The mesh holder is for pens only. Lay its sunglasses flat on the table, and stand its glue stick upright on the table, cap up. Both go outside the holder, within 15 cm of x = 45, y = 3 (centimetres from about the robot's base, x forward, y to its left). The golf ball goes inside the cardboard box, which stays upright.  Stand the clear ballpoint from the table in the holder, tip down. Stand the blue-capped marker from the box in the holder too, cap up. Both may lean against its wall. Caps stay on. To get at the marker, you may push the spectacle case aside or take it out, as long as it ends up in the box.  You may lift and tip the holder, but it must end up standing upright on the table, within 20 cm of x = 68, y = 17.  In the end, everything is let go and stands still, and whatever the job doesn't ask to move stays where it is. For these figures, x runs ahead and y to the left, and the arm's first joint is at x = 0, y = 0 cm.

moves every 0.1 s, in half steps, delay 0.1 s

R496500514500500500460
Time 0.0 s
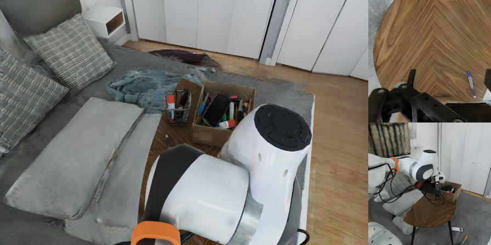C551 R521640312490598520402487513089e493567184

R492500526501502497460
R480502565501504495460
R470500603504508491460
R457502645505512488460
R448504673505514485470
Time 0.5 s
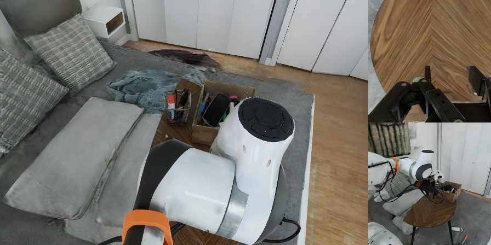C551 R518641319494597522402490515049e493565189

R445508689506516483480
R448512697508518477490
R450514700508522474500
R453514703510524473500
R456514703511528471500
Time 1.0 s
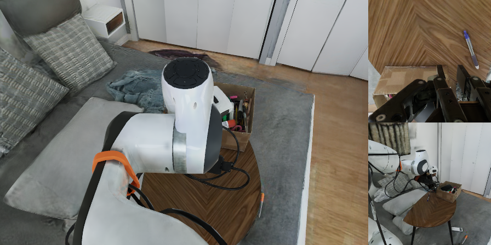C551 R507643349509596526403503524024e493561213

R460514706514530469500
R460516706516532468500
R458518702516532468500
R462518686514534469500
R463516672512532470500
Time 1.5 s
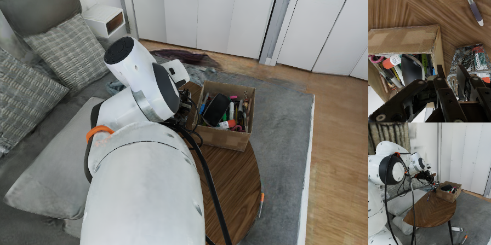C551 R498646381534588532411520541024e495565243

R467512646512530472500
R473508624511526475500
R483502595508520482500
R491498572506516487500
R500492548504512491500
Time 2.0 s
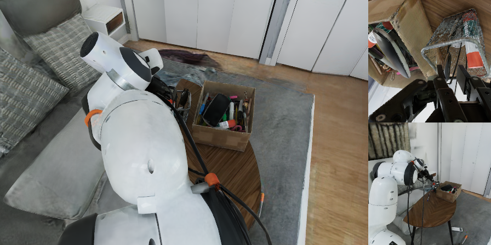C551 R491650402551580531421530554024e493578267

R505488529503508494500
R506486518501506495500
R506486510501506495500
R505486509501504495500
R504490507501504495500
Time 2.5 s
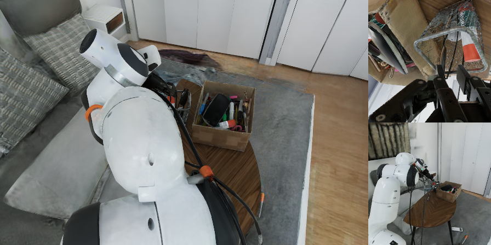C551 R491650406553579530423530556024e492582272

R501492506
R500498504
hold
hold
hold
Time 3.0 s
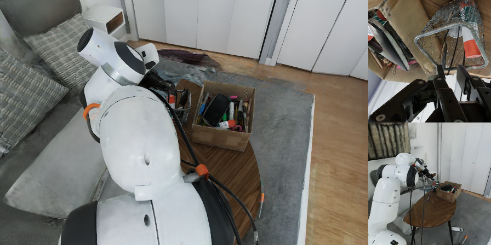C551 R491649407555578530425531558024e491583273

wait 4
R514520508
R523538516500502500500
R529552522
R522546522
R519540524
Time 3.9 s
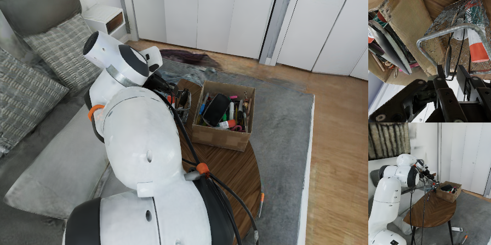C551 R495653407557577528426533559024e491584274

R515532526
R515526526505498504500
R510520522505498504500
R510518522505496504500
R509518520505496504500
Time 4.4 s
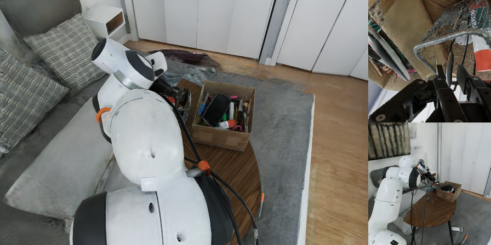C551 R498659409558577527427534559024e492587277

R509518520505496504500
R511520519503496505500
R512520521503496505500
R511518519503496505500
R507514519505496504500
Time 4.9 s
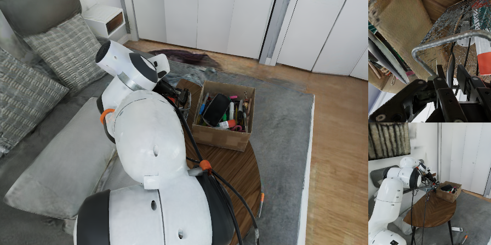C551 R500661410558577527427534560024e492588278

R503510517505496504500
R502506515505496504500
R501504513505496504500
R501504513505496504476
R502504511502496503477
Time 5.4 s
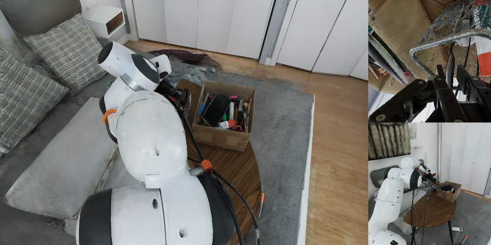C551 R500662411557577528426533559022e492588278

R500506504501498502481
R498504501501498502491
R497504499498498501495
R498504497498500501495
R498504497498500501495
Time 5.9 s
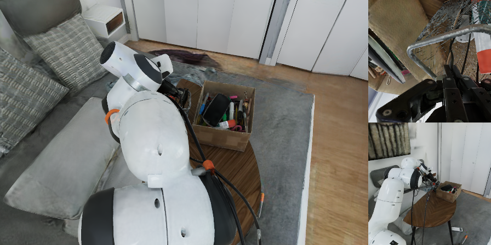C551 R501662413556578529426531559005e493589278

R498504497
R498504497
R498504497
R498504497
R498504497
R498504497
R498504497
R498504497
R498504497
R498504497
R498504497
R498504497
R498504497
R498504497
R498504497
R498504497
R498504497
R498490497
R500478496
R500450496
R501424497
R502378499
R505334501
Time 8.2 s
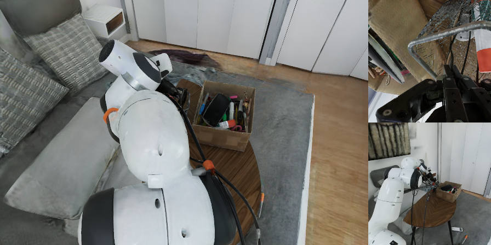C551 R500660412555578528425532558005e493588278

R507310500
R507304500
R510334490502500503495
R512364481500496507495
R528418453495490519495
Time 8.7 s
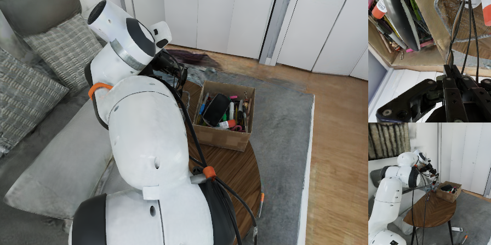C551 R500634412554579529424531557005e493585275

R545456430492486530495
R566492395487478542495
R581512368488472551495
R589526342488468555495
R591532327487468558495
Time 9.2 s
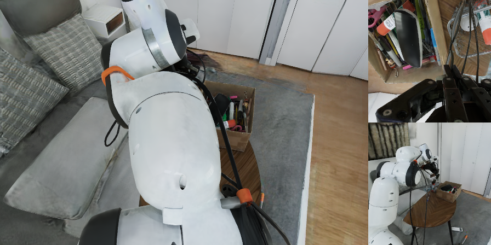C551 R506634399527593524411514544005e500575264

R587536320489468557495
R582538323489468557495
R582538330491468556495
R579540334489468557495
R576538336486468559495
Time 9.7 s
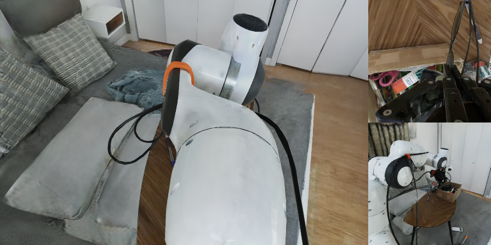C551 R521646369482598512405479524005e505566246

R574536341485468562495
R574536348485468562495
R576542356487468561495
R570562381488472555495
R563578401489474548495
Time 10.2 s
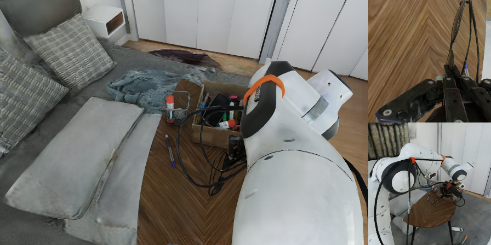C551 R534658337444582492417445510005e514567245

R545590442494482534495
R533594474496490521495
R522580499498494508495
R519564510
R523540516
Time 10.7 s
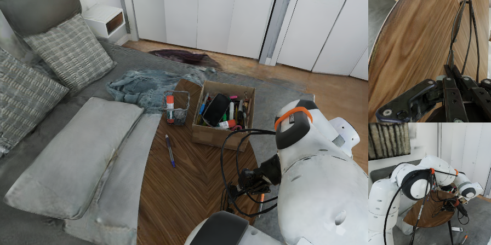C551 R538678324429568481430428506005e525574253

R525526520505502493495
R524508518504502491495
R524498518504504491495
R522492517504504491495
R522492517504504491495
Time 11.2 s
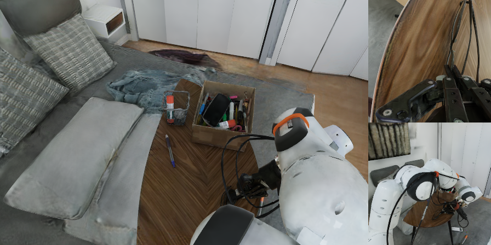C551 R539684324428567480431428505005e527577255

R522492517504504491495
R522492517504504491495
R521492516504502491495
R515492510501502495495
R508492502
R503494498
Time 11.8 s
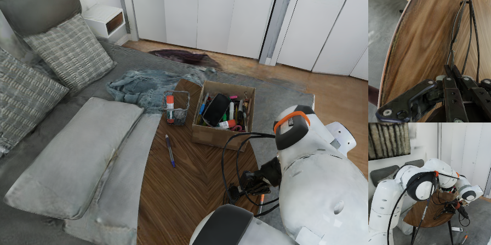C551 R541683327430570483429430504005e527577256

R500496496
R497496495
R497496495
R497498495
R497498495
R497498495
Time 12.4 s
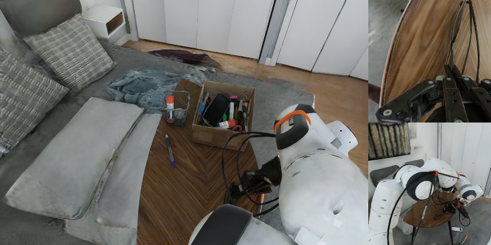C551 R542683327431570483428430505005e527577256

R497498495
R497498495
R497498495
R497498495
R498500497
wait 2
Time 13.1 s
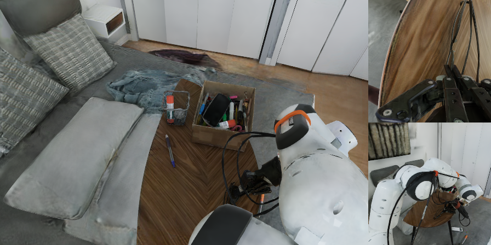C551 R541683327430570482429430505005e527577256

hold
R501500497500500500514
R501500497500500500513
R502500499500500500512
hold
hold
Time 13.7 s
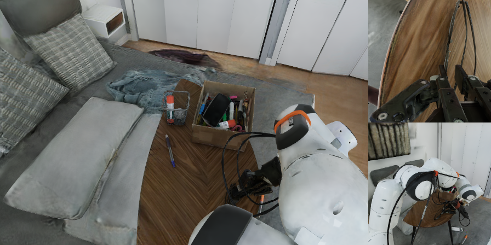C551 R541683327430569482429430505018e527577255

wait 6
R510490501
R519480505
R529460511502500499500
R539444519502498496500
R518414531507496492500
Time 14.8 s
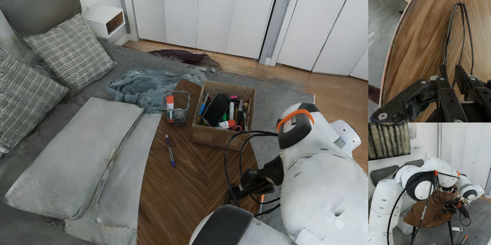C551 R543680327430569483429430505018e526576255

R494392541511494487500
R463368556515492482500
R438352568518490476500
R418362594522488474516
R407380611522488471516
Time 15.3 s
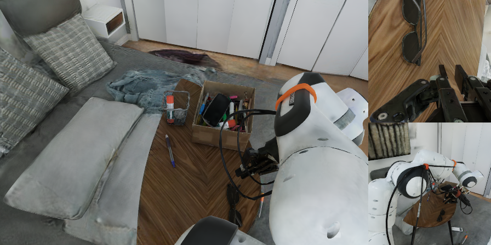C551 R540659335437576486423436497020e521572251

R405424636522488471512
R411466658524490470500
R415500672523490473500
R418518682523490475500
R420526690523490475500
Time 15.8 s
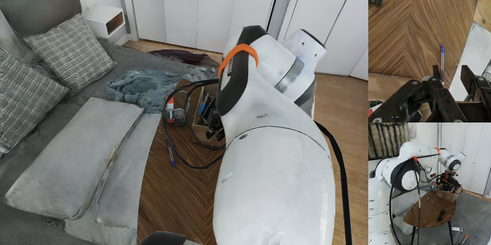C551 R520644357452588494414452482034e511569251

R422528696524492477500
R421526698524492477500
R418522702524492477500
R422520693523492480500
R427518686521492481500
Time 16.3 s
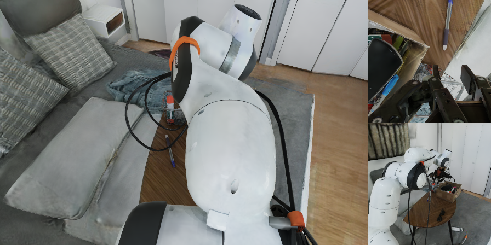C551 R503647386467594503409469471034e509577265

R442528659519494484500
R456538636516496488500
R476544602513498495500
R492544574510500497500
R501532553508502498500
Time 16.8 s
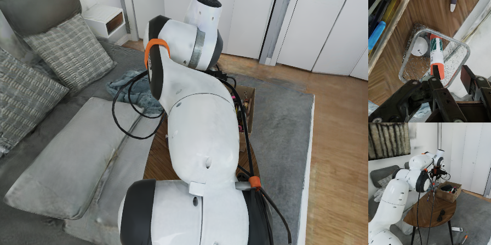C551 R492651406475596509409479465034e505590279

R504520539508502498500
R501510534506502499500
R501506530506502499500
R500506528506502499500
R499510526
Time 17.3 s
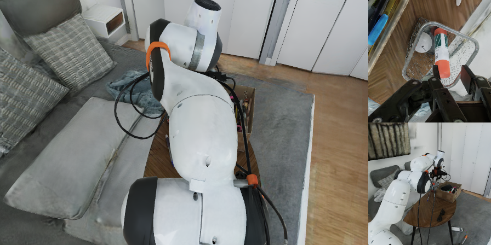C551 R493653408475596510409480465034e505593282

R498512524
R499510519
R500506512
R501500506
R501496502
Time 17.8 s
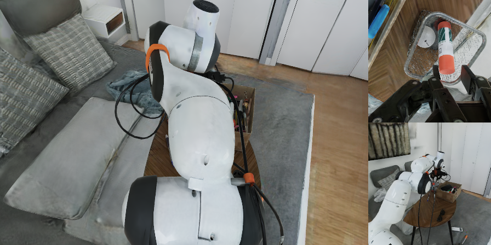C551 R493655412475596512408481465034e505595283

R501494497
R500496496
R500500496
R499500494
R499500494
R499500494
R500500493
R501500495
R489528497498506501500
R478552499498510501500
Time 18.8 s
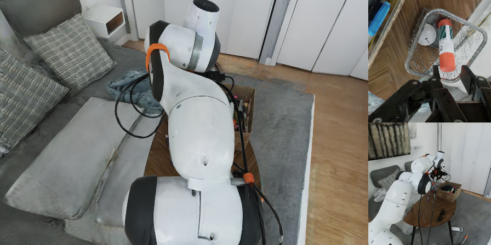C551 R493655412475596513408481465034e505596284

R475564501500512500500
R478566501500510500500
R486558499
R494540497
R504524495502512499500
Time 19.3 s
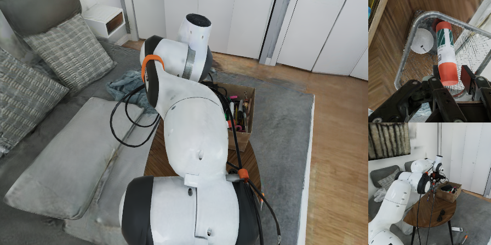C551 R489665413476596513406481471034e504596284

R510514494502522496500
R513506490501530495500
R513502483500534493500
R509498488499532494500
R503496494499530494500
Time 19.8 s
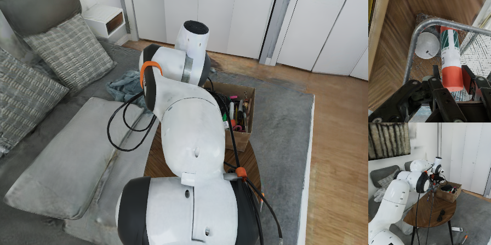C551 R491668413480597516403483485034e503594282

R501496497500522496500
R498496504500522496500
R498498508500522496500
R498498508500520496500
R500496507501512497500
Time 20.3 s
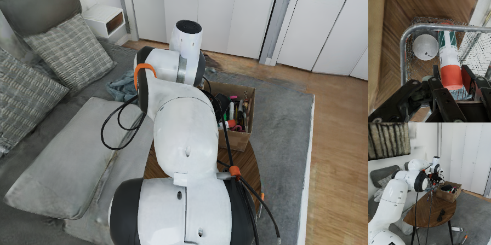C551 R491668413485597517401485500034e501593282

R500496507501506497500
R501496506
R503496505
R503498505502502499466
R500498504502500499466
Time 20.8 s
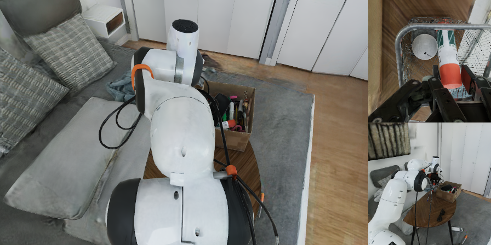C551 R490668414487598518401486504032e500593282

R500500504502500499470
R499500503502500499474
R499500503502500499474
R499500503501500502474
hold
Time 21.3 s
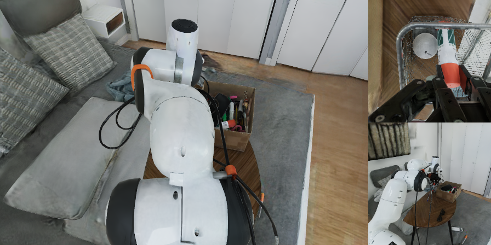C551 R490667414488598518401487504026e500593282

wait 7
R500488500
R500474500
R499444498503500501490
R500418496506500499490
R500390484522500494490
R505370472536500491490
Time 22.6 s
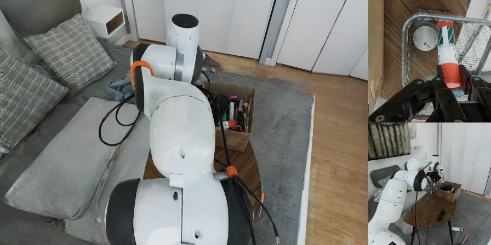C551 R491661417488597523401487503026e500591280

R507356457554500485490
R511352436562498480490
R512372412559496478490
R510394395552494479490
R505438365537486483490
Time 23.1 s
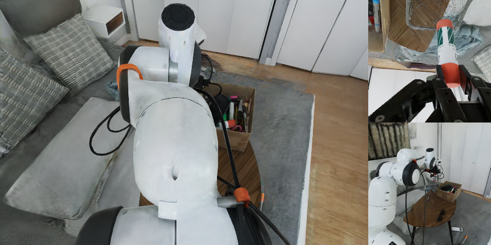C551 R492633418494582557400493501026e498575262

R500474345524478486490
R497506315510470490490
R494522295503464494490
R495528281500460493490
R491528274500456493490
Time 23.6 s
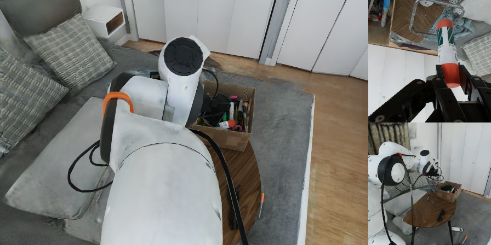C551 R492628395489573567401497487026e497563237

R484528273501454495490
R477528273501454497490
R472538273499450498490
R469544275499448498490
R467570295500446500490
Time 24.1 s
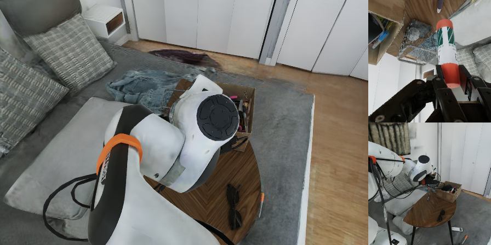C551 R493633361476574563407500464026e500561209

R466592314501446502490
R466614358502450503490
R468624396502454503490
R469612435501462502490
R472596463503470501490
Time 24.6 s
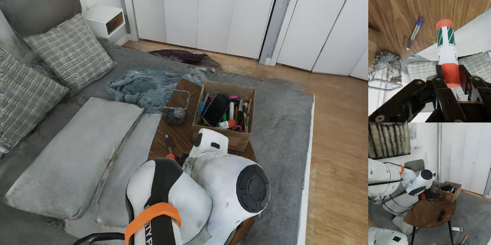C551 R492650335460574554419499441026e510565191

R478572483504480500490
R483560494503486498490
R486548499503490498490
R488540500503492498490
R488526500503494498490
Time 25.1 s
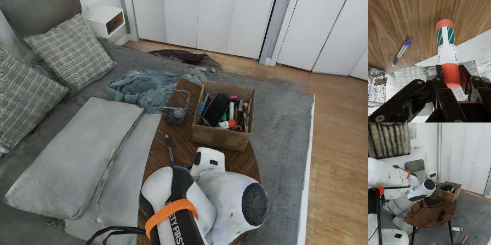C551 R490663332454574550425498434026e516565195

R489516497503494498490
R489508497503494498490
R489504497503494498490
R489502497503494498490
R489502497503494498490
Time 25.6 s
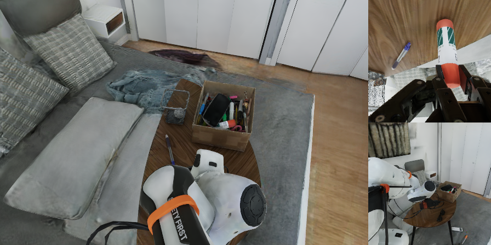C551 R490665332454574550425498434026e516565198

R491502496
R494502497
R496502498
hold
hold
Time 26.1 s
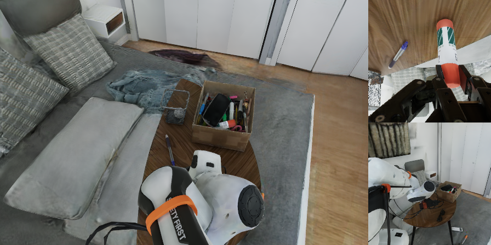C551 R488666332454574550427500432026e517565198

hold
hold
R502502499501500502490
R503504498502500503490
R503504498
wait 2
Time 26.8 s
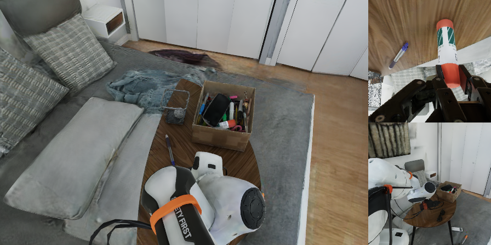C551 R489666332453573550426499432026e518565198

hold
R499500498500500500524
R499500498500500500524
R499500498500500500524
R499500498500500500515
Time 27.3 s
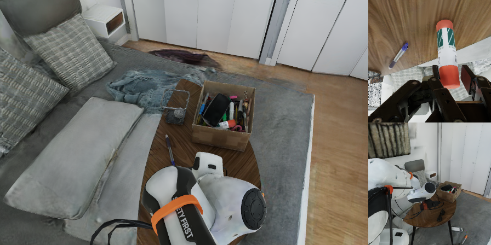C551 R489667332453573550427499432040e518565198

R499498498500500500506
R500498500
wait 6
R507490492
R514480485
R526458473
R534440464
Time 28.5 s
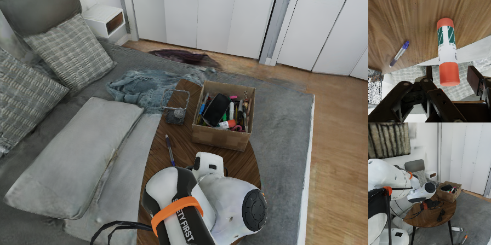C551 R490665332453572551427500432050e518565196

R524420486494508501500
R511408512488514500500
R503402561480526498460
R503400600472534495460
R526434640463546496460
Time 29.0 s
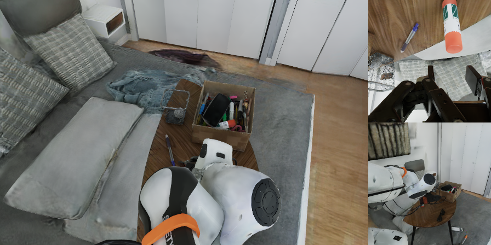C551 R493649334458573554421500439042e512566189

R551470667456554496464
R572508687451560496474
R585530698449562495484
R589538705450562497494
R588536708450564497500
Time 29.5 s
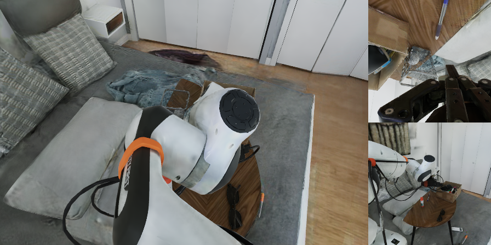C551 R501639360477583551405493469000e501561213

R589532705452564498500
R590528702452564498500
R582538686460558498500
R578548674463552496500
R566562646472540495500
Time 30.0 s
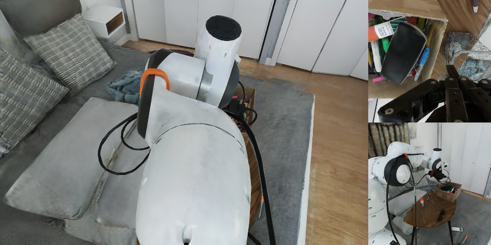C551 R513641392492593535401490506000e500568250

R556574620477528497500
R545568585484518496500
R538558557486514496500
R531538530489510497500
R526522513489508497500
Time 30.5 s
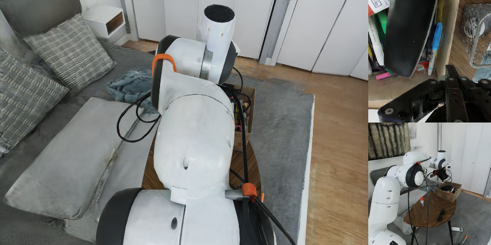C551 R518651410497596529402491519000e502582271

R524516502490508499500
R523514496490508499500
R522516494490508499500
R522520494489506497500
R519520496492506498500
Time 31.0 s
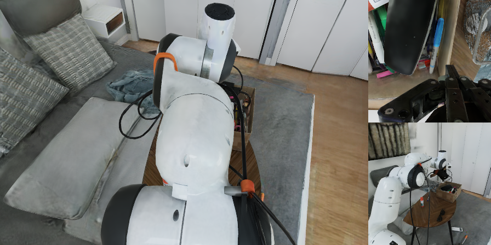C551 R519651411497596528402492520000e502584274

R513514499495504499500
R505508501
hold
R497496499
R496496498
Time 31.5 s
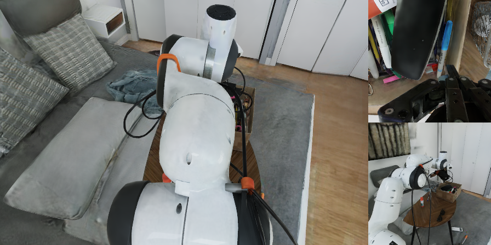C551 R522653411499597525403493523000e503586276

R496498498
R495500496
R498500497
R498500497
R500500496
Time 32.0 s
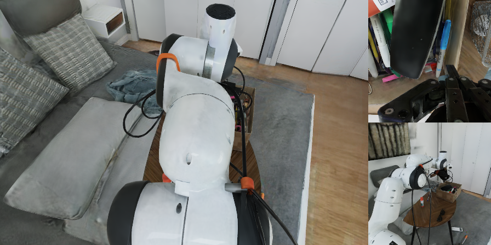C551 R521653412499597525403493523000e503586276

R500500496
R500500496
R500512496
R499526494
R499552494
R497572495
R508570498
R520560498
R536536498
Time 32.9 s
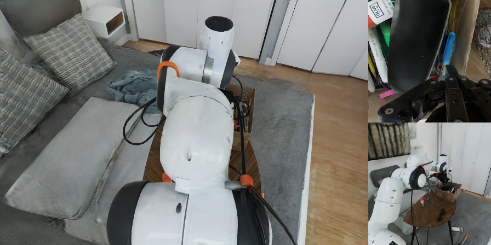C551 R521662409499597523403493523000e503586276

R545518497506498499500
R552506498506496499500
R554502497506496499500
R545500497505496501500
R534500499505496501500
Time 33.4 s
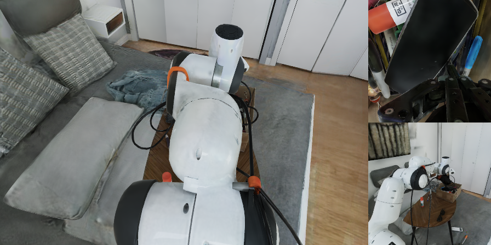C551 R529666408500597523403494525000e505586276

R517500502505494501500
R505500501505494501500
R498500504505494501500
R498498504505496501500
R498498504506496503500
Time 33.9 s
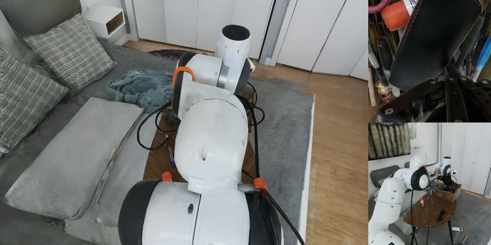C551 R533665407500597523403495524000e506586276

R498498504505496501500
R492486507505496504500
R488474507505498504500
R480450514503500510500
R474432522503500512500
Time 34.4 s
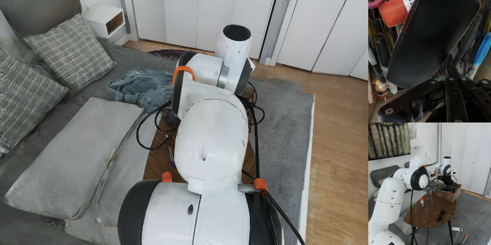C551 R532664408499597525403493523000e506586276

R471442542504502530520
R474460559502506547520
R486496571502508555516
R498530580502508555506
R499558577502506543500
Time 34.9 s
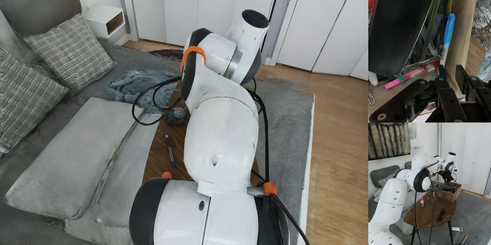C551 R527654414479593529408471526021e510590278

R492570570501502534500
R486560556500500523500
R483542542500500516500
R488520530499498510500
R492504518500498507500
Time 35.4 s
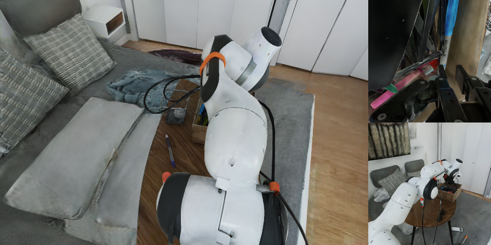C551 R526665422464588531415455528020e516604286

R495496512e506534515
R497498506
R498500504
R497504502
R499502505
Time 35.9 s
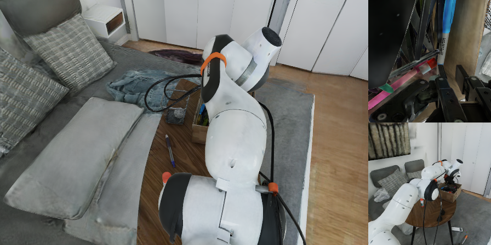C551 R526666423462587530416454527020e517607288

R501494509
R501488509
R501486506
R500488504
R500494500
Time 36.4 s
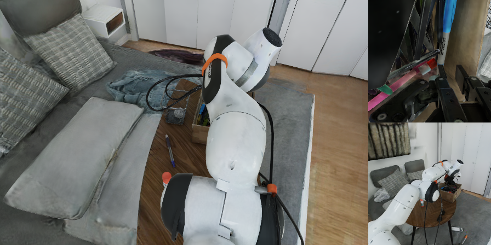C551 R525666424461587530416453527020e518610289

hold
R501504497
R501504497
R497518502
R494530506
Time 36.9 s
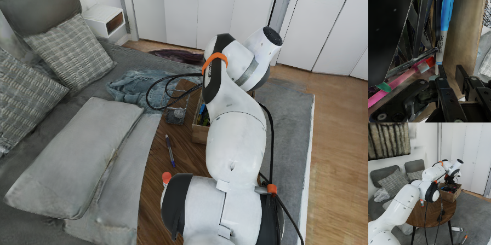C551 R525665425461587530416453527020e518610289

R493538508
R492538514
R491530517
R492520518
R495516519505500497500
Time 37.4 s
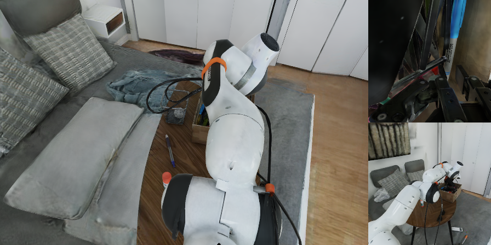C551 R525672424460587528416453528020e518613290

R497514518507502496500
R498516517507502496500
R499518514505502497500
R498514513
R499510510
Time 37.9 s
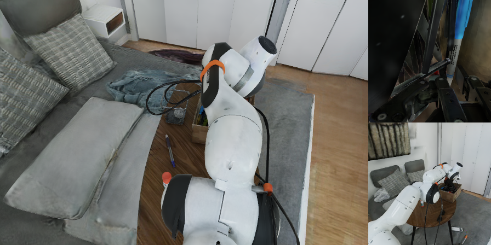C551 R524674425460587528417453528020e517614290

R500504512505500497500
R498502513505500497500
R498502513505500497480
R498502513505500497480
R499502510505500497484
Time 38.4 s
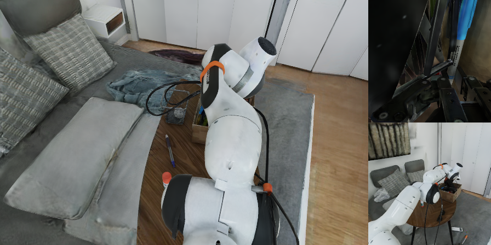C551 R524675425460587528417453528013e517614291

R505504504504500495490
R506506499502500496491
R504506495501498497491
R503506494
R503506494
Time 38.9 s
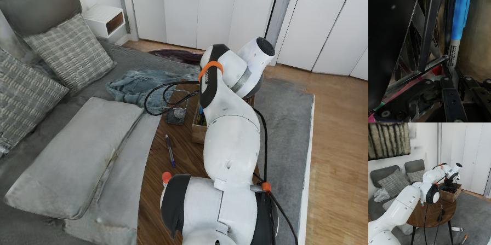C551 R524674427461587531417452528010e517614291

R503506494
R503506494
R503504494
R503504494
R503504494
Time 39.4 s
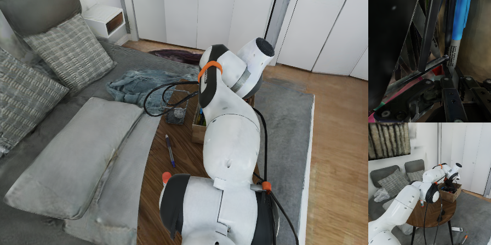C551 R524674427461587531416453527010e517613290

R503504494
R503504494
R503504494
R503504494
R503504494
R503504494
R503504494
R503504494
R503504494
R503504494
R503494494
R501484495
R502468492
R501452490
R499424475
R495398464
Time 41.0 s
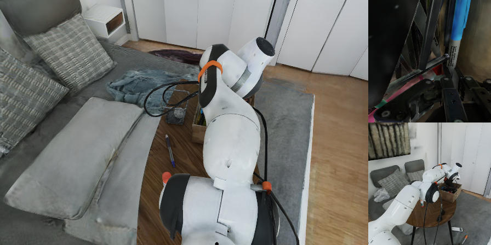C551 R524673427462587532416453527010e517611289

R488376444
R484364428
R484376401493498495491
R484390377493498488491
R485422342491496477491
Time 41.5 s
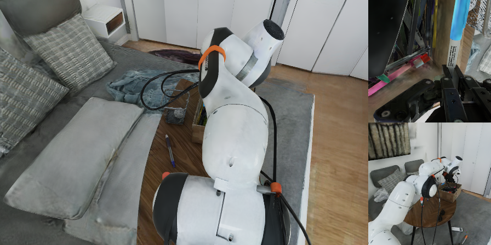C551 R525656420464588532414456526010e515597282

R485444319494496466491
R482462302496496461491
R476482283492496458491
R472516269489496460491
R473540266487498461491
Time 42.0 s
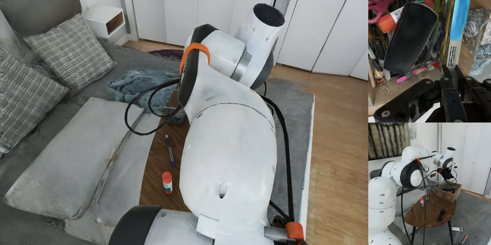C551 R528640395485593533405477522010e507573258

R476568295490502467491
R478574330495504471491
R481590391501504478491
R483604438504504486491
R484616481505506493491
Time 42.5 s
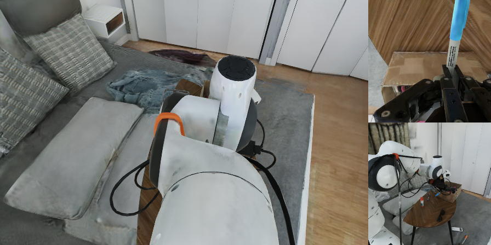C551 R527657361503597526402498520010e501562233

R486620508505506497491
R490602527505506497491
R492586537503506498491
R492562542504506500491
R493544543504506500491
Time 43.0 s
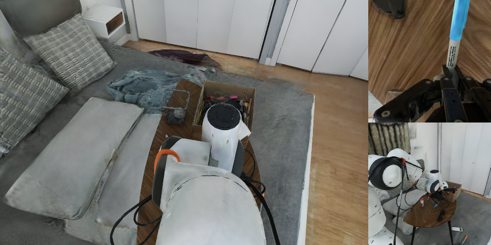C551 R526681356505596526402500520010e501563237

R493526543504506500491
R493514543504506500491
R493498543504506500491
R491498540504506500491
R492498537503506501491
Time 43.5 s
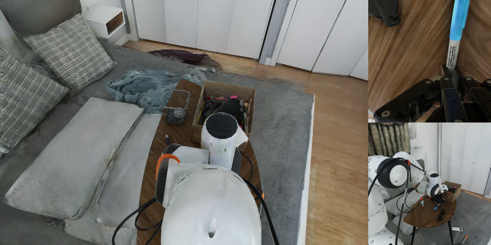C551 R526687356506596527402501519010e502564242

R492498537503506501491
R491498536503506501491
R491498536503506501491
R492498535503506501491
R496498530
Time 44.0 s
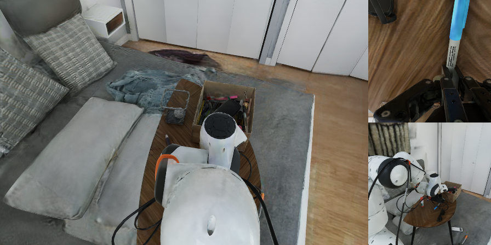C551 R526687358506596528402500520010e502564242

R500498521
R503498512
R505498504
R503498498
R504498495
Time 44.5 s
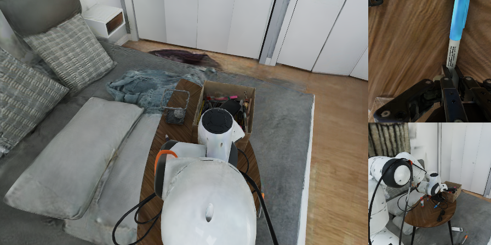C551 R525687362506596529403500522010e502565245

R503498494
R503498494
R503498494
R501498495
R501498495
R500498496
R499498494
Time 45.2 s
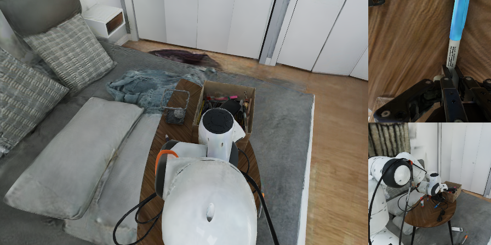C551 R525687362506596529403500523010e502565245

R499498494
R499498494
R499498494
R499498494498500501519
R499498494498500501519
R499498494498500501517
R498498497498500501508
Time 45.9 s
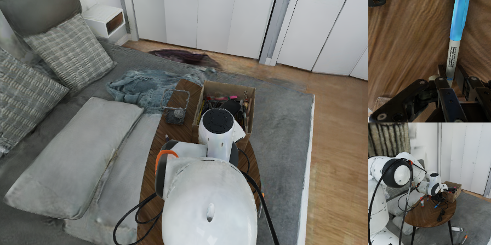C551 R525687361506596528403500523025e502565245

hold
hold
hold
hold
hold
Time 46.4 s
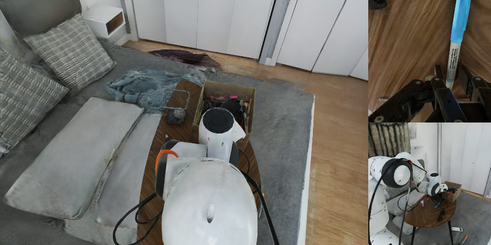C551 R525687361506596527403500523029e502565245

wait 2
R499482503
R499468503
R498440504503496501500
R497416506503492501500
R492394514509470504500
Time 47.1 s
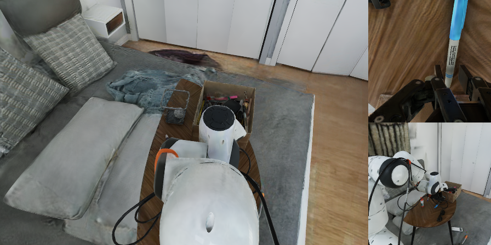C551 R525683360506596527402500522029e502564242

R486380520514450508500
R483366526520430511500
R482358529523416512500
R478364538526408513500
R471374549529404513500
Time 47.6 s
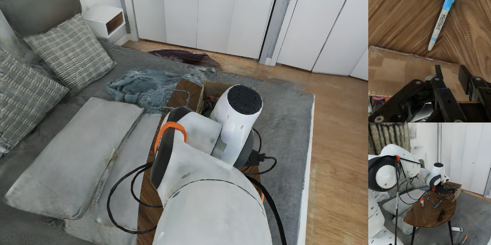C551 R522661362489593535401494485029e501562232

R458404566529404513500
R448432581529402513500
R438466601528402512500
R437494618528404512500
R436518632528404512500
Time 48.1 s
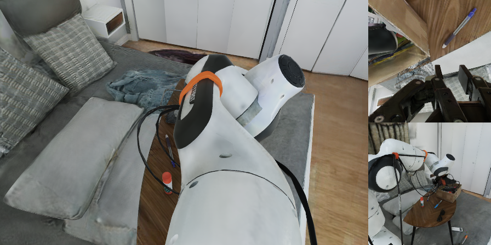C551 R512642369457584534430493429029e503563236

R435530639528404512500
R441542638525414511500
R444552634522424510500
R456562620516446507500
R467568607512462505500
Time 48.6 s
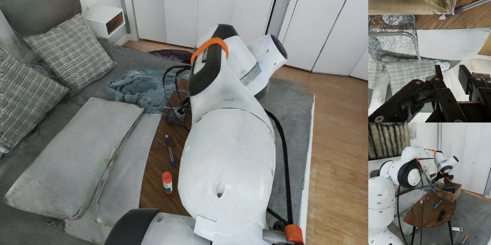C551 R497646385437576515479502402029e507574260

R485560585508478502500
R492548567505488501500
R502530547504496502500
R507516535
R507510528
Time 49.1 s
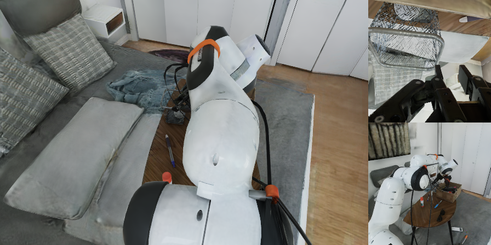C551 R493654395434575509493506400029e508585274

R507508524
R506510522
R504514523
R505514520
R502512515
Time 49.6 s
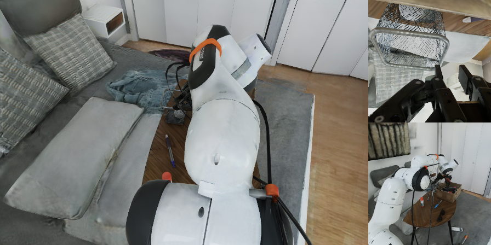C551 R493654396434574510492506400029e509586275

R502506511
R500500504
R500496500
R501494497
R500496496
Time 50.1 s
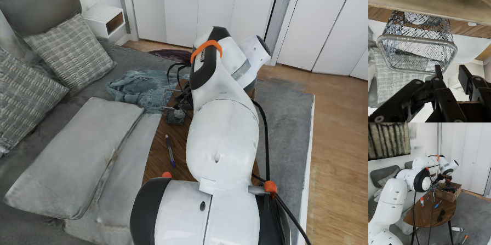C551 R494656398434574510492507401029e509588277

R500498496
R499500494
R499500494
R500500496
R500500496
R500500496
R488512495500508500500
R481522495500512500500
R475528496499518498500
R477524500499516498500
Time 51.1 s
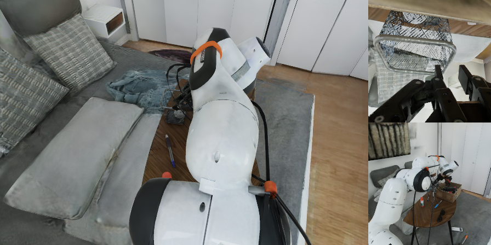C551 R493657398433573511491506401028e509587276

R481522499501514497500
R487520501501510497500
R490520503502508496500
R491522505502508496500
R492522507502506496500
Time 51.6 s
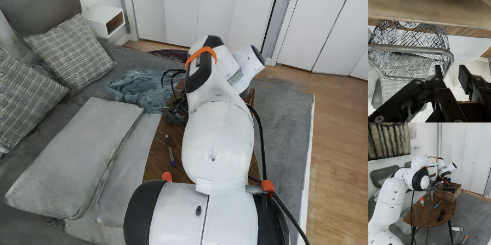C551 R490661397433573512487505401028e508586275

R490522506502506496500
R492518507504504495500
R493514508504504495500
R496510509504504495500
R498508508504504495500
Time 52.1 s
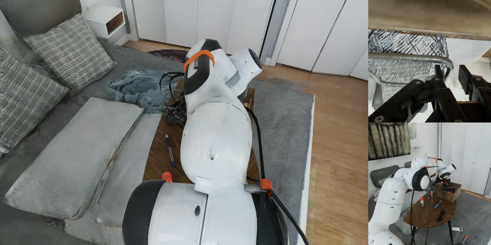C551 R489663397433573512486504401028e508586275

R499508510505504497500
R499508510505504497472
R497506506503504498472
R497502502503502498476
R499500498502500499486
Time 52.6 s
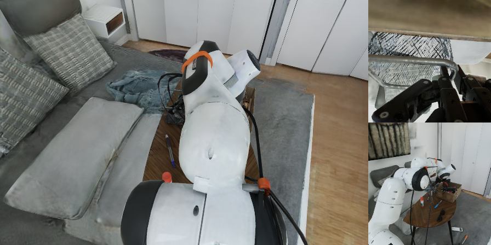C551 R489664398434574515484506401010e507586275

R502498496501500497495
R504500495499498498495
R503500498499498498495
hold
hold
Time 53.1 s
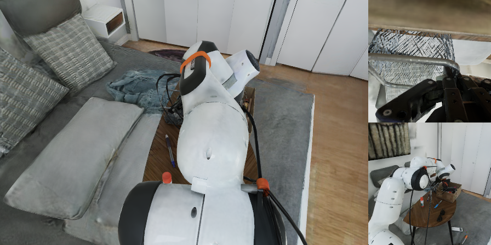C551 R489664398435574515484506402005e507585274

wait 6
R500486500
R497472499499498498495
R494432501499500494495
R490394503498500489495
R486350504496500486495
R482322506495500484495
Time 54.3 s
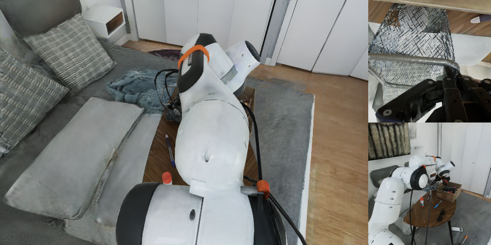C551 R488656398437576514487507401005e506584273

R490328506496502481495
R500346507495502480495
R536396507495502471495
R567438508493502460495
R612488506494502446495
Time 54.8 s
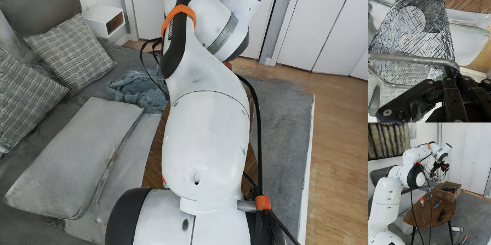C551 R489627396448585511490507401005e504581271

R643522507494500434495
R664540507494500425495
R670546503492498422495
R674544501492494419495
R677540502494492418495
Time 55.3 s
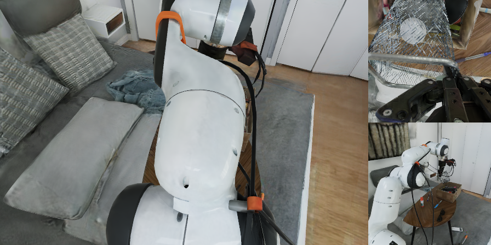C551 R518630392491599505493505400005e503583273

R667542505498490420495
R657546504499490422495
R623556500498490425495
R592560495497492428495
R549564492499494434495
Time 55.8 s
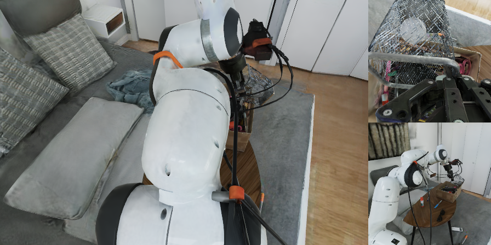C551 R551637391544590500499501400005e499584274

R519564493502496439495
R498554497504496451495
R488544500506494459495
R486534504506492466495
R487528505507492468495
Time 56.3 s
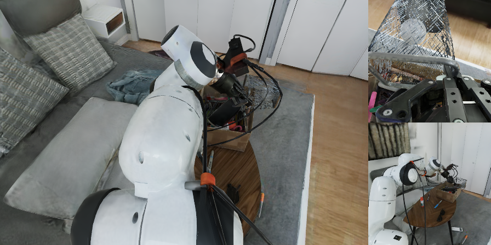C551 R556646390574567498501497400005e492583273

R488526507506492471495
R486528508506492471495
R485530511506492471495
R485532513506492471495
R485530513506492478495
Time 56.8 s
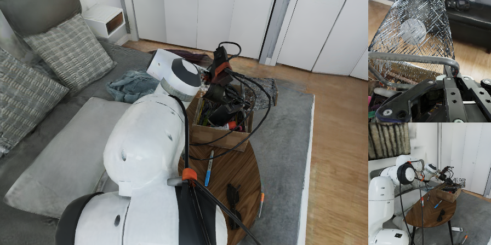C551 R555648389586551501503496400005e487583273

R488528511504492484495
R491522512504494491495
R494516510505496497495
R494514510506496499495
R494514510505496501495
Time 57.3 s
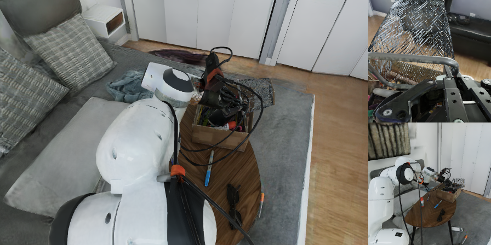C551 R554650389591542503505496400005e484585274

R492516509505496501495
R492516509
R494514506
R496510505
R499504503
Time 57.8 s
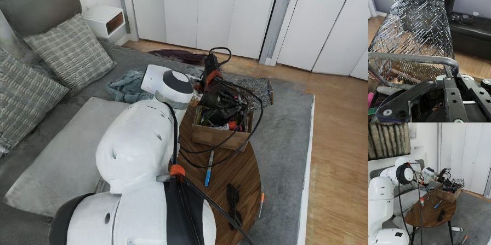C551 R553651390590542505506498400005e484585274

hold
hold
hold
hold
hold
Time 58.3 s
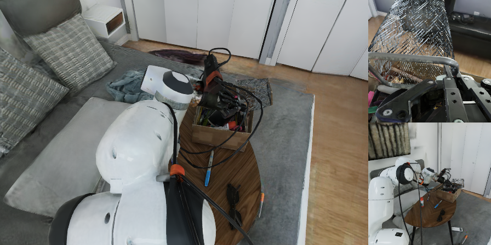C551 R553652391590542505507498400005e484585274

R497488499500502504495
R496478498500502512495
R491448496500504528495
R485422490498506545495
R463398489498506568495
R442382487496506585495
R397402493496502597495
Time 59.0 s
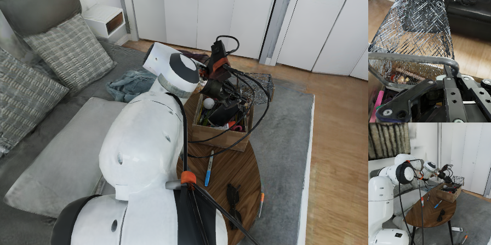C551 R551643391580560504504502400005e488582271

R360428502496498601495
R332458514496494604495
R319478522496492604495
R315486528496490604495
R318486534497488603495
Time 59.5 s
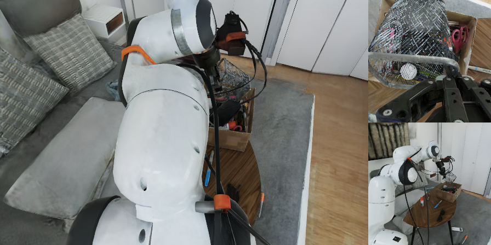C551 R525630390529596505499505400005e495579269

R327486536498488600495
R333482535501488597495
R356496530501488590495
R375508524503488581495
R417548513502488568495
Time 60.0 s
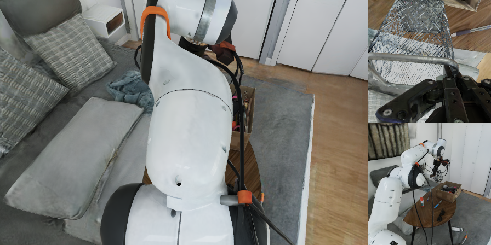C551 R495629396470595506497505400005e502585275

R453584507504488558495
R485616502505492548495
R502632499506494543495
R507620496505494536495
R504602495506494531495
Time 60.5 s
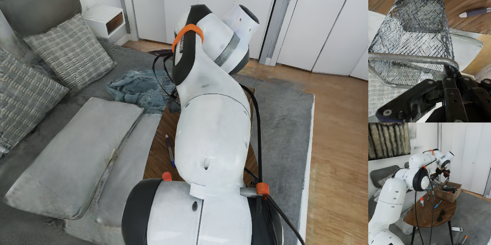C551 R492648397443582504498503400005e507588277

R495572499507494524495
R488550503508496518495
R481530504508496514495
R478518506510496513495
R481508507509496511495
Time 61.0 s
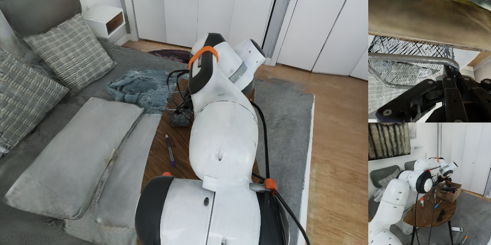C551 R494663396436577503498503400005e510591279

R481508504508496509495
R483506503507496508495
R483506503507496508495
R483506503507496508495
R483506503505496509495
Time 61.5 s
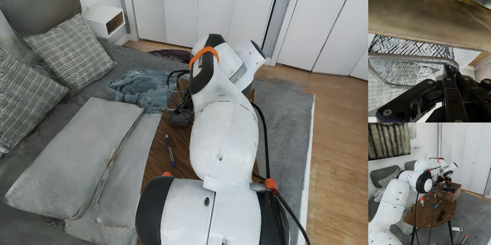C551 R494663396436576504498504400005e511591279

R485504502504498507495
R490504499
R493504500
R495502499
R496502498
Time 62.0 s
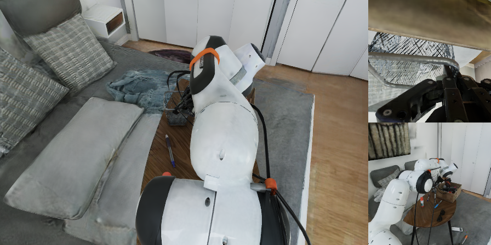C551 R492664397433574505499506400005e511591279

R496502498
R496502498
hold
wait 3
R501502497500500500521
R501502497500500500521
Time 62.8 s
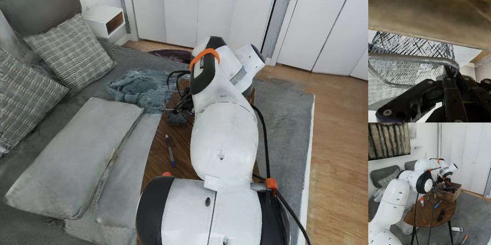C551 R492664397433574505499507400006e511591279

R501500497500500500519
R505490504502500499509
R505482509
R505480509
R504482507
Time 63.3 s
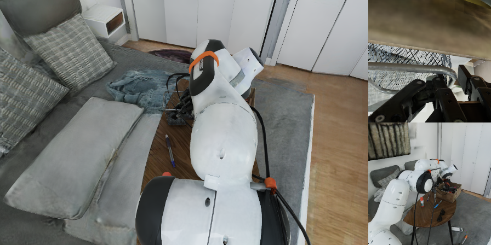C551 R491666396433574505499506400026e511591279

R505488504
R504494502
hold
R502504499
R502490499
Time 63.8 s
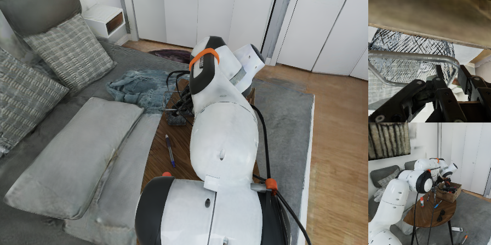C551 R492663397433574506499507400026e511590278

R502476499
R501448495497502499524
R499424487495502499524
R497412455487518494520
R499410427481534488511
R498438397473556477500
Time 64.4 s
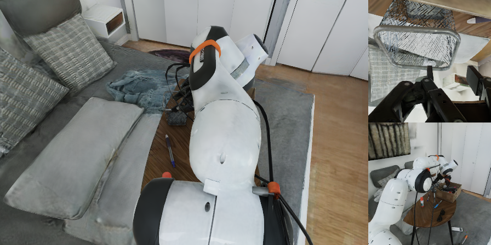C551 R492653397433574509495507400050e510586275

R496466377469572470500
R490504372466584465500
R488530368465588463500
R493554372465592463500
R496564377466592465500
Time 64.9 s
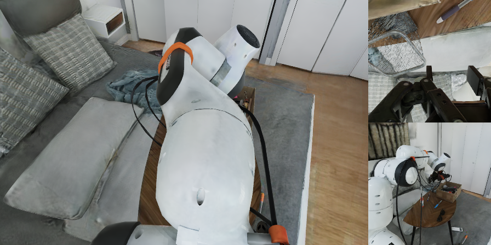C551 R492647383454587518452493413050e502570255

R500568384467592463500
R501568391470592464500
R499570403474584467500
R497574416477576469500
R497578435484558477500
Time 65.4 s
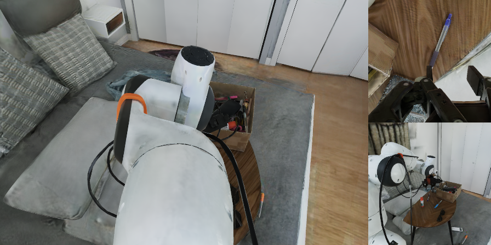C551 R492659365485598515412493453050e498564241

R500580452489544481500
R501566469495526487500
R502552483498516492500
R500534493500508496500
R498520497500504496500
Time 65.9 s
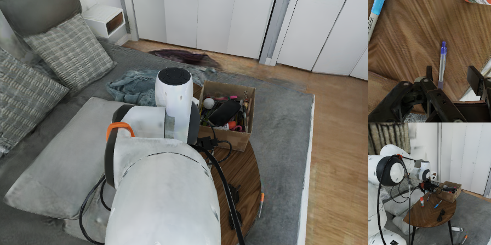C551 R492670358495599509403498474050e497563240

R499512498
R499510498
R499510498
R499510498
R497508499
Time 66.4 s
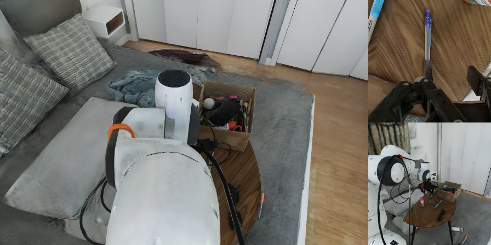C551 R492672358496599509403498475050e497563240

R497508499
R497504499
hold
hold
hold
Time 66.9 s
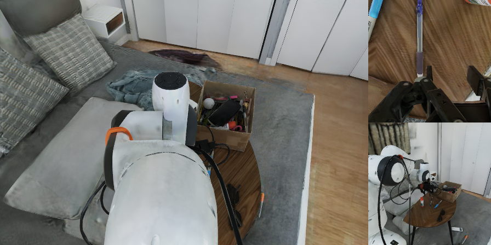C551 R492673358498600509403500476050e497564240

hold
R508500493501506502484
R515500487500512504484
R535504466499526510488
R555504447498538513500
R566504434498544517500
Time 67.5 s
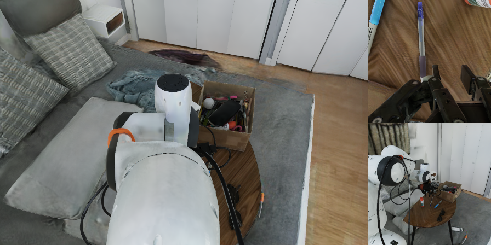C551 R494674357497600509402499483034e497563239

R566500427499546519500
R551506436499540519500
R535514445500532516500
R515526461501520513500
R503536473501514509500
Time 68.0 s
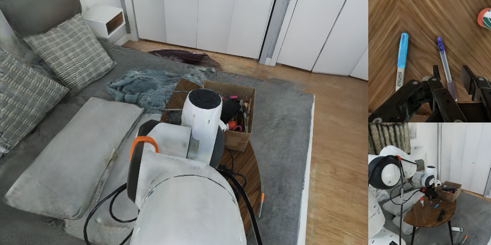C551 R505677347492599509401491506034e499562234

R496542481502508508500
R496546489501506506500
R496542493501504506500
R498536497
R497524499
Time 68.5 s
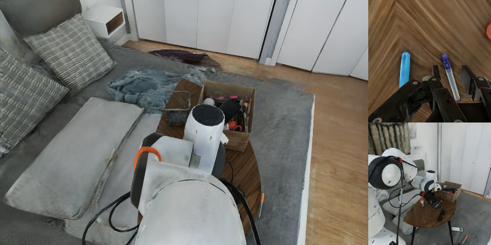C551 R506685344491599509401490511034e499562234

R497512502
R497504502
R497500502
R497500502
R497500502
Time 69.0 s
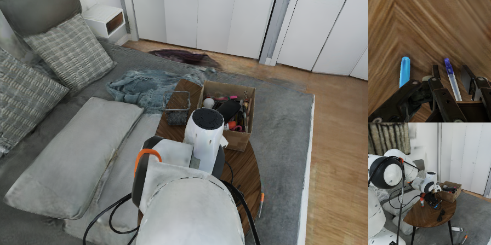C551 R506687344491599509401490511034e499562236

hold
hold
hold
hold
hold
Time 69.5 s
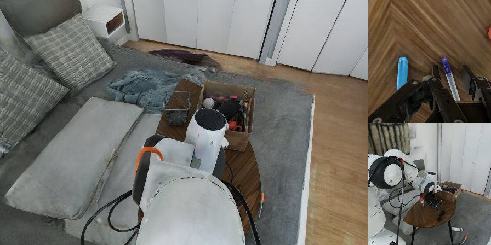C551 R505687344489599510401488511034e499562236

hold
hold
hold
R500500500500500500466
R500500500500500500466
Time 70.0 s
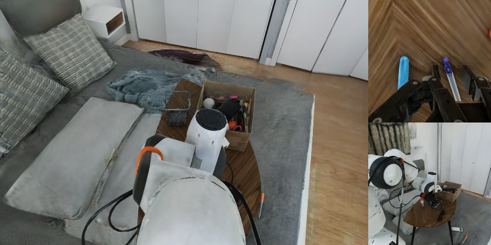C551 R506687344489599510401488511032e500562236

R497502499500500500470
R497500499500500500480
R497500499500500500490
R500498500500500500493
R500498500500500500493
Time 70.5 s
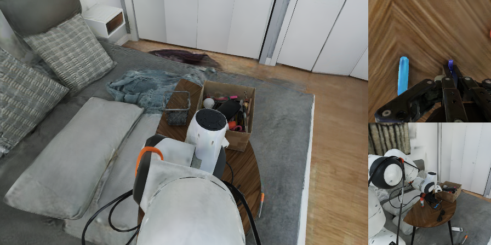C551 R505687344489599510401488511007e500562236

R500498500500500500493
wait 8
R499486498498502501493
R499474498499504503493
R497434495495512507493
R496398489494518513493
R495352484488528519493
R494320482486534524493
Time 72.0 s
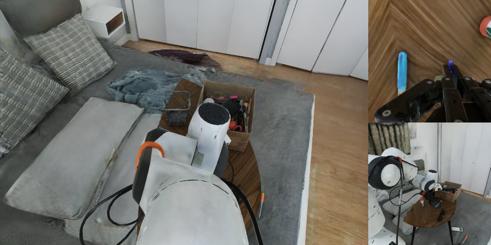C551 R505680344486599509402484515007e499562233

R489308497481546532493
R482306513478556538493
R473326541473566546493
R468348565469574550493
R467376586465576555493
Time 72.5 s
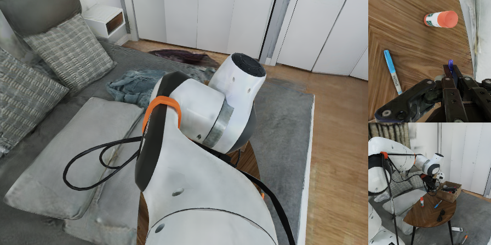C551 R501646346466594509418466545007e500561225

R470398603461578557493
R471420618460578558493
R474434626459578556493
R475450632459576556493
R475458637460576558493
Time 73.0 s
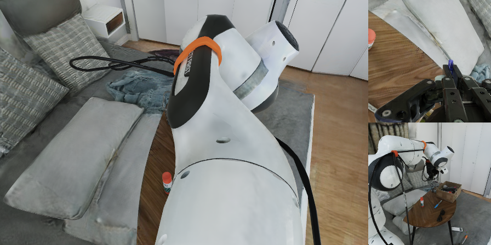C551 R494627365440578518466454582007e502563237

R477474643460576558493
R482486652461578557493
R483500658463576556493
R482510661464574553493
R480514648466568550493
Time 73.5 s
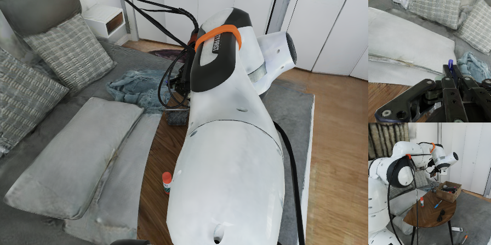C551 R490622390427557537523470592007e504568250

R480514637471562545493
R481510615475552537493
R483506598477542532493
R487502573482532524493
R491498556487524517493
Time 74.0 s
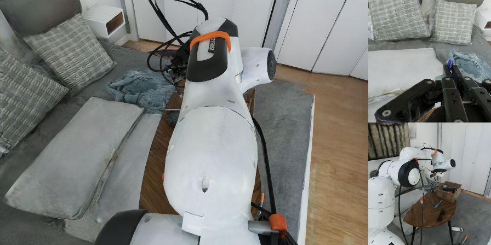C551 R487625410430545555558492581007e504573260

R494498538490514510493
R494496526492510507493
R495496519494506506493
R494498517496506505493
R493500516496504505493
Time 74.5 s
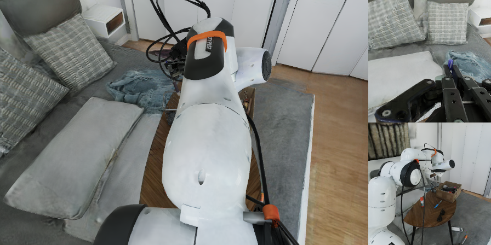C551 R487625414431544558563497578007e503575262

R493502516495504503493
R494502513495504503493
R494502510
R499502505
hold
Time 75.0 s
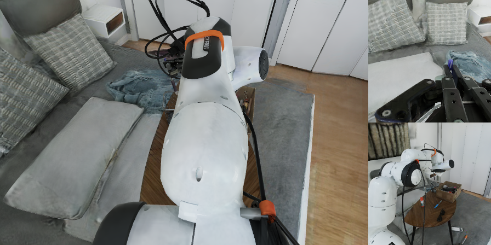C551 R486625416431544558565500576007e503575264

R503500498
R505500497
R502500496
R500500496
R498500497
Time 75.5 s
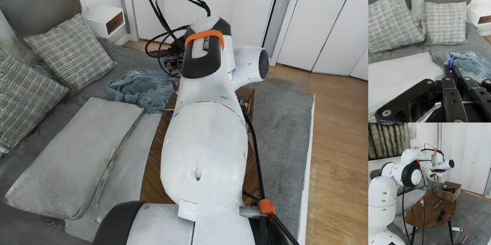C551 R486625417432544558565501576007e503576264

R498500497
R500500496
R500500496
R500500496
R500510496
R500522496
R500554496
R500584496
R501608497
R500618500
R500606500
R498590501506500499493
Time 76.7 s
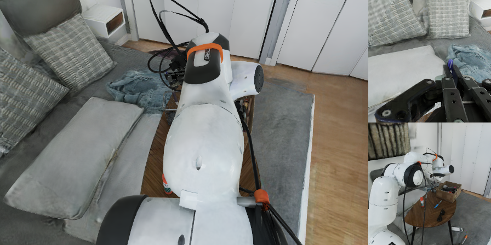C551 R486640416431545557565503576007e503578267

R498572501506500499493
R498560501507500500493
R500546500507502500493
R502536499507502500493
R502522499505502501493
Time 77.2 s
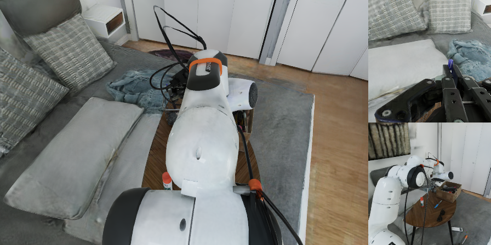C551 R486654416431546556564502577007e504581271

R502510499
R503502501505502501493
R503500501507502500493
R503500501507502500519
R502502499504500500519
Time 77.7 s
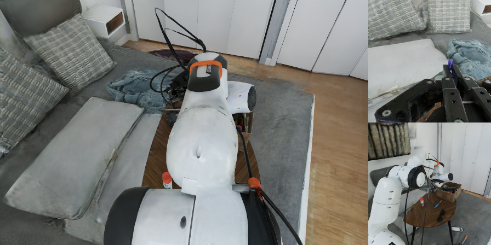C551 R486655416431545557565501576008e504582272

R502502496503500501517
R502500496500500500508
hold
hold
hold
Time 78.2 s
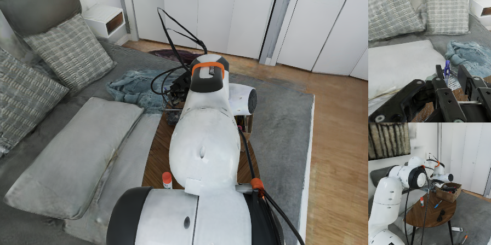C551 R487656416431544558565500576026e504582271

hold
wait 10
R506492494
R514482488
R526464473501496497524
R537450460502492492524
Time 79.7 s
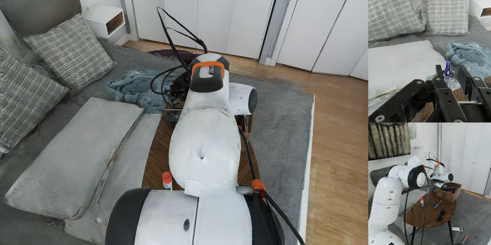C551 R487654416432544558565500576028e504581270

R536446442508476477520
R530448427511458463511
R524454417515444450500
R519462413519436441500
R520470410521430437500
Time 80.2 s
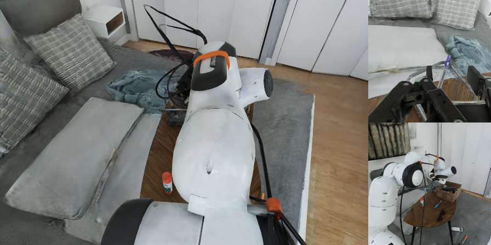C551 R494646406433556549548482586050e505575263

R521478409520428435500
R525488404520428435500
R530496400520428435500
R535510389520426435500
R540520377519426433500
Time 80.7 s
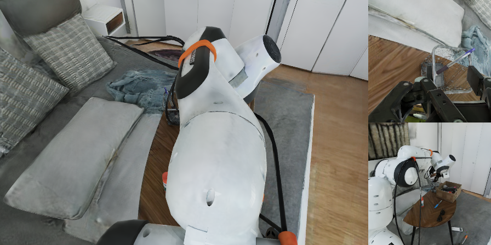C551 R499642391446578533497460591050e504570254

R545526370519426433500
R547528366519428433500
R548528368522428434500
R548530368522428434500
R547530369524428433500
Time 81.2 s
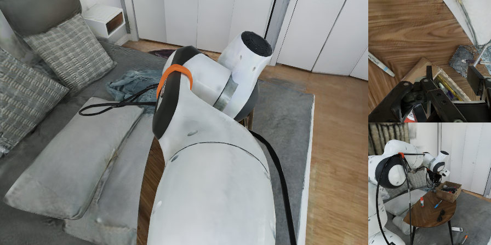C551 R509645370472593524442464573050e501563238

R546530367523428431500
R543542371522430434500
R540552373521432437500
R532576396515446450500
R528598417510458462500
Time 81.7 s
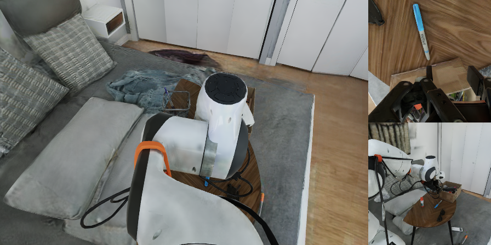C551 R518652350501595532408488538050e499560217

R520602447507472475500
R516600472504482486500
R516574491500490493500
R515554503499494494500
R517530509497494495500
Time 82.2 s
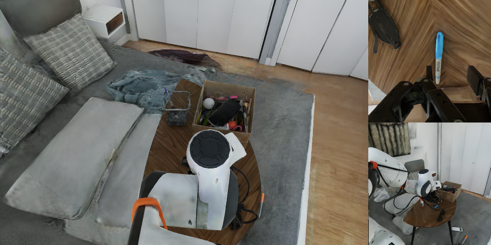C551 R519669340508593537403498526050e498560211

R516516512497496495500
R516508512498496497500
R518506511
R518506511
R518506511
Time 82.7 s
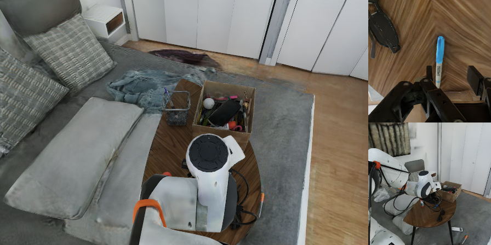C551 R519671340508593537403498525050e498560213

R515506510
R510502510
R504500511
R501498509
R499498505
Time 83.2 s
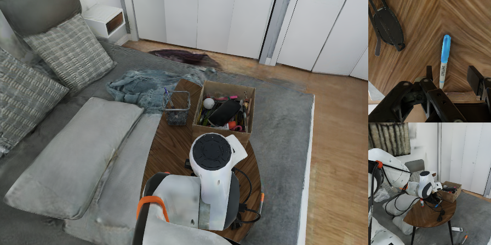C551 R521672341509593537403500524050e498560215

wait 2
R500500496
R500500496
R500500496
R500500496
R500500496
R500500496
R500500496
R498524497500500500478
R498542497500502500478
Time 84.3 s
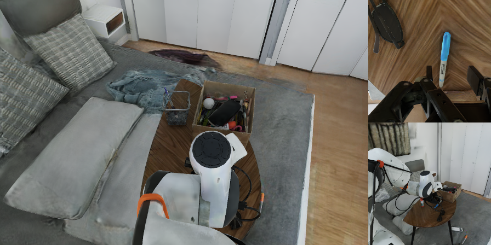C551 R521672342509593537403500523049e498560216

R497556499500502500482
R498560504500502500492
R499548505
R500540507
R500532507
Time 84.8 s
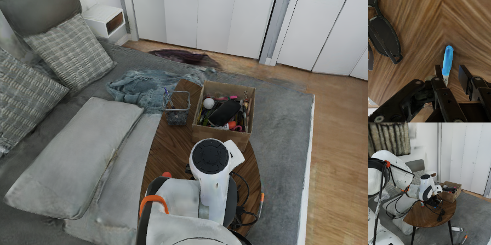C551 R521680341508593535403500523028e499560221

R499528505
R498526504
R498524504
R498524504
R498522504
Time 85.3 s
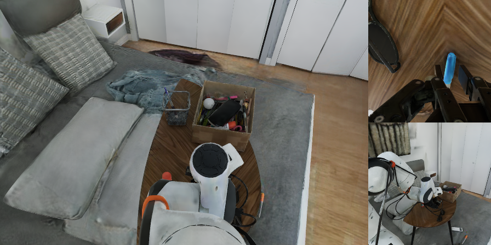C551 R521684341508593535403500523028e499560225

R498518504
R498512504
R498508504
R498504504
R498504504
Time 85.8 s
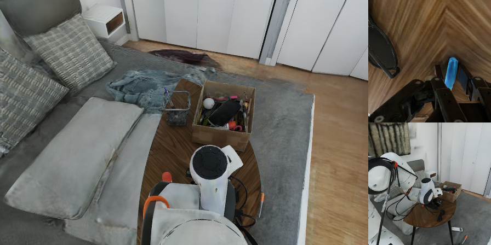C551 R521686341508593535403500523028e500561227

R497504502
R498504501
hold
hold
hold
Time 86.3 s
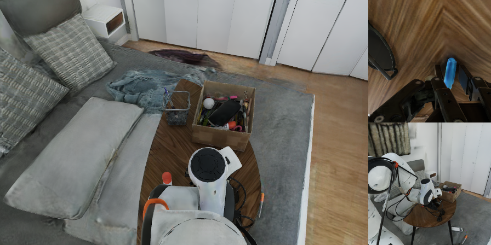C551 R521687342509593536403500524028e500561227

hold
R500498500500500500472
R500498500500500500472
R500498500500500500476
R499500498500500500486
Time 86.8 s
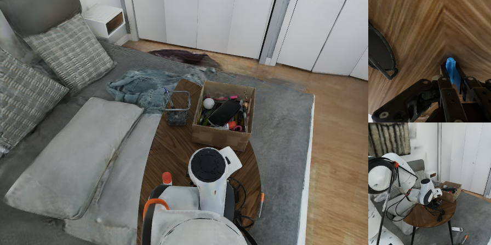C551 R521687342509593536403500524013e500561227

R499498498500500500488
R499500498500500500488
R499500498500500500488
R500500500
R500498500
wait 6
R499486498
R498472497499504503490
R498434492495508507490
R497400488491514512490
R492354486488520519490
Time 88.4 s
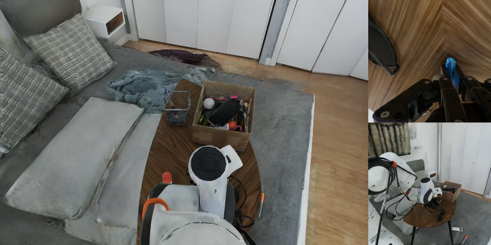C551 R521683342509593536404499526012e499561224

R486324487486524524490
R469312502482532536490
R454312520477540544490
R436330553471548554490
R422350585468556560490
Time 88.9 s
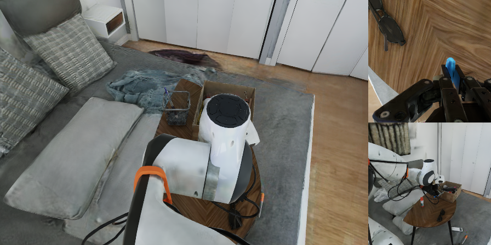C551 R520652341501597526412488546012e497560212

R412380616462560566490
R412402639459562568490
R411428658458562571490
R416444669456562572490
R419462674456562572490
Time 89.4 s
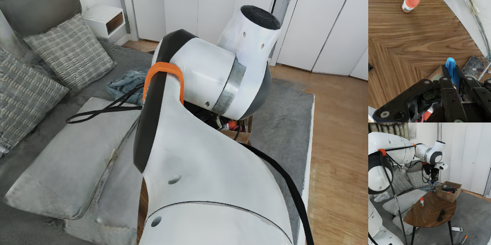C551 R507629357471595514448472580012e500562229

R422470677457562569490
R426484675460560567490
R428492671461558564490
R434498654467550559490
R439498637468544553490
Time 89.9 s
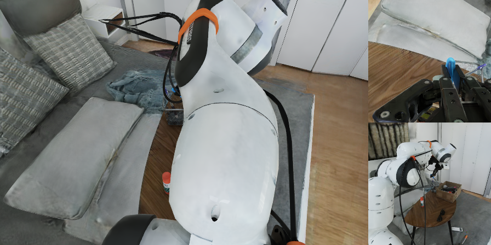C551 R495627386441579514498481598012e506573259

R445496613475534545490
R449490595481528539490
R458486571488518530490
R466484552491512524490
R473484537496506516490
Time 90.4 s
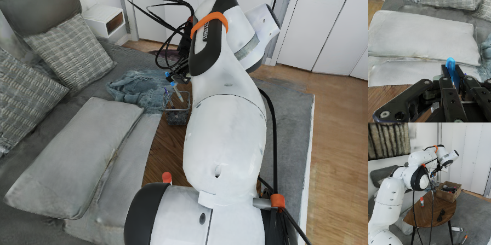C551 R489629403428567519523497597012e509584273

R477484525498502513490
R478486518499498510490
R478486513501498509490
R477488511501496509490
R478488510501496509490
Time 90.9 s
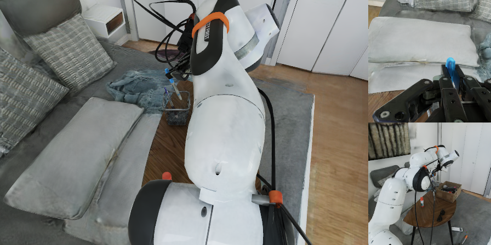C551 R488628405427565520526500596012e510586275

R482492508500496507490
R487496505
R492498502
hold
hold
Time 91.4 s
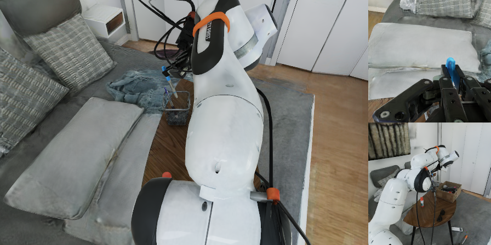C551 R486627407424563519525500597012e510588277

hold
hold
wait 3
R501514497
R501526497
R501558497
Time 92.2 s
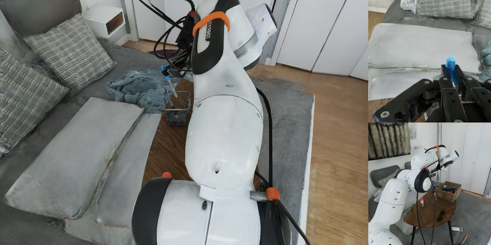C551 R485627407424563519524501597012e510589277

R501588497
R503610501
R502622503506502499490
R500612504506502499490
R501600502508502498490
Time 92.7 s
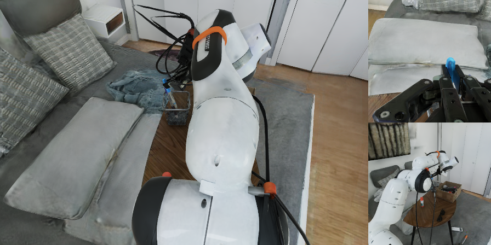C551 R485642406424563517524504597012e510590278

R501582502508500498490
R501568502508500498490
R502552503508500498490
R502542503508502498490
R500528504508502498490
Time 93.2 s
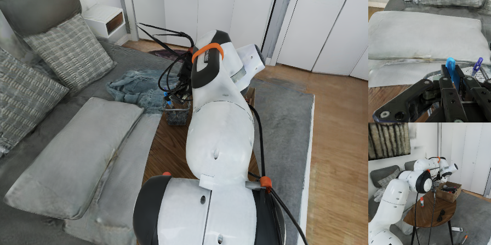C551 R486655406424562516524504597012e510591279

R500518504508502498490
R499512503508500498490
R500510504508500498490
R500510504508500498514
R499508503506500499514
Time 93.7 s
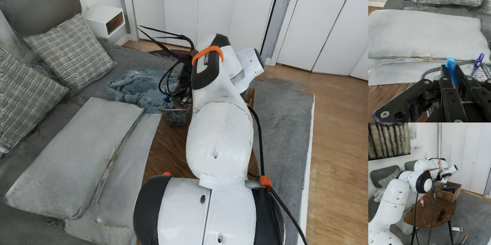C551 R486657406424562517524503597012e510592280

R497504499503500498514
R498500497502500499505
R500496496
R500494496
R501494495
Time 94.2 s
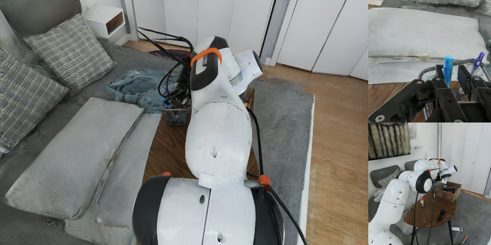C551 R485659407424562519524500597026e509591280

R501496497
hold
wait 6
R511488498
R519478496
R539444491500500500534
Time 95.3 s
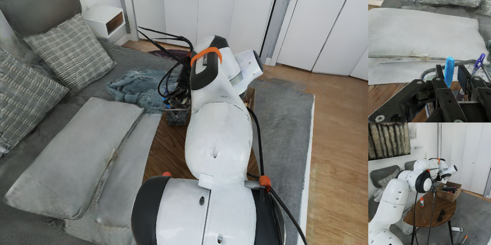C551 R485658406424562519525500597026e509590279

R556416486500500500534
R569386479498498501530
R574368473496498500521
R568378474493498500511
R560396477492498498500
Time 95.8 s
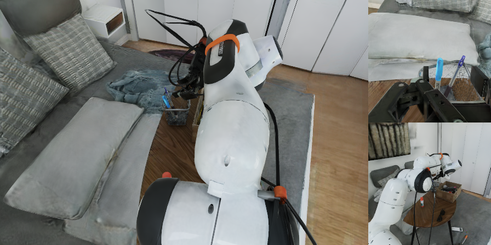C551 R495641405424561522526497597060e512587276

R543432482492496498500
R530460485491496496500
R517484490491496496500
R511500491491496496500
R508506493491496496500
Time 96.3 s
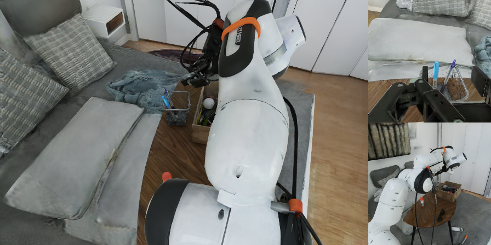C551 R502628403424561523526497596060e515586274

R508508493491496496500
R509508495491496496500
R509508495491496496500
R509504499494498497500
R508500502
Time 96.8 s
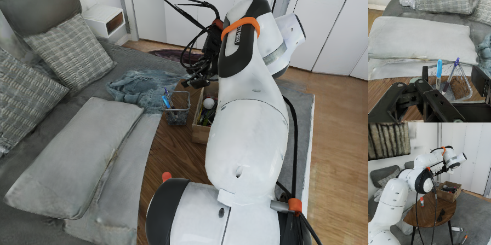C551 R502629402424562520525500597060e515587274

R506494503
R504492502
R501492502
R500496500
hold
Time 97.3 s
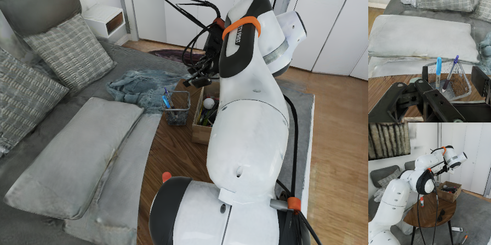C551 R503629402425563519525500597060e516589276

hold
hold
hold
hold
hold
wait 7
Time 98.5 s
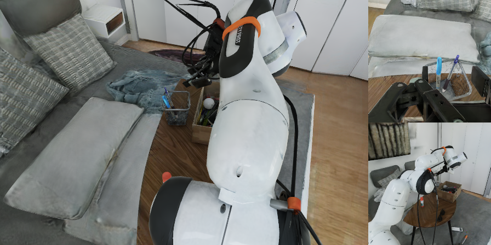C551 R503629402425563519525501597060e516589276

done
